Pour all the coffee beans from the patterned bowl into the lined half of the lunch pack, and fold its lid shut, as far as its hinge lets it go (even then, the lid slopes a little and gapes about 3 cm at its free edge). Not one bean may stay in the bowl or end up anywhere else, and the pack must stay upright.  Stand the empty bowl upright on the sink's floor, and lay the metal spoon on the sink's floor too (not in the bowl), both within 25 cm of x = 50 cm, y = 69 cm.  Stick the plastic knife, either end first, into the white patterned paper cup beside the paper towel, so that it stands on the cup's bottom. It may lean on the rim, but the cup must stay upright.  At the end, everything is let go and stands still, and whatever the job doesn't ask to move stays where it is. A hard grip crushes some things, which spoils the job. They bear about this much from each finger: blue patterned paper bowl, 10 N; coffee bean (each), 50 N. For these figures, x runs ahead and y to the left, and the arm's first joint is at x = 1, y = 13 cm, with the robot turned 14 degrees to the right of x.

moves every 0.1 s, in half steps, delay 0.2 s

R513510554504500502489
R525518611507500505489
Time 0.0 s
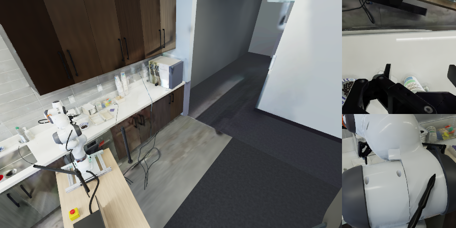C537 R206816602498600494431495428088e278745510

R537528660511498507480
R545532687511498507489
R545532697511498507480
R544530701512496506489
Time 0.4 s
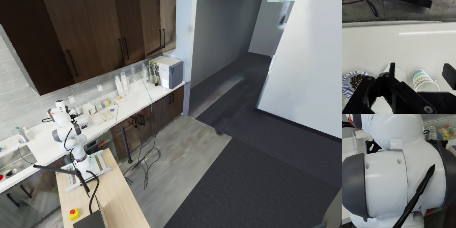C537 R210819618494600500430496428067e275741516

R543528704511496504479
R543528704511496504488
R544528705512496503479
R544530705512496503487
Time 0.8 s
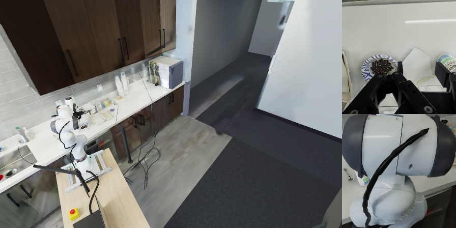C537 R216823645489599506431496428047e267734531

R542530705512496506479
R537530706512496508487
R525522652509496505489
R512512601506496501500
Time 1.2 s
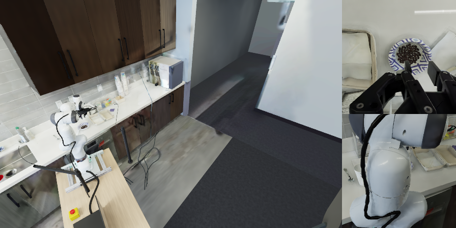C537 R223828672485598512431499428027e258731550

R499502552
R493492529
R493486516504496505500
R494486512504498505500
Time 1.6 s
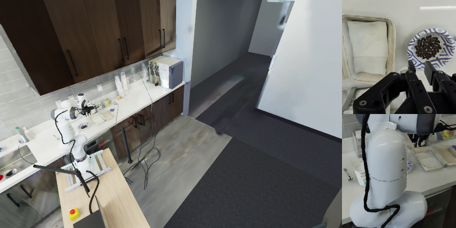C537 R225831683487598513431500427023e252731561

R498492510
R499496506
hold
hold
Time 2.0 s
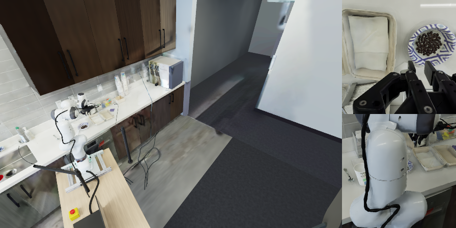C537 R224829684485598514432500427023e251731561

hold
hold
R501518492495514509500
R503534485488530517500
R507548477485544523500
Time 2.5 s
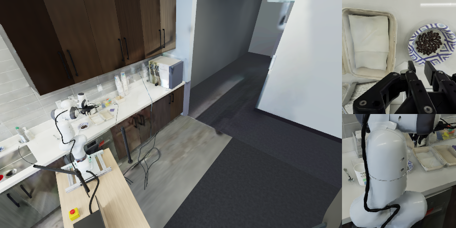C537 R224829684483598514431499427023e251732561

R509554472482552525500
R508556468481554528500
R508554468481556528500
R509554467481556528500
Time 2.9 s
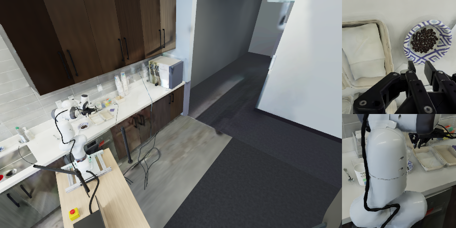C537 R224836682473596511419483443023e252732562

R511554466480558526500
R510554464479558528500
R510552464479558528500
R508552465479556528500
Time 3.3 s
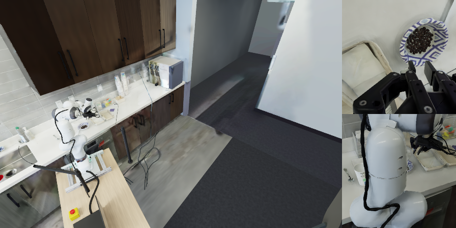C537 R225844678461591512411466468023e252732563

R507552464479556528500
R507552464477556529500
R507552464477556529500
R508552465477556529500
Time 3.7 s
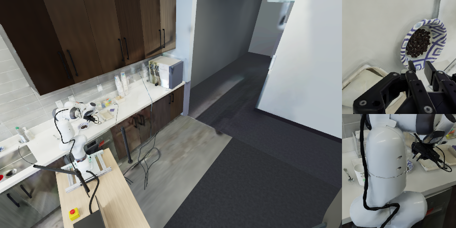C537 R226851674450585516413450496023e252732564

R508552465477554529500
R506538472482540519500
R504522479488524510500
R502508486491512505500
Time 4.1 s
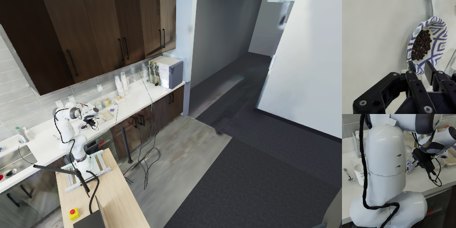C537 R227859671443579522424439522023e252732566

R497500490494506502500
R498498491494506502500
R498498491494506502500
R498498491496504501500
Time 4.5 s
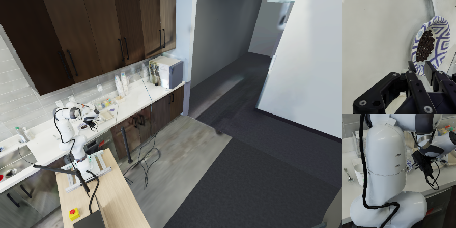C537 R228860670443579522425439525023e252733566

R497498490
R497498493
R497496493
R499496496
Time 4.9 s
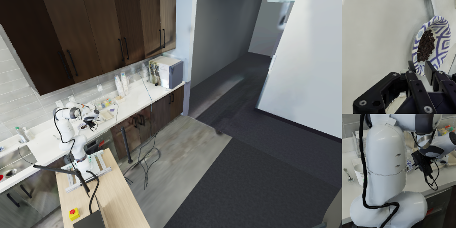C537 R228860669443579522426439528023e252733566

R500496497
R500496497
hold
hold
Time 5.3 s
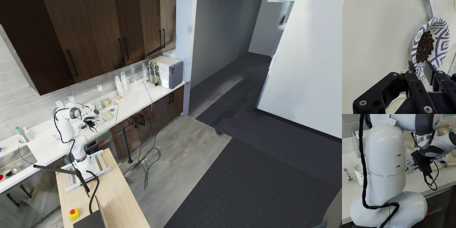C537 R227860669443579522426439528023e252732565

hold
hold
hold
R481528508506500513500
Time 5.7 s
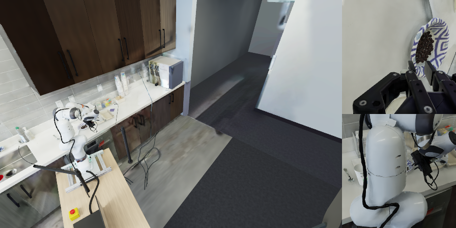C537 R227859669443579522426439528023e252732566

R463554514510500525500
R454566519510498528500
R459574523510496522500
R465566530507496512500
R466554538506496508500
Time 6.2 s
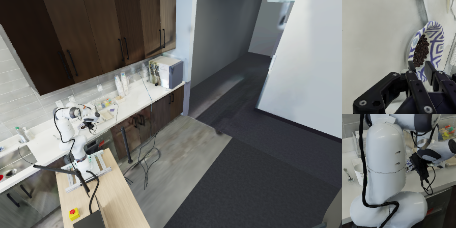C537 R222865668435571525434430528023e249734571

R464544542507496505500
R463540540508496504500
R470536537508496504500
R477534532508496504500
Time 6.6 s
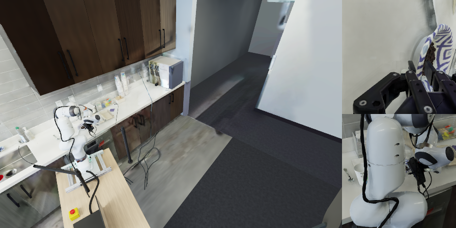C537 R218872669433570525435429528023e244737578

R487526528508496504500
R492518525508496504500
R495514522508496504500
R496510521507496502500
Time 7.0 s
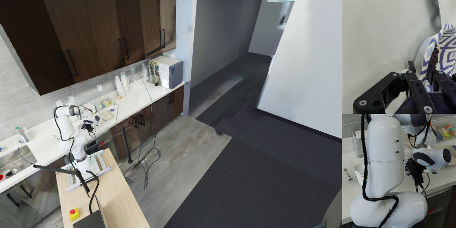C537 R215875671433570525435429527023e241739582

R495510519507498502500
R495510519507498502500
R497508518505498503500
R499508511
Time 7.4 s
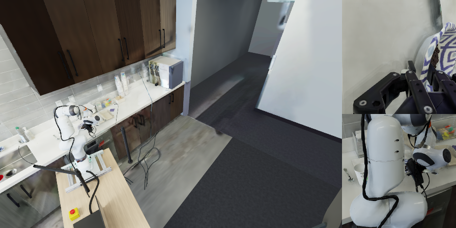C537 R215876672433569526436428526023e241739583

R502508509
R504508505
R504508502
R504508499
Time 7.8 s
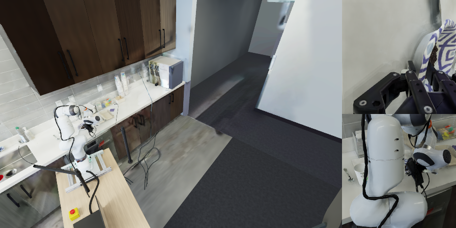C537 R214876674431568526437427524023e240740584

R504508499
R504508499
R504508499
R504508499
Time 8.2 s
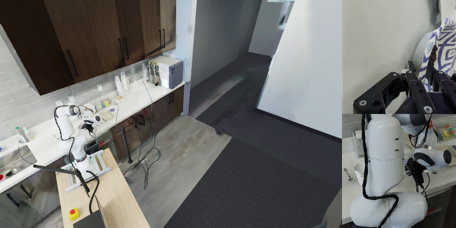C537 R214876674431567526437426524023e240740584

R504508499
R504508499
R504508499
R504504499
R503500500
R503500500500500497491
R503500500500500497491
R503498500500500497493
R501492502
R500492500
R500492500
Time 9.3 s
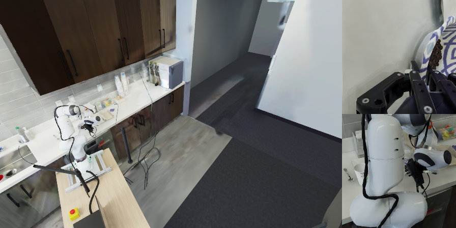C537 R214876674431568526437426524014e239740585

R500494500
R500494500
R499494498
R499494498
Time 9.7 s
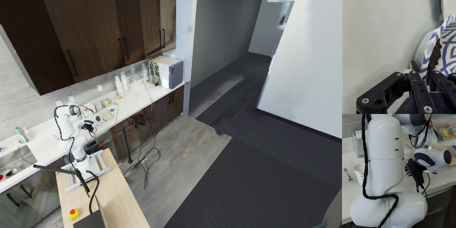C537 R215876674431568526436427524014e239740585

R497478500
R497462500500498503500
R500434503497492500500
R504410505495488497500
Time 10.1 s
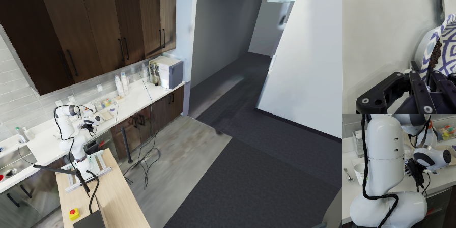C537 R215876674432569526435427523015e240740584

R506392511494486492500
R507382512494488492500
R502412506496492495500
R497446500
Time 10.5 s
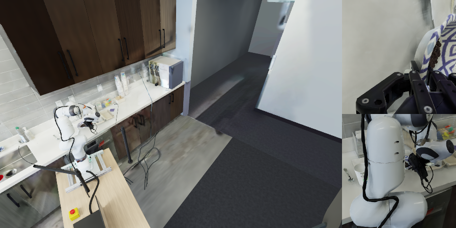C537 R217864676434573519430431518015e243737579

R495478491
R496496488493502501500
R497502487493502501500
R496500488493502501500
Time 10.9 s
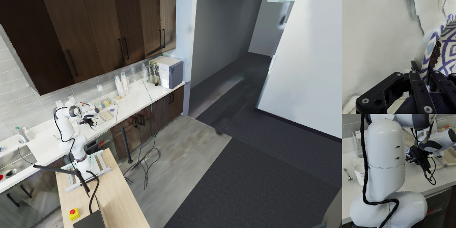C537 R217857678434573519429432516015e246735574

R498500491
R498498494
R499496496
R499494496
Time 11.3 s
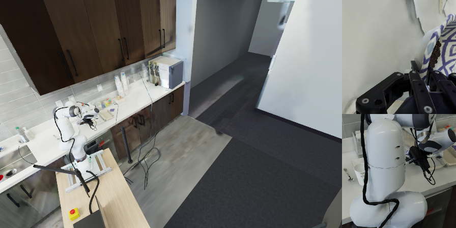C537 R216858677435574518429432518015e246735574

R499494498
R497494497
R497496497
R497496497
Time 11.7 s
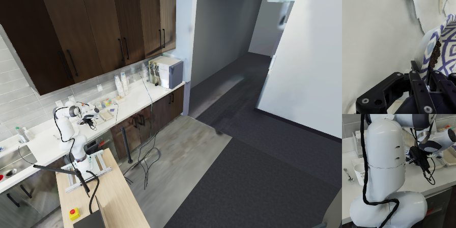C537 R216858677435574518429432519015e246735574

hold
hold
hold
hold
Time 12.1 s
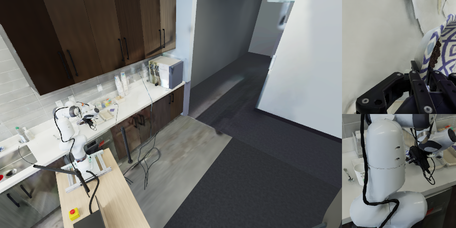C537 R216857676435573518429432519015e247735573

hold
R510496522499482496500
R521490545499466493500
R533486573500454487500
R542492594500450484500
R546504602501446482500
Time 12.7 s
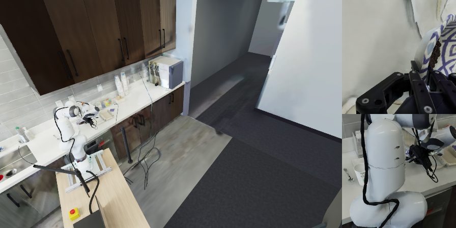C537 R217854678434575509426433509015e246736576

R546514605501444482500
R546520605501442482500
R546522605501440482500
R556520617505442478500
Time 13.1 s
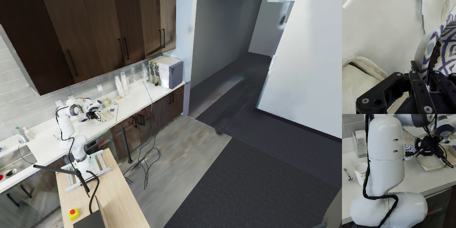C537 R224849689440580494421440490015e242742588

R566518629510444477500
R574518640513446474500
R582518644514444473500
R584520646514444473500
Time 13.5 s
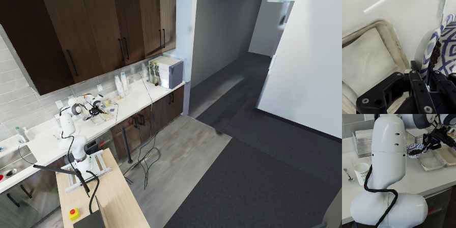C537 R233847703454587484419451468015e241753602

R581522643514444476500
R556528611509456482500
R543536599513460482500
R531540590518462478500
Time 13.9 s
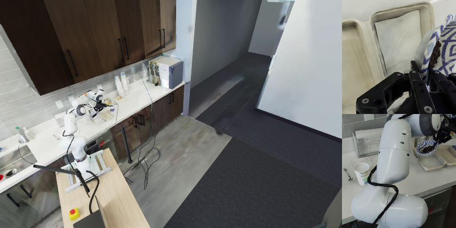C537 R247847719471594481421465449015e243767615

R513558561521470475500
R496574537524478473500
R489580519526484474500
R483578498524486476500
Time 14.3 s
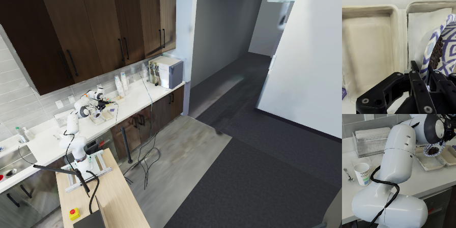C537 R252850730486598487424481438015e243776619

R484554487516488487500
R489534480509490495500
R496518483504492502500
R501514489504492505500
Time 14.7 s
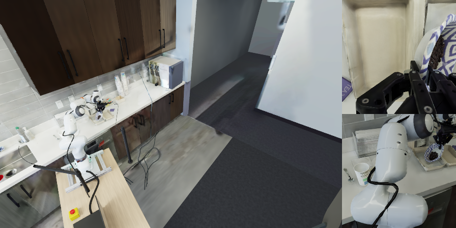C537 R249858731499600496424496435015e235772616

R501514494504492505500
R496518498503490503500
R492518499501492504500
R487514500501494504500
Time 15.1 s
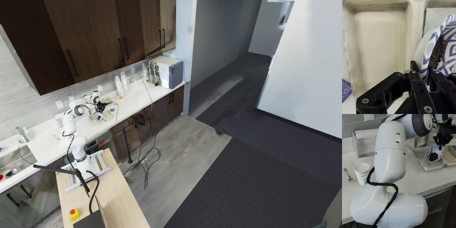C537 R251858729498600497425497434015e234769615

R487508503
R490502503
R493500503
R497500503
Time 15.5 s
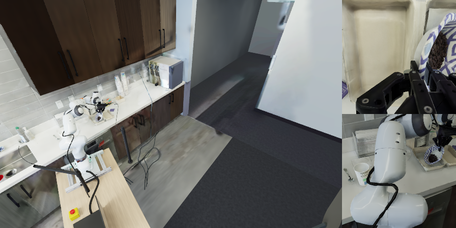C537 R250860729498600497427497432015e234769615

hold
hold
hold
hold
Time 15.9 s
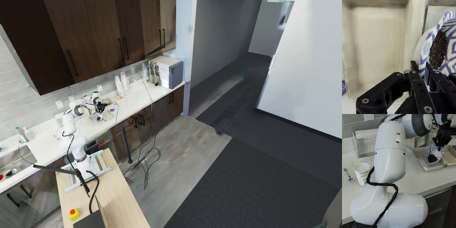C537 R249860729497600497427496432015e234769615

hold
hold
hold
hold
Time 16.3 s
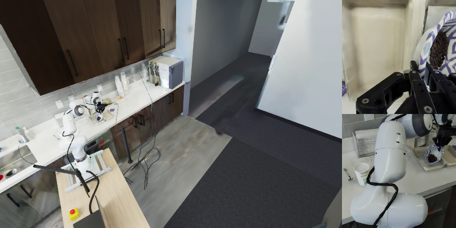C537 R250860729497600497427496432015e234769614

hold
R503496495508500488500
R508494491518500478500
R509492485528500467500
R507488474531502459500
R504482466533504458500
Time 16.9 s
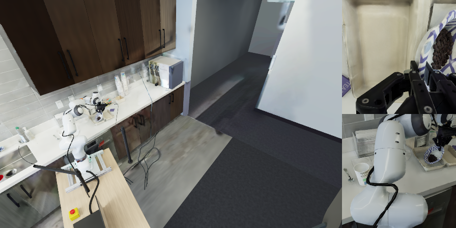C537 R250860732502600505428505431015e231766612

R500480462533506458500
R500478459534506460500
R501478460534506460500
R496474457534506460500
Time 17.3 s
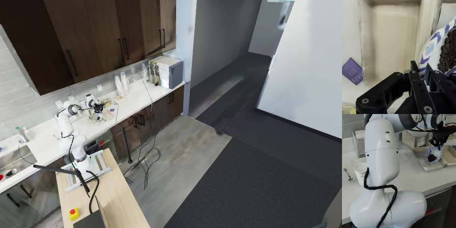C537 R249857730522595523432532434015e222760603

R491468456536506461500
R484464454537504460500
R479462455537504460500
R477464459539504459500
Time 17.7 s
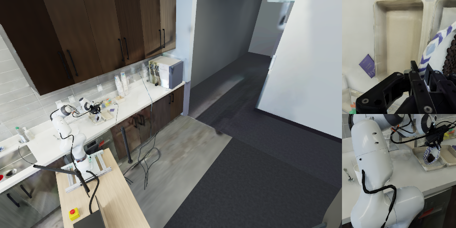C537 R247853726540584538439555442015e210758592

R477464465542504456500
R477466468542504453500
R474468467544504452500
R468472464545504451500
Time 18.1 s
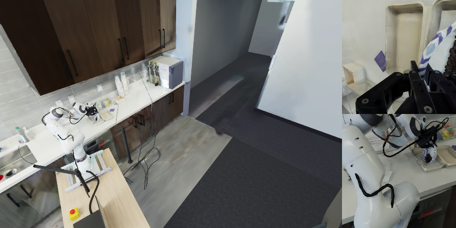C537 R242849720552569550450572453015e196762581

R466476461547502450500
R458484454547502450500
R453490448548502448500
R451502445548502451500
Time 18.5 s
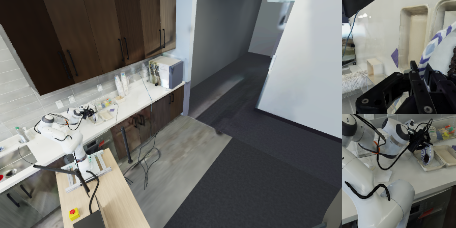C537 R236845715564548560465588467015e180779568

R451512442548502451500
R467510452541502459500
R485508466535502467500
R511496491525504480500e496578483
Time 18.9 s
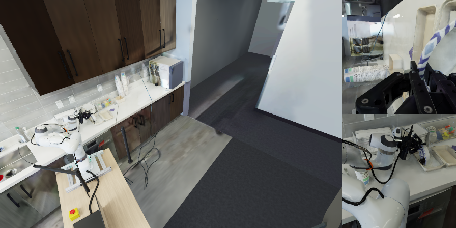C537 R227844708571520567487598484015e170802554

R529486510515504490500e501524514
R533474525509504498500
R528462534507502505500
R505462532505498506500
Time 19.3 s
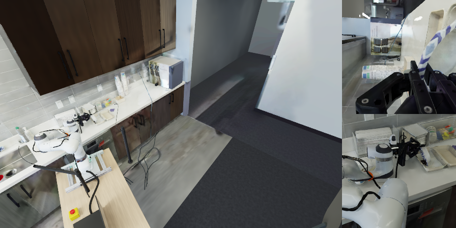C537 R232845706574507567498600492015e169816550

R484462528508494507500
R469464522508494507500
R463466517507494505500e500468503
R463466517507494505500
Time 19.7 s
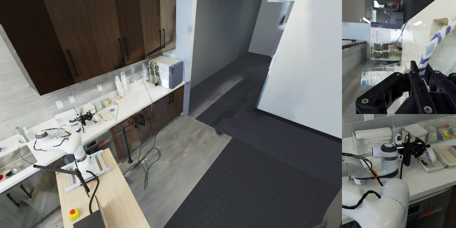C537 R237844708576507565497600492015e169815554

R464466516507494505500
R472470513505496506500
R483482508504498505500
R493492503
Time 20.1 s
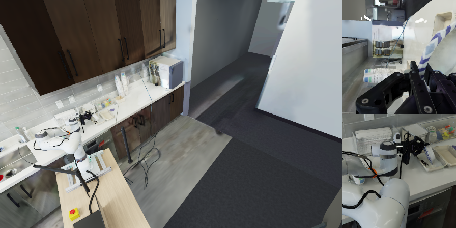C537 R233841710574507567496600494015e169813554

hold
hold
R503504500
R503504500
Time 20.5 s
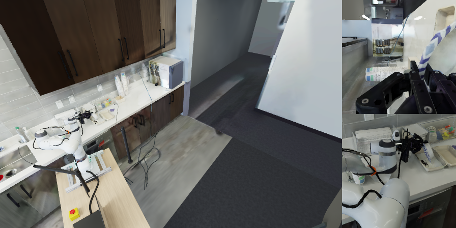C537 R232839710573508568494600495015e169810555

R503504500
R502504499
hold
hold
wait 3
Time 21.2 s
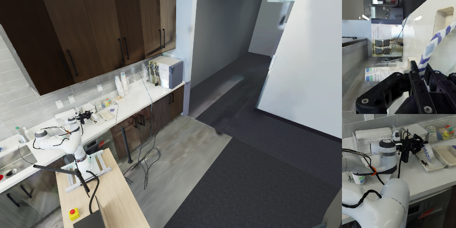C537 R232840710573508567494600495015e169810555

hold
hold
hold
hold
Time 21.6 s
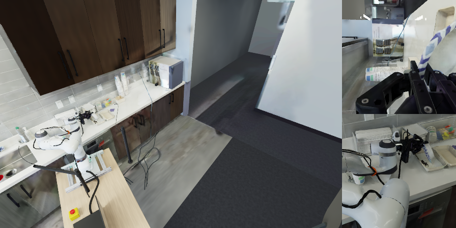C537 R232840710573507568495600495015e169811555

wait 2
R507466505488500514500
R514434512476500527500
R507426492466498535500
R499436470460498540500
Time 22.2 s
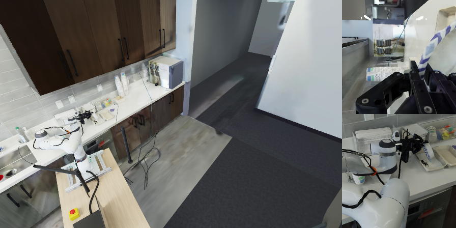C537 R232837711574507567494600495015e170806555

R474474423460494540500
R448510380464492534500
R427534346466490528500
R415542327468490521500
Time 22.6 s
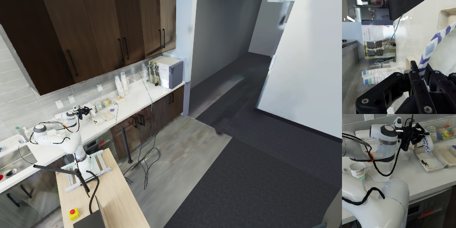C537 R232825709572523566481597486015e173789552

R419546326473490517500
R427546336473490517500
R443568369478492515500
R454590398480494513500
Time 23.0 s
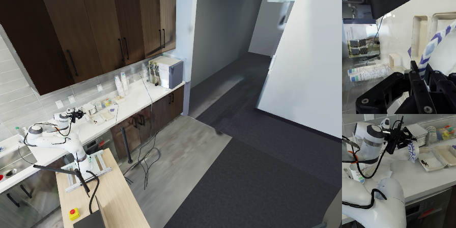C537 R216829683566537565472593475015e180775530

R474594436483496511500
R487590462488500510500
R503576488486500514500
R511564504482500519500e515446554
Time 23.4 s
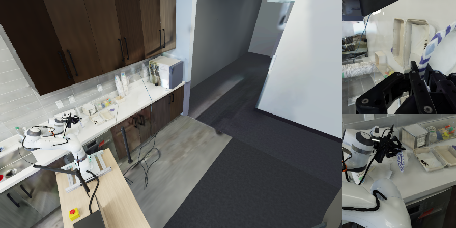C537 R210840671563544564470590468015e185771520

R523556522471500531500e537406588
R530554535463498543500
R532552543455496549500
R529548546450494553500
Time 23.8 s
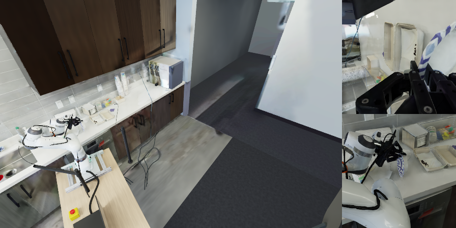C537 R214846671562552559463586463015e187766526

R521550542450494556500
R513554538450492559500
R505554532451490557500
R497554525453490556500
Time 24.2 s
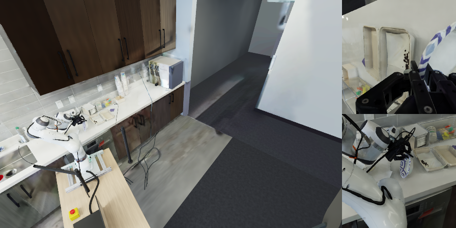C537 R222851678551573545447568449015e198751545

R487548518454490555500
R478540510454492555500
R470530501454492555500
R469520499456490554500
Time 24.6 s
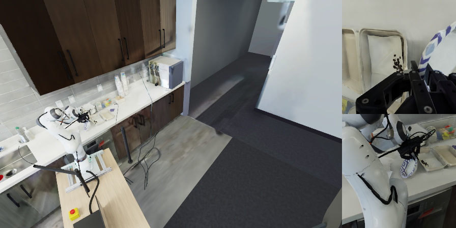C537 R227858683533590528435543438015e215740562

R470512498459490551500
R478508502462490548500
R487510506464490544500
R493516511464492542500
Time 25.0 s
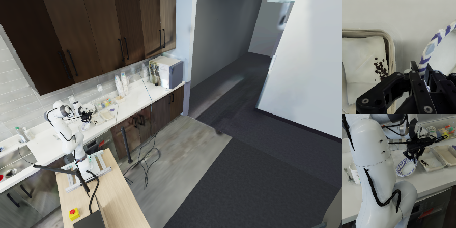C537 R225860682508599506427510432015e225739574

R500524516464492539500
R503532520463492537500
R503526520465492536500
R501516520465492536500
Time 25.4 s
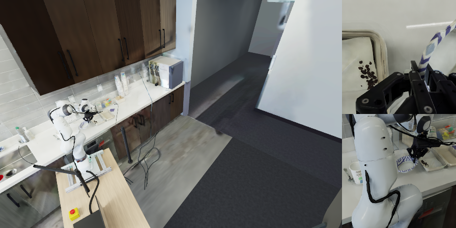C537 R224860681485598486429480433015e227743583

R488484510468492533500
R477454500471492531500
R477460500483492521500e521516532
R482476507493494513500e517508517
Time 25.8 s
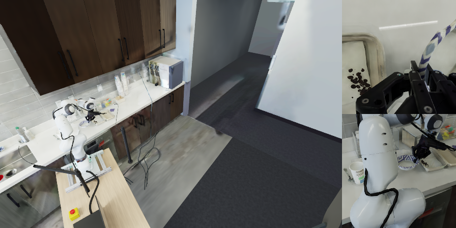C537 R224858681469589468435455439015e227749593

R489496506499496508500
R494506502
R496508501
R497508500
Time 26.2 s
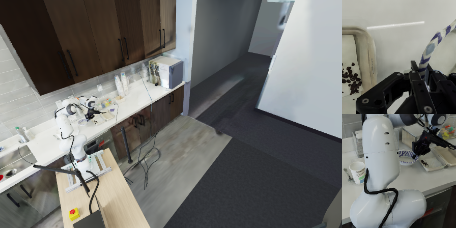C537 R222854681466587465438451439015e229750596

R498506501
R500504503
R500504503
hold
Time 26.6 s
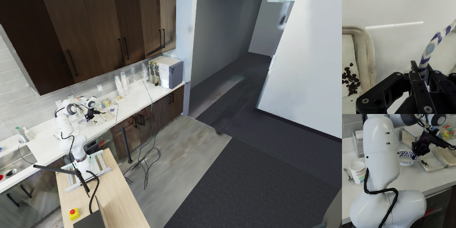C537 R222855681465586464439450439015e229750596

hold
hold
hold
hold
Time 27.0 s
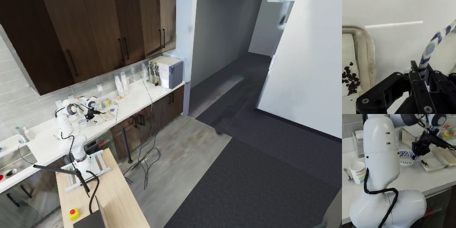C537 R222855681464586464439449439015e229750595

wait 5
R462470474500502500500
R421440446498504501500
R385410418497508503500
R365390396497512503500
R369382382497514503500
R377386376496514501500
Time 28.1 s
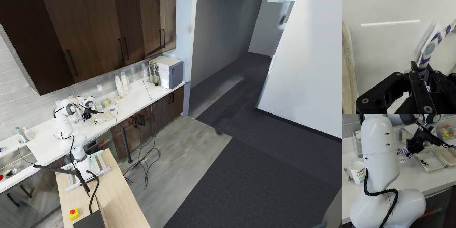C537 R207847676463585464440448439015e230745589

R382400369494514502500
R382416366494514502500
R380440360496516498500
R376460356501518494500
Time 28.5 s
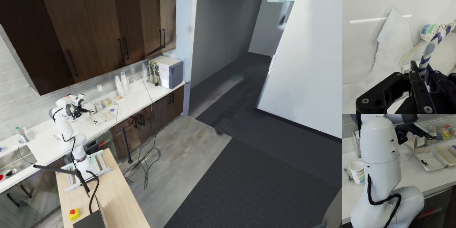C537 R186830661459584464439445443015e236737574

R375486351504520489500
R377504347507522484500
R383524348508524481500
R388538351509524480500
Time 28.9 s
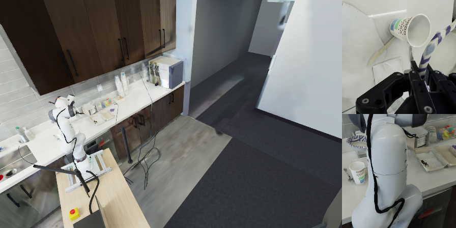C537 R164826643458585469433448447015e244732564

R393548355509524480500
R396552361511524481500
R395556369512524480500
R394558375512524480500
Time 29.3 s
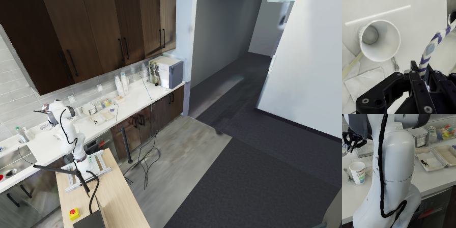C537 R145830625463589475425455452015e246731558

R389568384511520481500
R384578393509516482500
R378592406504504489500
R371598416503494495500
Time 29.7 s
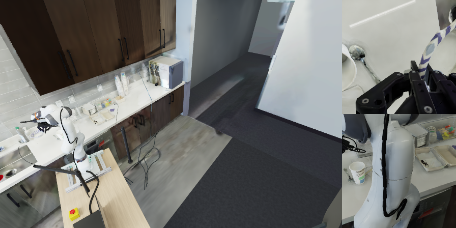C537 R127837604468593483417463457015e240731555

R364606427500486500500
R358610429497482503500
R352614431495478504500
R351616433497476505500
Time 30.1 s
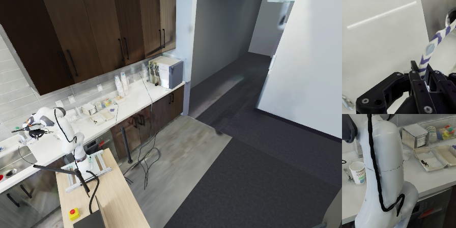C537 R107852588470594482419465453015e222737557

R348618432497474505500e354598532
R347618431498474507500e361610532
R344618430495474507500
R345616435496474508500
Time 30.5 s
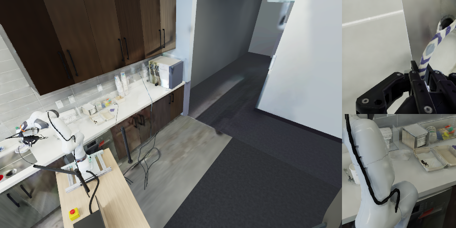C537 R087869576471593477426462444015e202748560

R352620440496474508500
R357622440496472508500
R381626447503480500500
R402630451509488492500
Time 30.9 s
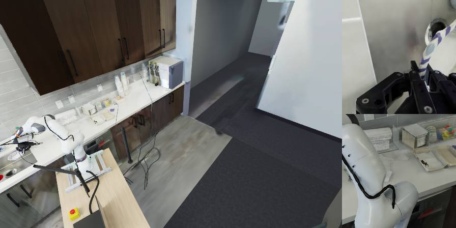C537 R067885566470591470434458438015e185766562

R425628455514494489500
R443626458517500483500
R461604470514502486500
R473582483511502488500
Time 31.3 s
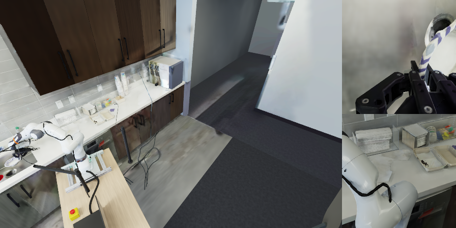C537 R055903559473592472436461434015e175785560

R482564494509500492500
R492566499508500494500
R501554502508498494500
R505542503508498494500
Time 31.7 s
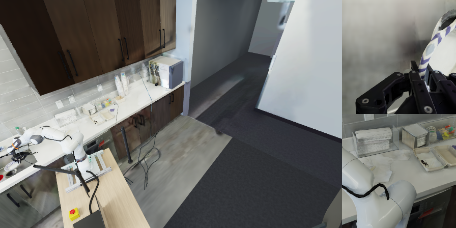C537 R051912556475593474435464434015e171796557

R503522503508498494500
R503508503507498497500
R504506502506498495500
R506506501508496494500
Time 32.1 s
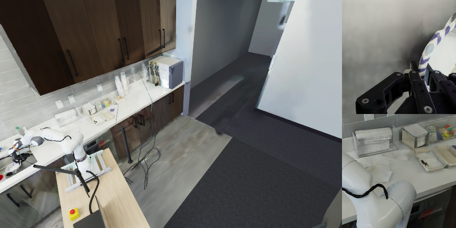C537 R051917557475593474434464434015e170800557

R506506501506498495500
R506506498505500496500
R506506498
R506506498
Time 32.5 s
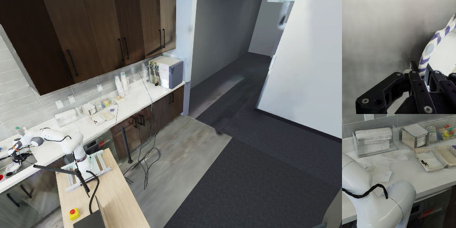C537 R051917557476594477435467432015e170800556

R506506498
R506504498
R504504499
R504504499
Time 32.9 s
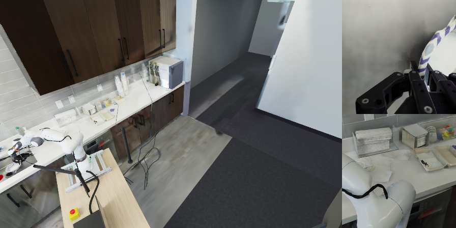C537 R051917557477595477434467432015e170800556

R504504499499498498513
R504504499499498498513
R502502499499500498512
R496494501
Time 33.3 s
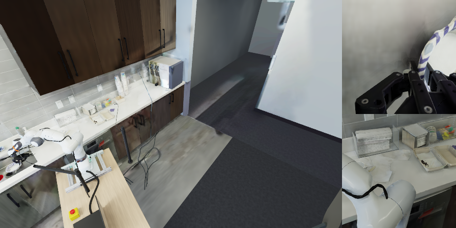C537 R053918557478595477434468432025e170800556

R494494502
R494494502
R494494502
R496494501
R496494501
R497496500
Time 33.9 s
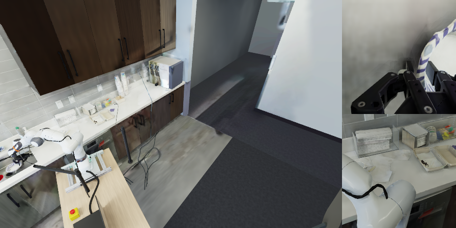C537 R052918557478595477434468432028e170801556

R497496500
R503480503
R508462507
R512446508
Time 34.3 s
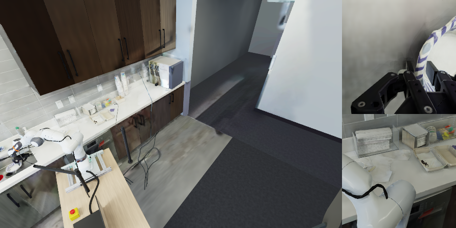C537 R052918557478595477434468432028e170800556

R518432509
R522422502
R526418497
R528438493
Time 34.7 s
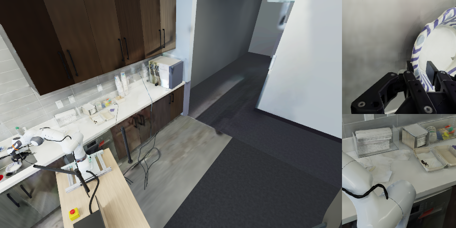C537 R050911559476594477434467433028e171797556

R529460492
R529480495
R527492496
R525496496
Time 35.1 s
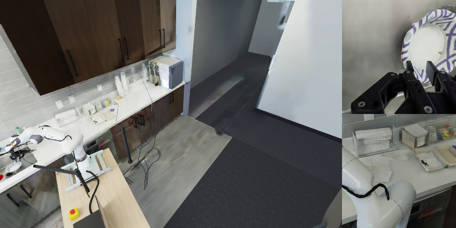C537 R050904558476594476434466433028e172792556

R523494497
R519492498
R516494497
R512500498
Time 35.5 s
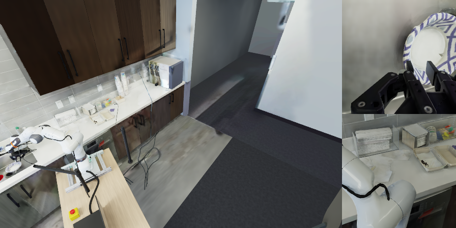C537 R052903558477594476434467433028e172790556

R506504498
R500506500
R494506499
R493504501
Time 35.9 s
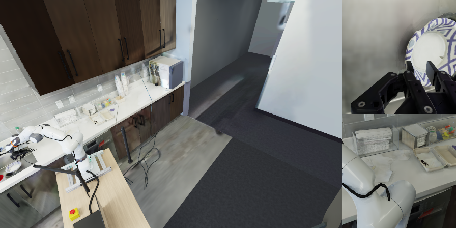C537 R055903558479595476433468433028e173787556

R491502502
R493502501
R493502501
R494502499
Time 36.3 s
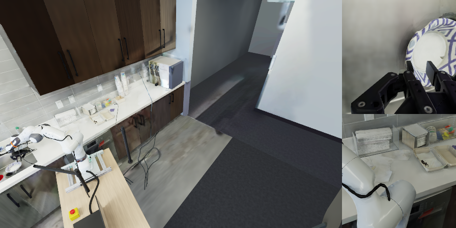C537 R054903558478595477434468432028e173787556

R494502499
R494504499
R505456506488500510500
R513408513474500518500
R537374527474500516500
R562350542482498507500
R589350557501496489500
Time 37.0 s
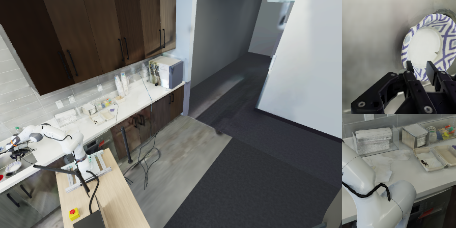C537 R053898559473592473434462435028e174784558

R609358556516494475500
R631372567528494465500
R644382580534498460500
R657392587531500462500
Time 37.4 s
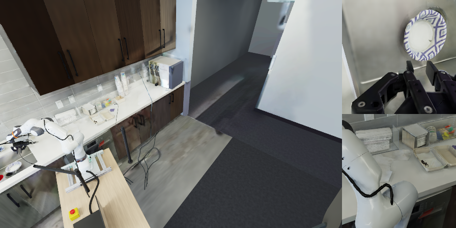C537 R062876572477594476434466433028e184768561

R664396592526500466500
R672402593520500474500
R678406591513500482500
R683410584509498485500
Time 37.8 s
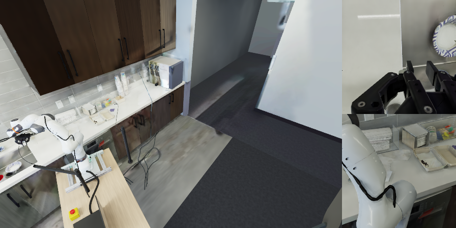C537 R080860587491599491431488429028e194754559

R688410577506496488500
R689410576505492491500
R688410575504492492500
R687412573504490492500
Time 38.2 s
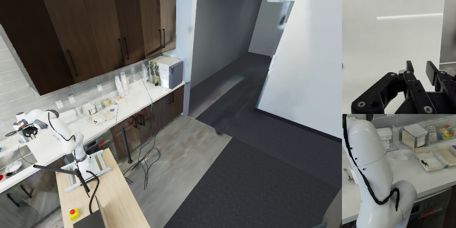C537 R099848601495600497429495430028e207744559

R686412571504490492500
R638438543502490493500
R589464515501492494500
R548486492501492494500
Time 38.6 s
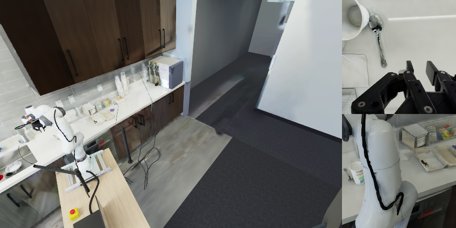C537 R125834617498600500430499429028e225735559

R526500487501492494500
R517504489501492494500
R514500492501494494500
R511496494502496496500
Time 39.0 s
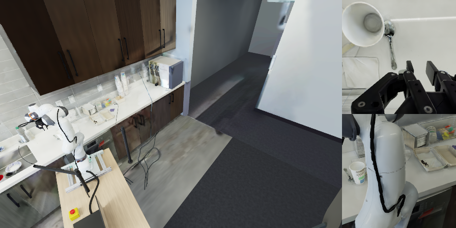C537 R130833617498600500431499428028e231733558

R509494498
R507494499
R507494502
R505498503
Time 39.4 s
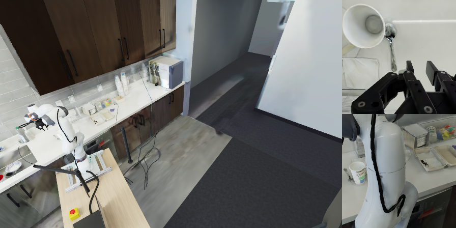C537 R130833616500600501432501426028e231733558

R504500502
hold
hold
hold
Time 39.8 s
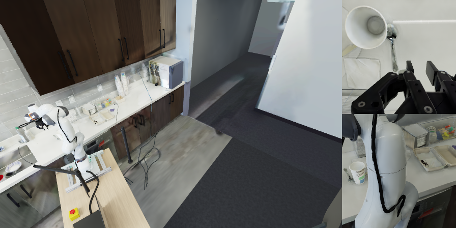C537 R132832616500600501432500427028e232733558

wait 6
R529522505503500497500
R562544507506500495500
R590564507508500494500
R600570507511502494500
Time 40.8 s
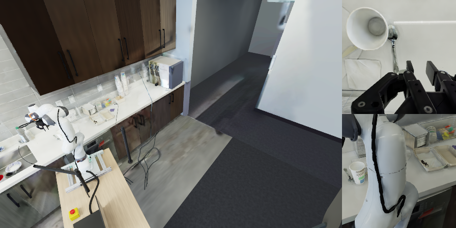C537 R135835616503600501433503426028e233733558

R584566502509502498500
R561558500507504499500
R536552500505504503500
R517550502504504505500
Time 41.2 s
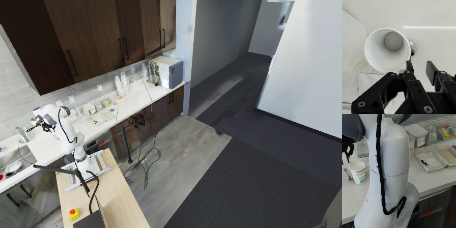C537 R148845618508600505434509426028e237732557

R507552505502504506500
R502554509501504504500
R499540511
R494528512
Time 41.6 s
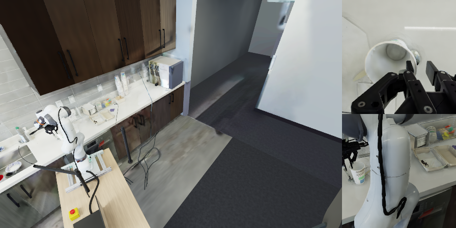C537 R151852617507600506434509425028e238732557

R492516512
R489510512
R489508512
R492508509
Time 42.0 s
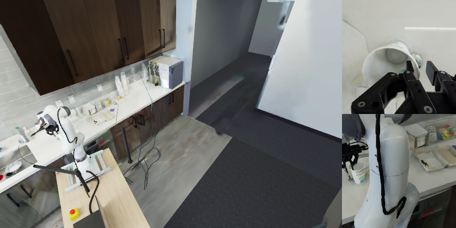C537 R152855617507600506434509426028e237732558

R493506503
R493504501
R492500496
R493498495
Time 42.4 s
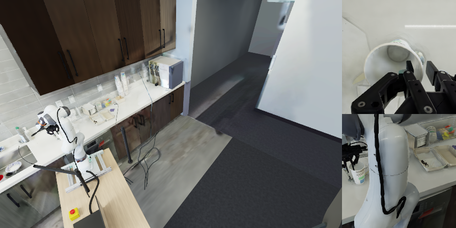C537 R152856619506600507433509426028e236732558

R495496497
R496496498
hold
hold
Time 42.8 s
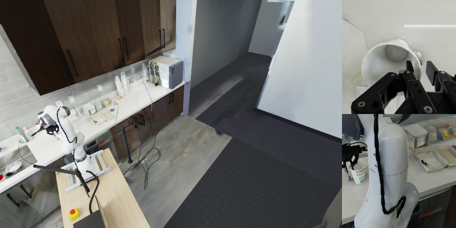C537 R151856618506600506433508426028e236732558

hold
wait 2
R502500499502500499472
R502500499502500499472
R502500499502500499474
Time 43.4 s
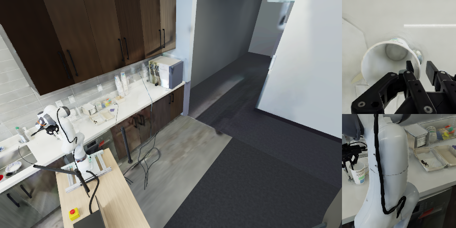C537 R150856618505600506432508427026e236732558

R503500500502500499484
R504500502502500499493
R506502501500500497494
R506502501500500497494
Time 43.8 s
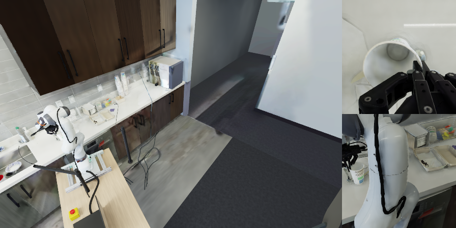C537 R150855618505600506432508427006e236732558

R506502501500500497494
R506502501
R506502501
R504502499
R504502499
R514496499
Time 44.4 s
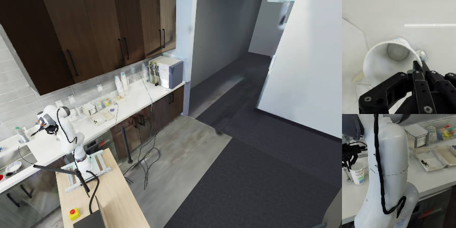C537 R150855618506600507432509427006e236732558

R522490498
R536490497
R549490497
R549498497
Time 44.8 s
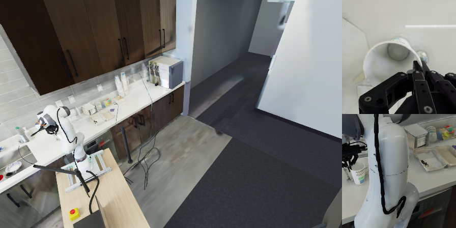C537 R151855618507600507432510427006e236732558

R546504496
R533504496
R522504495
R516504495
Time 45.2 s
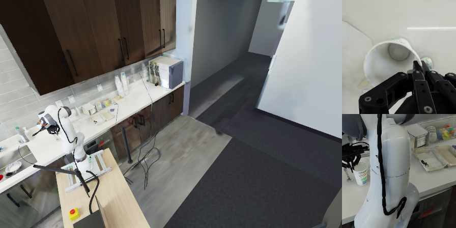C537 R156855618508599507432511427006e239732557

R513504497
R513504497499498506495
R513504497499498506495
R510504497499498506495
R509504498
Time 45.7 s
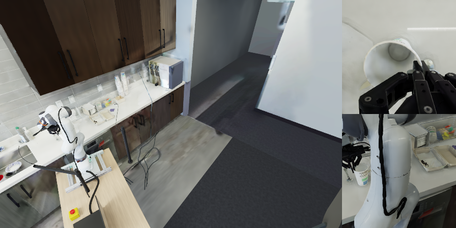C537 R157855618508599507432510427006e240732557

R506506498
R503506497
R502506499
R500506500
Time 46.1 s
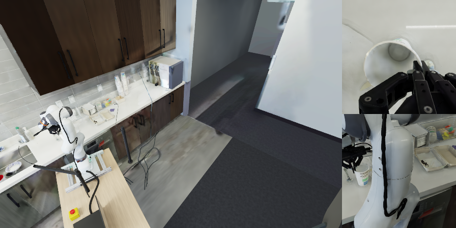C537 R158855618506600507432509427006e242731557

R500506500
R498506501
R498506501
R498506501
R498506501
R498506501
R498506501499500498523
R498506501499500498523
R498506501499500498522
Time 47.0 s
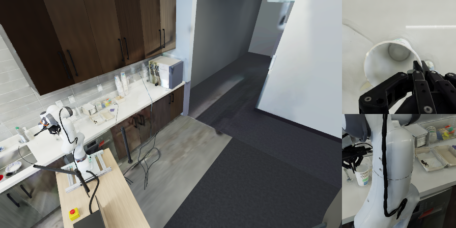C537 R159855618506600507432509427006e242731557

R489496506501498502513
R482488509
R482486509
R485488507
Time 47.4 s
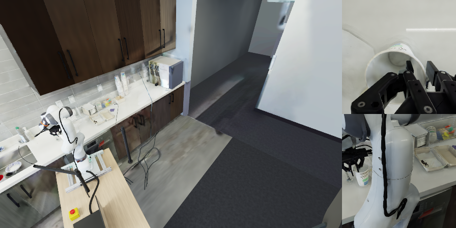C537 R160857617507600506432509427029e242731557

R488492504
R493496501
hold
hold
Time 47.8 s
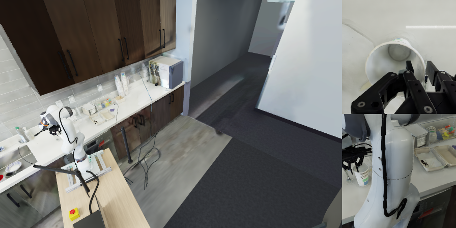C537 R159856618505600507433509427029e242731557

hold
R498478494
R495452494
R492432493
R491418492
R458434505494500502500
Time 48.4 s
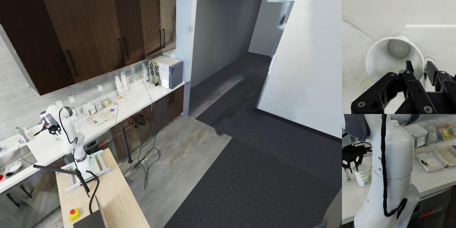C537 R157853619505600508433509427029e242731557

R427458520489498506500
R401502533487496506500
R387542547485494504500
R408596545489496499500
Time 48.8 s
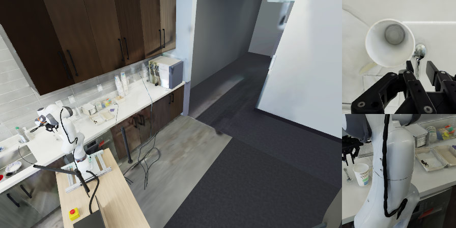C537 R148843621500600505433504425029e239732557

R431632542493498498500
R456644535
R474638528
R486606521
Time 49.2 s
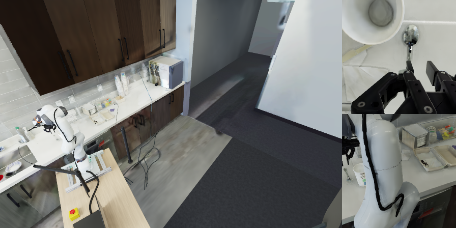C537 R137859625500600500435500424029e223737563

R490576516
R493556511
R493546508
R494528505
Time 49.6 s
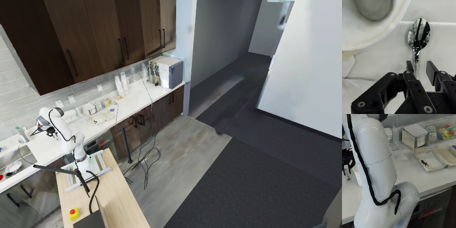C537 R135875627501600500435501424029e212742566

R495514504
R495504504
R494498502
R497498503
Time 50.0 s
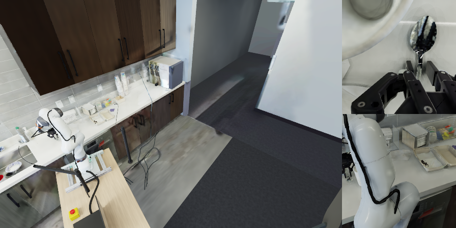C537 R135879628501600501435501424029e209744567

R496498501
hold
hold
hold
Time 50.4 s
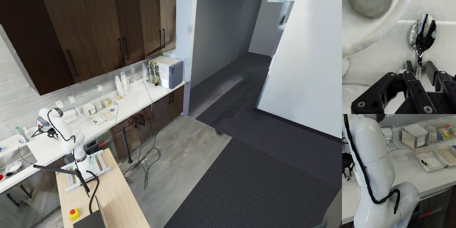C537 R135879628500600500435500424029e210744567

hold
hold
R502500499500500500472
R502500499500500500472
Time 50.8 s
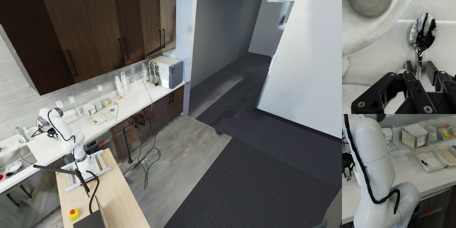C537 R135879628500600500435500424029e210744568

R502500499500500500474
R502500499500500500484
R502500499500500500493
R502500499500500500493
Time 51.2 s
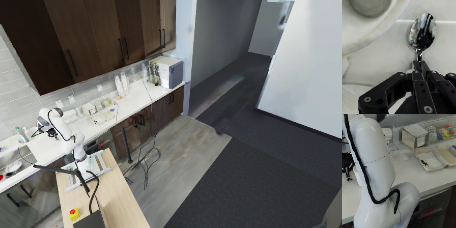C537 R134879628500600500435500424007e210744567

R502500499500500500493
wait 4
R487456487
R472412474
R430406438501504507493
R398414402502510512493
R379442374503514513493
R371468362503516516493
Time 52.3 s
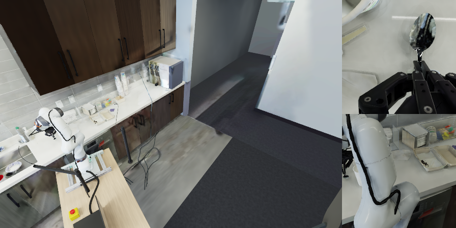C537 R128871625495600501435497424007e212742565

R364484366504516517493
R361492375505518519493
R359508382504518517493
R357522386503518516493
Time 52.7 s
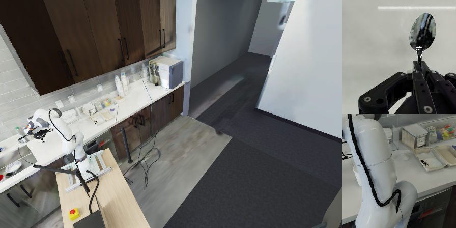C537 R106864601484599502432491427007e210742559

R366548394491514502493
R375568403480508488493
R385588411471504477493
R390600417468500469493
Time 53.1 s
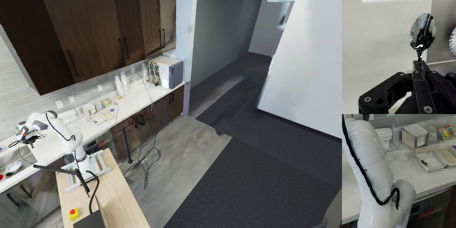C537 R088867581479598499430484430007e201748555

R393612422465498466493
R396620425462496466493
R412634445482498474493
R426646465501500482493
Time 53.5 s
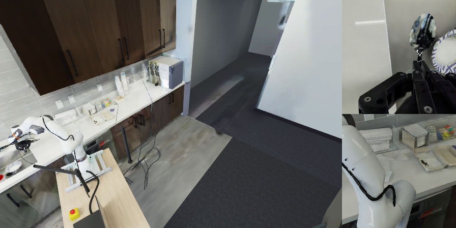C537 R077879569491598485429483432007e187761556

R453656489524504488493
R476658502539506491493
R484630513542506495493
R488602514537504498493
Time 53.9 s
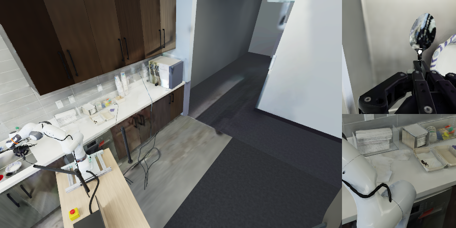C537 R068903564500599484428488431007e175783556

R487574516527504499493
R488556517520504499493
R488532517514504499493
R490518516513504500493e494524499
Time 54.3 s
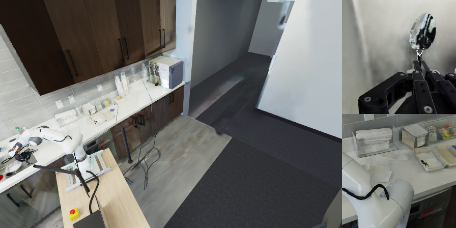C537 R068918564500600495428496431007e171792552

R490506513512504498493
R493504508509504498493
R494504505507504499493
R495506504506502498493
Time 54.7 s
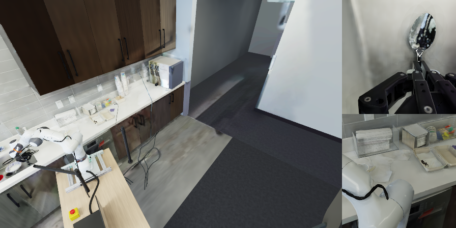C537 R067919565499600497428498431007e171795552

R497506503506502498493
R498506501
hold
hold
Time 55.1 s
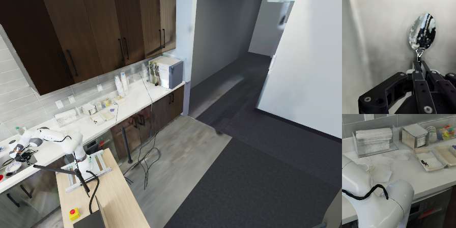C537 R067920566499600500427499432007e170795552

R504502499
R506502498
R506502498
R504502499
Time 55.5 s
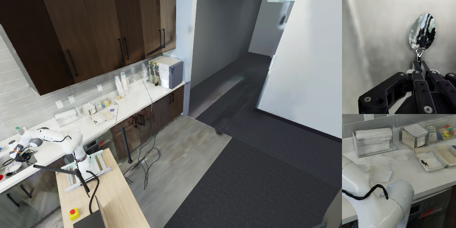C537 R066920566499600500427500432007e170796552

R504502499
hold
hold
R503500500500500500517
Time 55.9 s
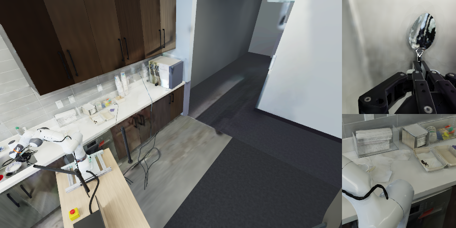C537 R067920566500600500427500432007e170796552

R503500500500500500517
R503500500500500500517
R503500500500500500508
hold
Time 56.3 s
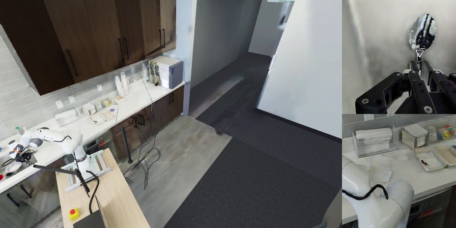C537 R067920566500600500427500432024e170796552

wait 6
R500458497496500495500
R499418496492500493500
R497376493481500482500
R492344491470498473500
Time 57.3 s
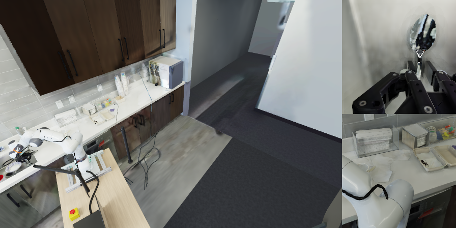C537 R067919566502600500427501432024e171795552

R506336508473500486500
R503380513478500498500
R530392527485500510500
R561402538492502519500
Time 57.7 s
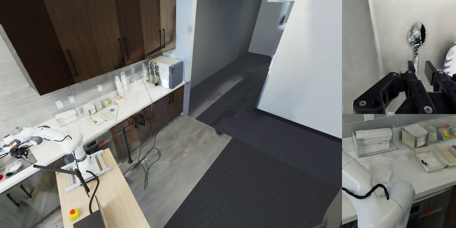C537 R068901567512599492426504433024e172791555

R562420530497500518500
R586406544501502527500
R606396561505504535500
R629388584509506539500
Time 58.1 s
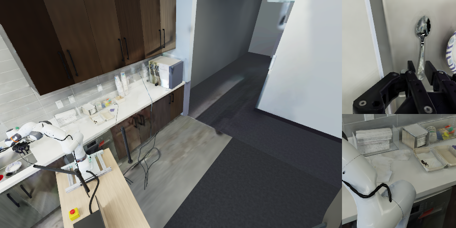C537 R072888575503600491424497435024e179774558

R649390596506516526500
R682404618507528505500
R674416624503538497500
R647418613503544495500
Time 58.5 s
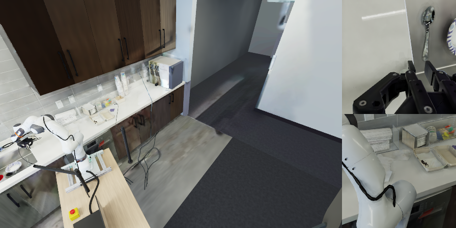C537 R087874589489599496419489442024e193755559

R627422603502548493500
R620424598501550489500
R619428600500552487500
R620430604499552486500
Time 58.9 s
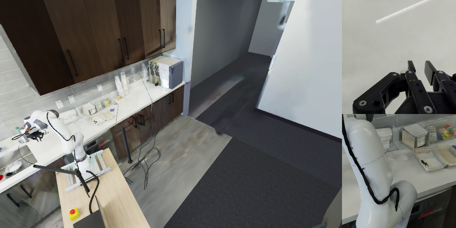C537 R107865608493600499408494462024e206745561

R625432610500550490500
R630434614501548494500
R637438616500546497500
R642440617500546500500
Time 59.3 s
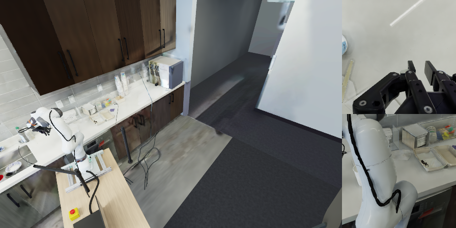C537 R126857626500600500401500487024e215740563

R644444615500544503500
R643446614500544503500
R599458575500530503500
R552468535500518503500
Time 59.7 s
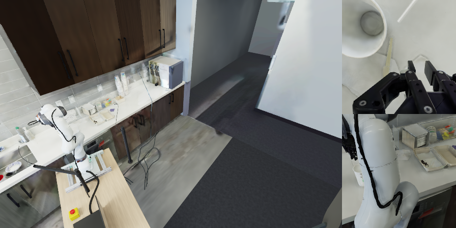C537 R148851646501600500401501511024e223737565

R511476504501508502500
R492482491
R491484492
R492484493
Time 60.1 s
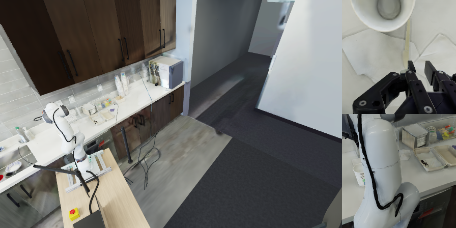C537 R156849651501600500402501519024e227736566

R495484497
R499486498
R500490500
R500496500
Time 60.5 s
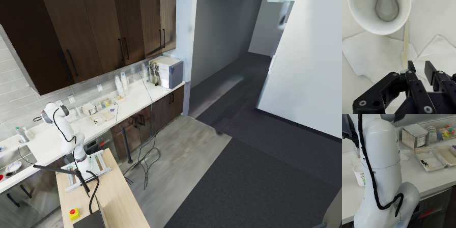C537 R155848650500600501402500519024e227736566

hold
hold
hold
hold
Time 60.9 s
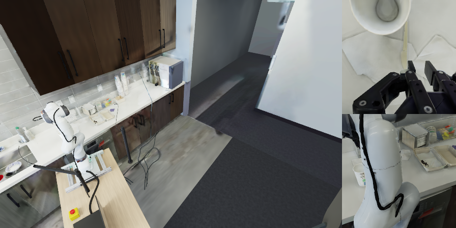C537 R155847650500600501402500519024e228736566

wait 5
R502540493491500502500
R503578482484500503500
R504610473478502505500
R503628475475500507500
R497618484479500509500
R497604493483500511500
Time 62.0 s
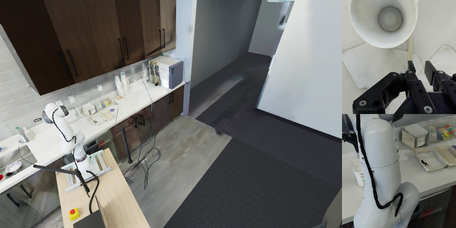C537 R157859644501600490402503521024e223738568

R493576501490498510500
R489552506498498510500
R486538508500496510500
R485530507502496509500
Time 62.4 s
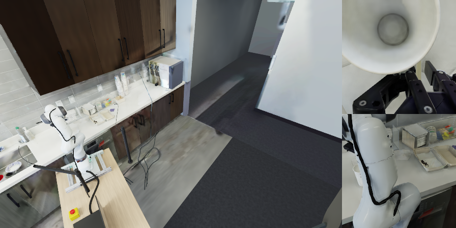C537 R158873641501598482403505522024e216742571

R488530507502498509500
R489534509502498509500
R492526512502498509500
R493518513502498509500
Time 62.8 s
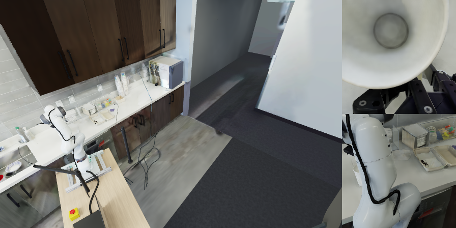C537 R157877641501598482402505522024e214743572

R493510513503498510500
R491504515503498510500
R492504512503498510500
R492504512502498509500
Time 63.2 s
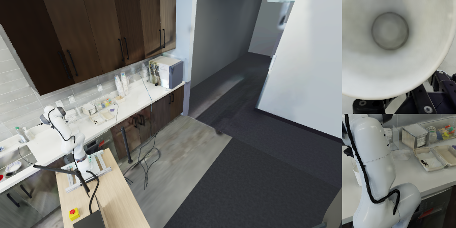C537 R157878641501598482402504522024e213744573

R495504509501498507500
R498504507
R500504503
hold
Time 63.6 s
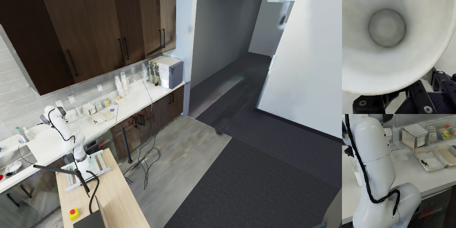C537 R156879642497598483402501521024e213744573

hold
hold
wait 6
R500504500500500500476
R500504500500500500476
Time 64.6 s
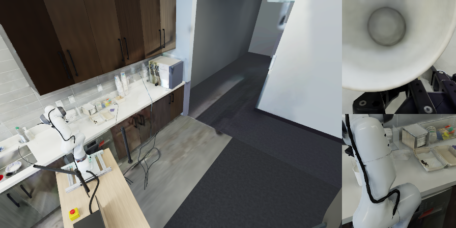C537 R156879642496598483402500521024e213744573

R500504500500500500478
R502498496500500500488
R502498496500500500489
R502498496500500500489
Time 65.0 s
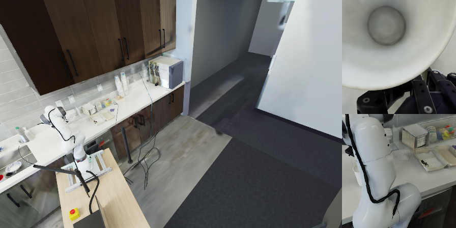C537 R156879642496598483402500521012e214744573

R502498496
R502498496
R502498496
R502498496
R503482500
R503466503
R504438512
R508412519
R511386527
R517370530
R518396522496502495490
R517428512497504493490
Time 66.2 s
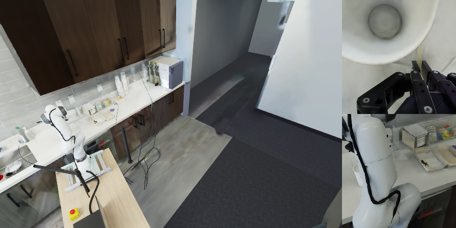C537 R155869646494599485402497519012e217742572

R515460503495504491490
R514478499497504490490
R513482500497504490490
R513482500497504490490
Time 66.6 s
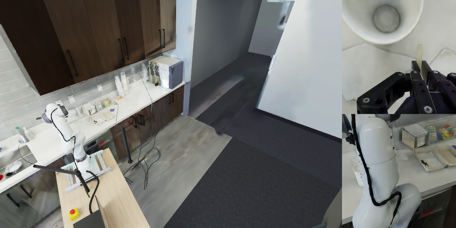C537 R156862647493598484402496519012e221740571

R508482501497504493490
R506486501499504496490
R503492500
hold
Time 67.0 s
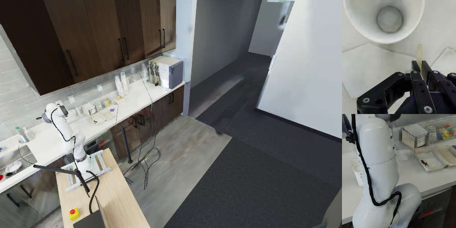C537 R157860648496599483402499520012e221740571

R499500496
R499500496
hold
hold
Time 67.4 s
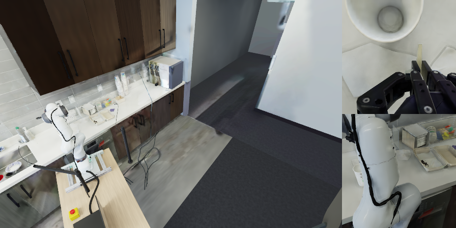C537 R157860648497599483402500521012e221740571

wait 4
R502468493481506508490
R504436489464512516490
R500408487449518526490
R498392491444518532490
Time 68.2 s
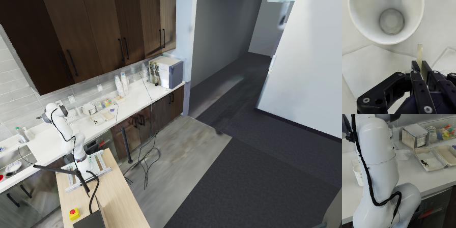C537 R158857645496597477403501524012e222739572

R496392485444518535490
R493398475444518535490
R489408460444518535490
R488414450444518535490
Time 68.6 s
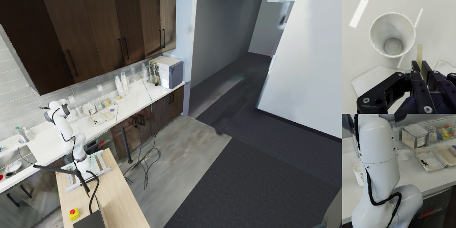C537 R160841641479585451407498536012e225739574

R489418445444518535490
R492416442442520534490
R494416441442522534490
R495418440441526532490
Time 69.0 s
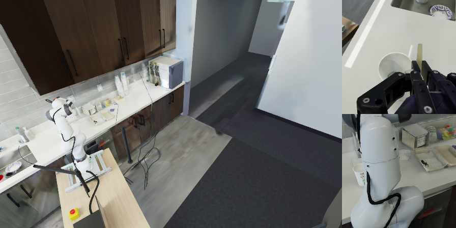C537 R160828631463562431411497545012e228739577

R495434443443526531490
R494446448444528529490
R492496458461522521490
R488538469477516513490
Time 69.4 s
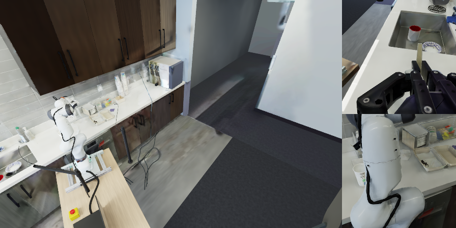C537 R161817621449534421416499554012e231739578

R485578481489510509490
R483604495496508508490
R482624512501508507490
R485636523502508506490
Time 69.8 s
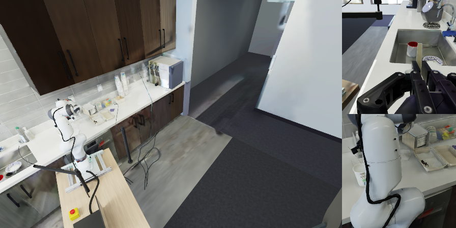C537 R162823615444523420418503558012e230740579

R486618527502506506490
R485598530504506505490
R485578533505506506490
R485564535505506506490
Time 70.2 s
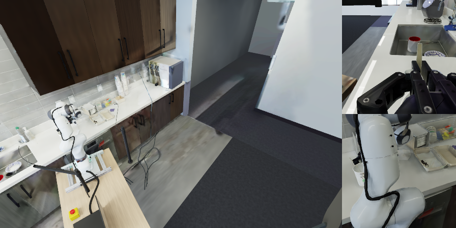C537 R162839614444522420418504558012e224744585

R485546535505506506490e494524533
R485534533507506505490e500518528
R485524530507506505490
R487520528507506505490
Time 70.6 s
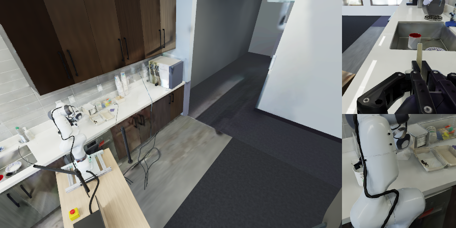C537 R162845615444521420419504558012e222747588

R487518526507506505490
R486518524507506505490
R488516520504504505490
R491512515
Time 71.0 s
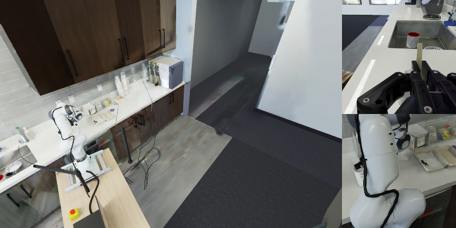C537 R162846617443523421419502559012e222748589

R495510509
R497506505
hold
hold
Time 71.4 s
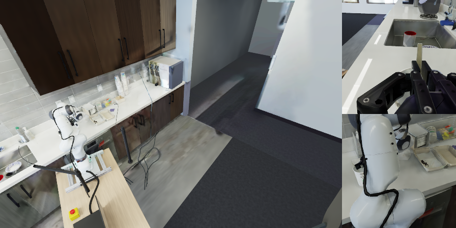C537 R161847619442522422420501560012e222749590

R500496497
R500494497
R502496496
R502496496
R502496496
R502496496
R502496496
R502496496500500500515
R502496496500500500515
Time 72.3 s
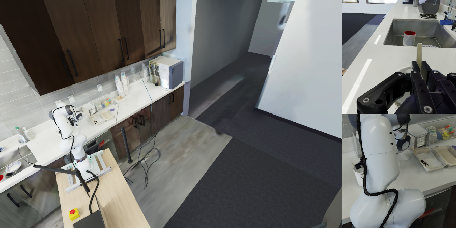C537 R160848619442522422420500560012e222749591

R502496496500500500515
R502496496500500500507
R502496496
R502496496
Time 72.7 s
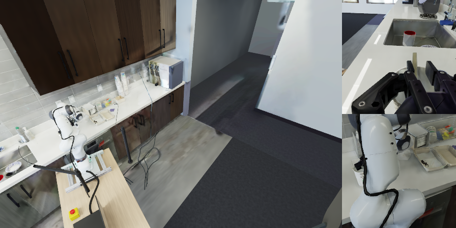C537 R160848619442522422420500560027e222749591

R502498496
hold
hold
hold
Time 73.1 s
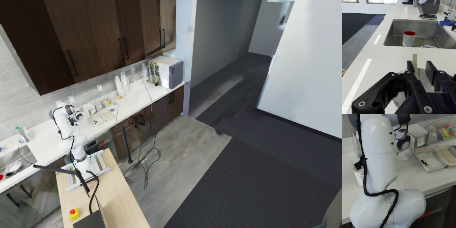C537 R160847619442522422420500560027e222749591

hold
R510468512
R520434525
R553426550511504494500
R583430572523508487500
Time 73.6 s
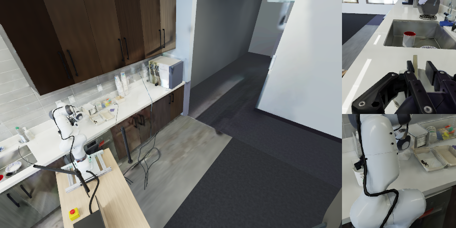C537 R161846619441522422420500560027e223748590

R618458593535514480500
R636484606544518475500
R646506611548522474500
R646518608551522474500
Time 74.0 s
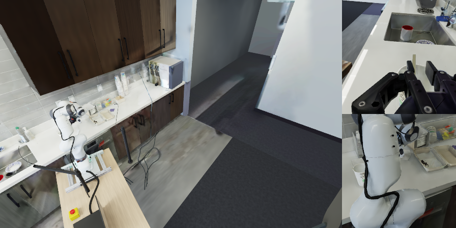C537 R175837631439537430423495564027e231742585

R645524604551520474500
R645524601552518476500
R647524603551516477500
R647522603549514478500
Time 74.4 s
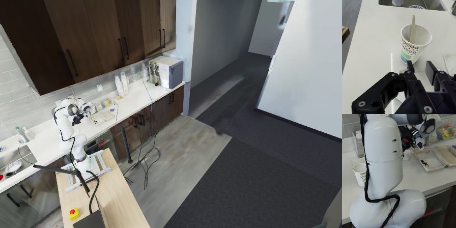C537 R198840648439561450430488571027e240738579

R650522603546514481500
R651524605542512482500
R652524606540510483500
R653524611539508481500
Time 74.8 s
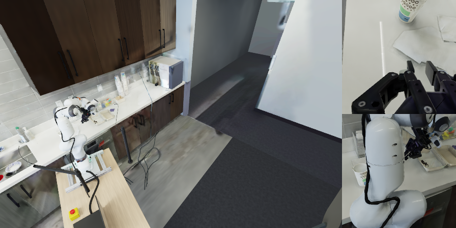C537 R217842662441575469435479573027e245736577

R655526616538508480500
R657528622535508477500
R658532627535508477500
R655534632535508477500e497540579
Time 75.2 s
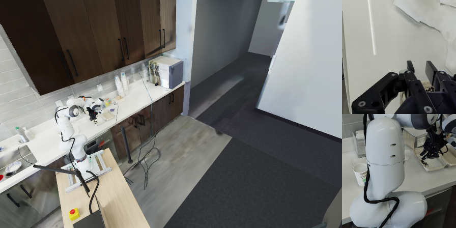C537 R243844678446584492439468573027e248737579

R655534632535508480500e499546585
R653534633535508480500
R653534633535508480500
R653536636535508480500
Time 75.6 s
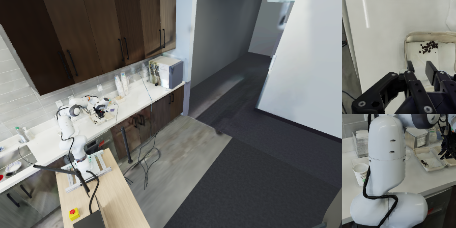C537 R266846693454588511441460571027e249740586

R651538637535506480500
R654538638535506480500
R610534604523502484500
R565530574513498487500
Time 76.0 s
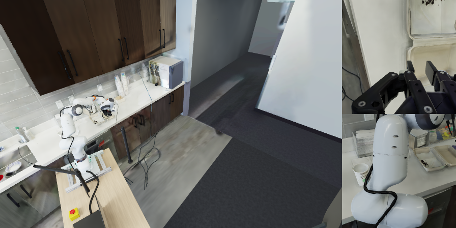C537 R288848709463588531443452567027e250746595

R524524550507496492500
R506516539505496493500
R504512533505496496500
R506510526505496496500
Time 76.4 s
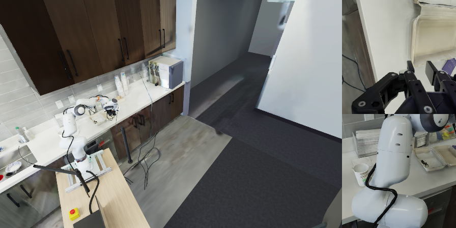C537 R295850715466588534442452566027e252751601

R508512522
R508512514
R506508508
R503502503
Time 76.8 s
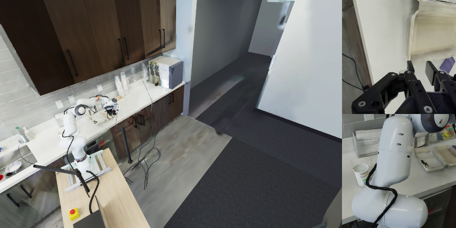C537 R296851718467588535440452564027e252752603

hold
R496494498
R496496498
R496496495
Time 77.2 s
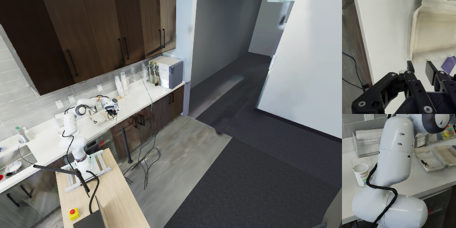C537 R296852719467588535440452564027e253754604

R496496495
R496496495
R496498495
R496496495
R496498495
R488520507490492510500
R482544519481486521500
R478566530473478530500
R487586541467476529500
R493592542470482524500
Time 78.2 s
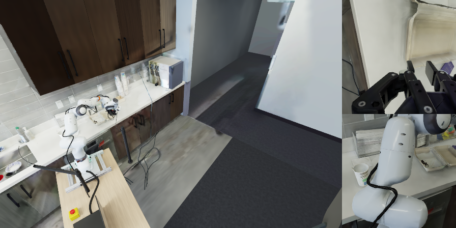C537 R293853719460586531440450562027e254756606

R491588540476488514500
R484578534482494507500
R474564526487498503500
R469552519490500503500
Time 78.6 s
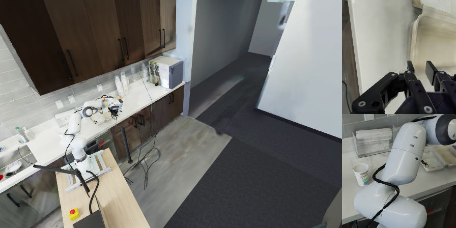C537 R291865724448584517439449561027e262770616

R470548514491502502500
R482536509493502501500
R492526506492504499500
R498520507493504498500
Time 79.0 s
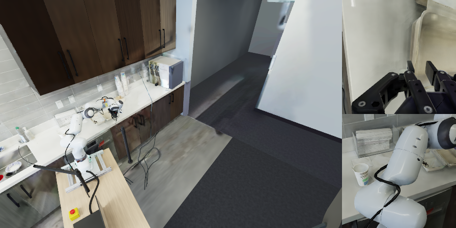C537 R286871725446583515439449561027e263775619

R501516507493504498500
R501516507493504498500
R501516504493504498500
R501516504493504498500
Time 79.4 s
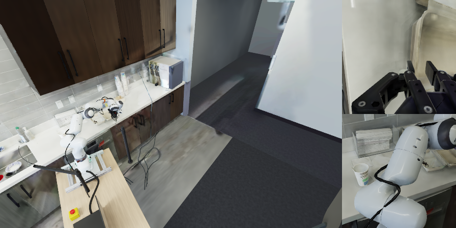C537 R286872726446583515439449561027e263777619

R501512502
R503506500
hold
R502496496
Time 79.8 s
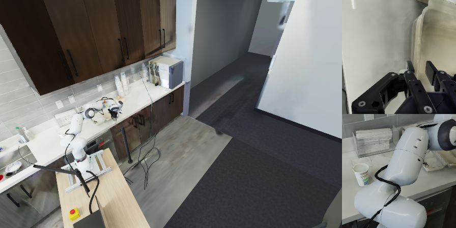C537 R286874727447583514440451564027e263778620

R501496494
R498496494
R498496494
R496498495
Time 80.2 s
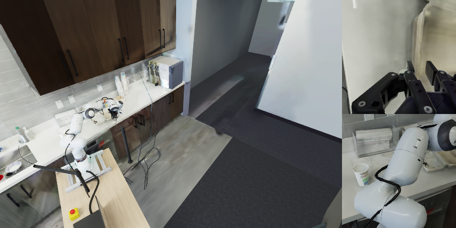C537 R287874727448584514440452564027e262779620

R497498497
R497498497
hold
hold
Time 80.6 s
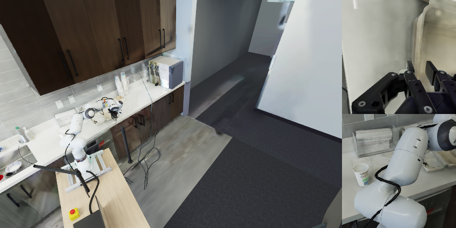C537 R286874727447584513440452564027e262779620

R500498497500500500474
R500498497500500500474
R500498497500500500476
R499498498501500502486
R499498498501500502493
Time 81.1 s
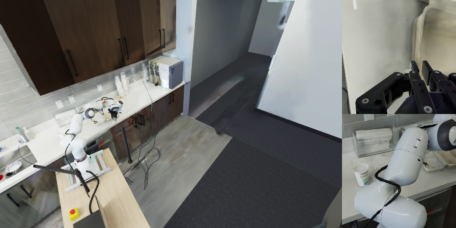C537 R286874727447584513440452564007e262779620

R499498498501500502494
R499498498501500502494
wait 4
R500488500510498490494
R503476503519498479494
R503466503529498469495
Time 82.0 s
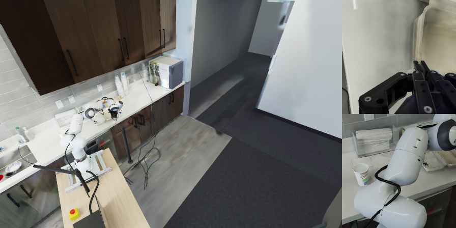C537 R286874726447584514440452564006e261777620

R500460500534500465494
R498460494534500462495
R497460490535500464495
R496462485537498463495
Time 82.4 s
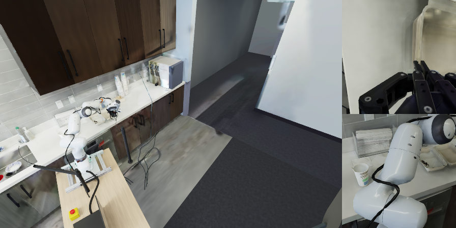C537 R287868729460588526433453557006e255769616

R496462483536498461495
R497462480536498461495
R495462478534498462495
R495464478533498461495
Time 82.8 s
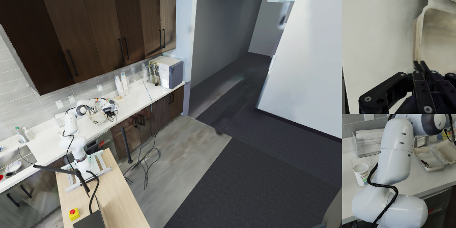C537 R286863728475588541425456550006e247758608

R492464478533498461495
R490466478534496460495
R490466478533496458495
R492476481522496470495
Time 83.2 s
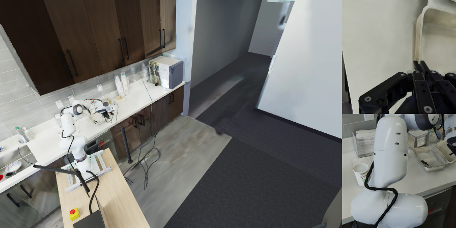C537 R285858727489583554420460544006e242752602

R496488485511496478495
R501496492504496486495
R506498498504496489495
R507498499502496490495
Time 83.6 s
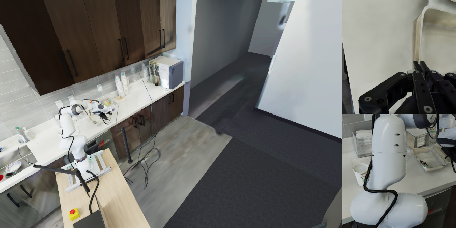C537 R283854724498578563415465540006e241748597

R507498502502496490495
R508498501501498492495
R508500501499498493495
R508500501
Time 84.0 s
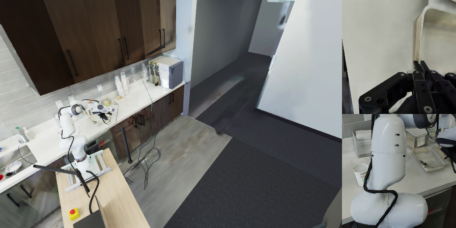C537 R283854724499577564414467539006e241748597

R508502501
R508502501
R506502501
R504502502
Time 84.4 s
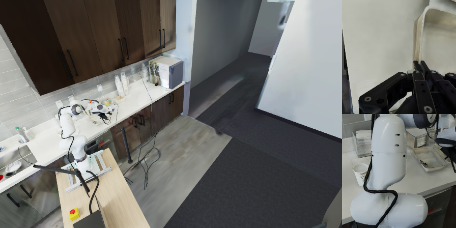C537 R283854724500577564413468538006e241748597

hold
hold
hold
hold
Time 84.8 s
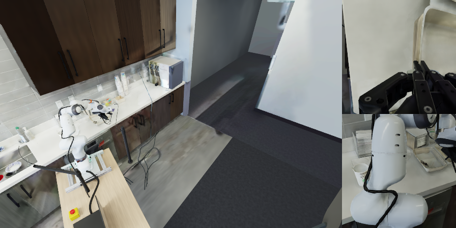C537 R284854724500577564413469538006e241748597

hold
hold
hold
hold
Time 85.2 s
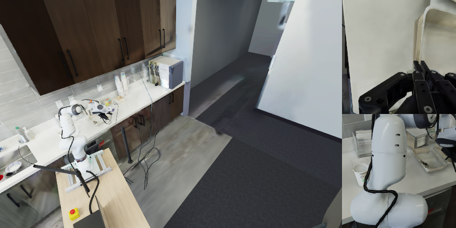C537 R284854724500577564413469538006e241748597

hold
hold
hold
hold
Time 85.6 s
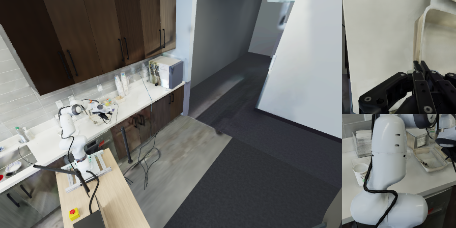C537 R284854724500577563413469538006e241748597

hold
R497500503501502502522
R497500503501500502522
R497500503501500502521
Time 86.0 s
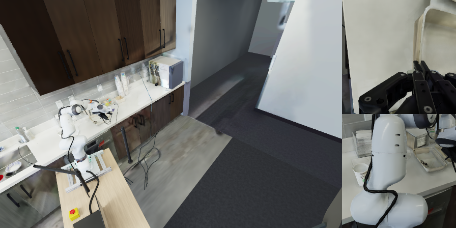C537 R284854724500577563413469538006e241748597

R500496503503500500513
R501490504
R501488504
R501488504
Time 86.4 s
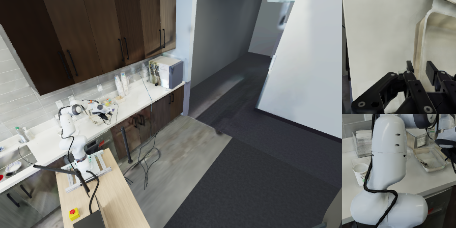C537 R284856724500578563413469539028e241749597

R500490503
R500492500
R502496499
R500496497
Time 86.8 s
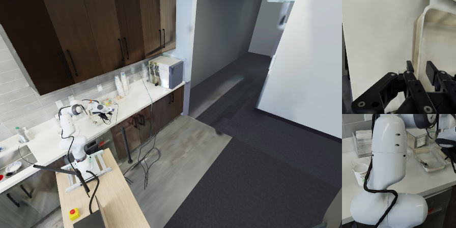C537 R284854725500577564414468539028e241749598

hold
R502472473
R504446451
R513448446498500514494
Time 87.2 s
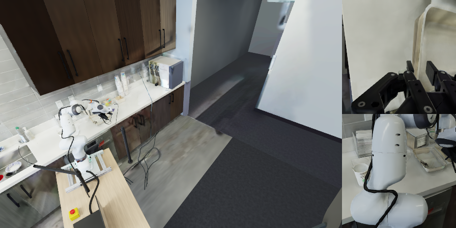C537 R285854725501577564413469538028e242747596

R517460445498500527494
R526486456495500542487
R533508468494498553492
R539522479494500556485
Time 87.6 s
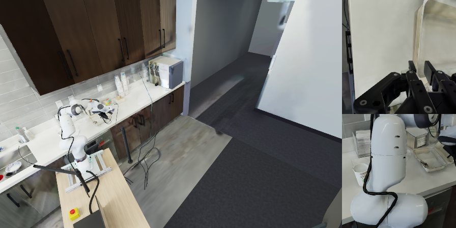C537 R288846720496575566415462538021e245744592

R542528489494502559492
R538530506495502558488
R536538520492502557495
R533554538487502554495
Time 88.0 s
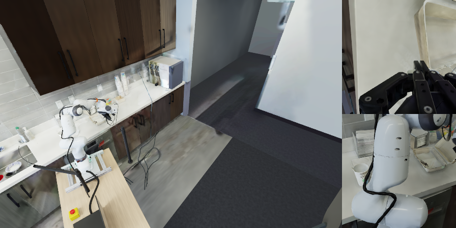C537 R295848717474571566428440536005e253744593

R529566551483500555500
R524578565480498555500
R519584572478498556500
R512572557480498542500
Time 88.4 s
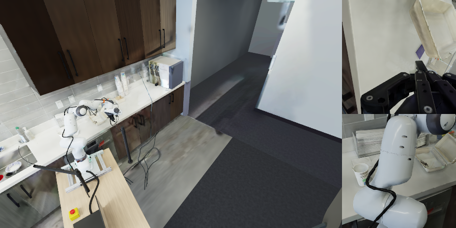C537 R300851721456562565446424536000e260752601

R504556537483498527500
R496536521484498515500
R489518512488498510500
R487508506489500509500
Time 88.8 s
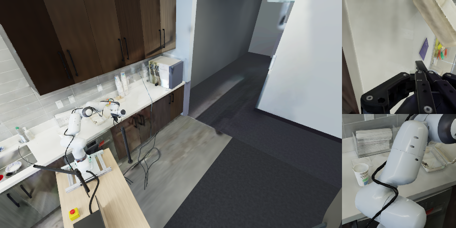C537 R303859728447558562456419539000e266762610

R489510499489500509500
R492514493488500507500
R497516493491500505500
R501514492493498501500
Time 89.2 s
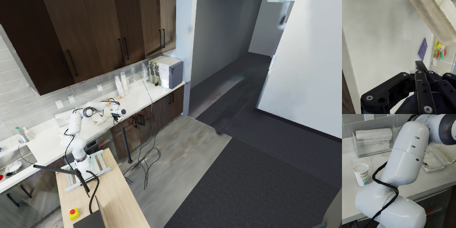C537 R301859729445557561459418540000e266764611

R502508493
R503502495
hold
hold
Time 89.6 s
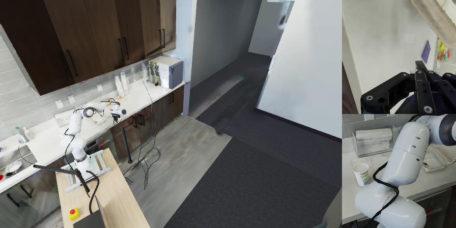C537 R301861728444559559460419543000e267765612

hold
hold
hold
hold
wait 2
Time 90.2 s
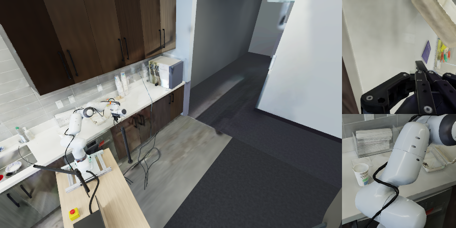C537 R301861728444559558459419543000e266765612

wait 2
R476498522
R451496544
R429476549
R418458548499504498500
R421438530492506491500
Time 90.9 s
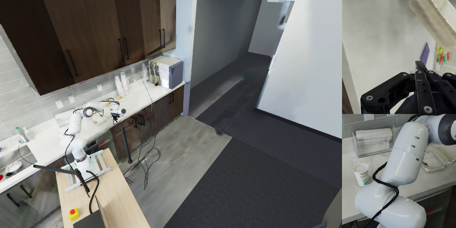C537 R296860731443559557459419542000e264765612

R426420510486506483500
R424410492480506478500
R418406478477506475500
R408416469477506475500
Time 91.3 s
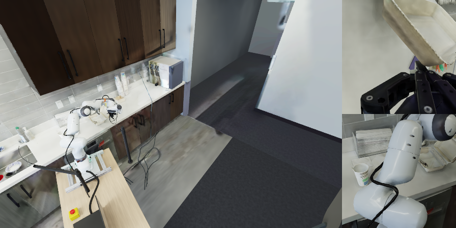C537 R283851736447567552453425548000e256760610

R402430461478506476500
R399448451477506478500
R398462441477506478500
R401482431482504481500
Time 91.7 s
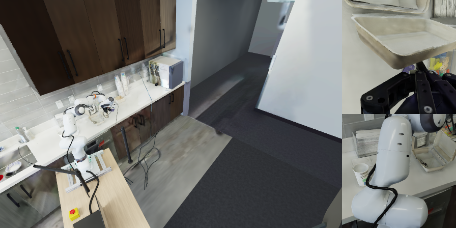C537 R268839733457580543444439557000e247752602

R402496422489504486500
R410518413495504494500
R416532406
R424548405
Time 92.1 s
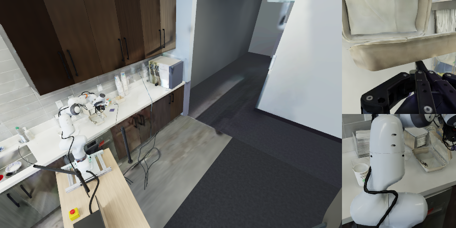C537 R253838724465587535440451563000e240745593

R429558408
R441554424
R454546442
R466534461507500502500
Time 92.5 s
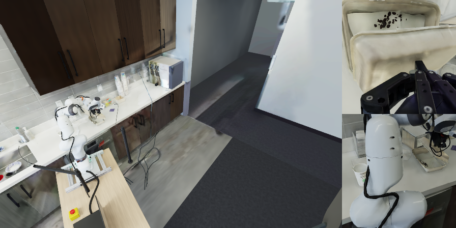C537 R242847712467588534440453564000e239741586

R474526474507500502500
R483512485508498501500
R488502492510498502500
R489500493508498501500
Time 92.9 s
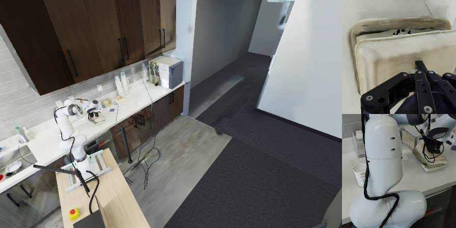C537 R239853708467588534441453565000e238740585

R489500493507498502500
R489500493507498502500
R489500493507498502500
R491500492506498501500
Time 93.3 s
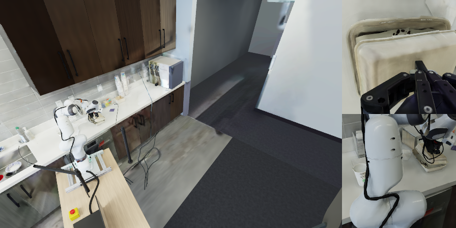C537 R239853708467588535441452565000e238740584

R495500494
R496500495
hold
R504502502
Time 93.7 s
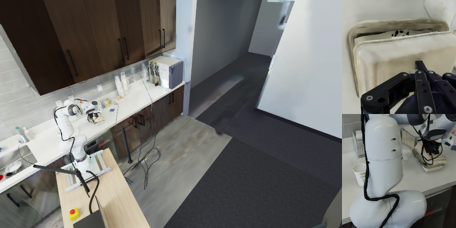C537 R237853707466587537441450563000e239740583

R504502502
R504502502
R504502502
R504502502
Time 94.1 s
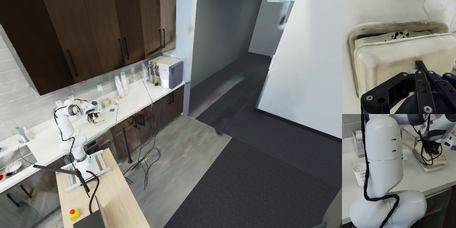C537 R237853707466587537441450563000e239739583

R504502502
R504502502
R503502503
R508464494
R513426484
R521398472496498498514
R524380460494500499514
R525384444492500499534
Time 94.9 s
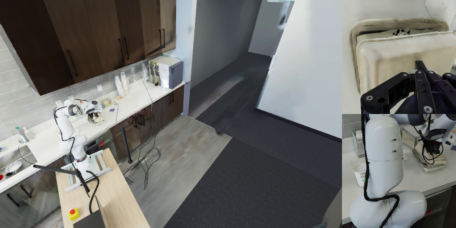C537 R240848707468588536438452562002e242738579

R527394435489500499525
R529406431486502498540
R530412429486502498538
R533416432486502496540
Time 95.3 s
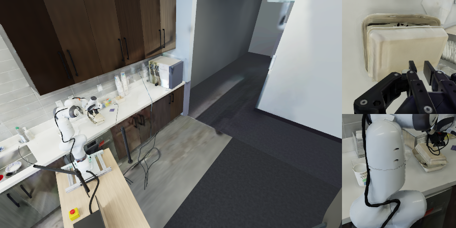C537 R246833701471590533435456562029e250734569

R539418433485502494540
R528440449488504497533
R516462466492504499524
R508482481493506501516
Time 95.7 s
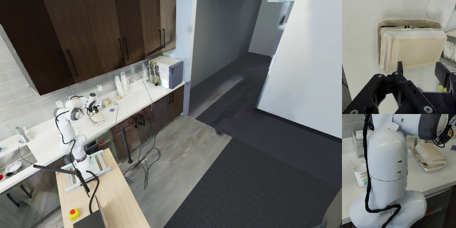C537 R251821693473592529433461563064e257732560

R503496488493506498507
R502502490493506498500
R502500490493506498500
R501498494494504499500
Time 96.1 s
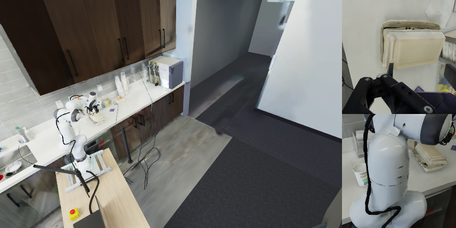C537 R252819691473592528433461563080e260731557

R500494497
R500492500
R500492503
R500494503
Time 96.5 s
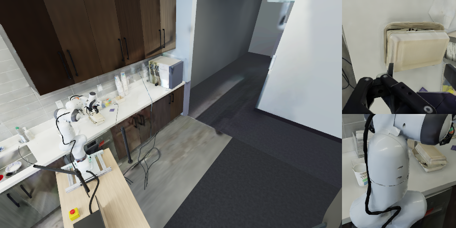C537 R252820690474593526434463565080e260731557

R500496503
hold
hold
hold
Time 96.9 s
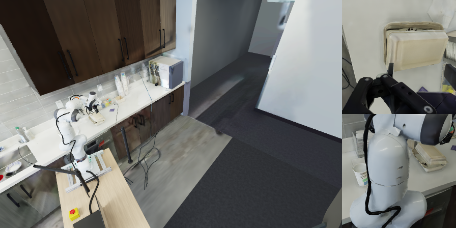C537 R252819691474593526434463566080e260731557

hold
hold
hold
hold
hold
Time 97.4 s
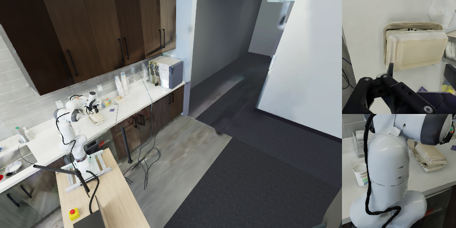C537 R252819691474593526434463566080e260731557

hold
hold
hold
hold
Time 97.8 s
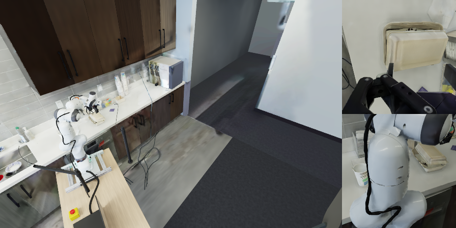C537 R252819691474593526434463566080e260731557

hold
hold
hold
hold
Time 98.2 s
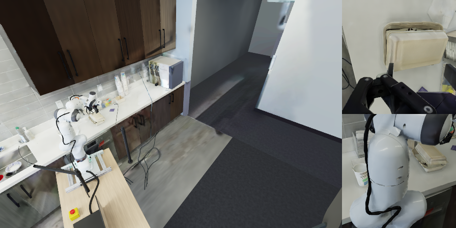C537 R252819691474593526434463566080e260731557

done
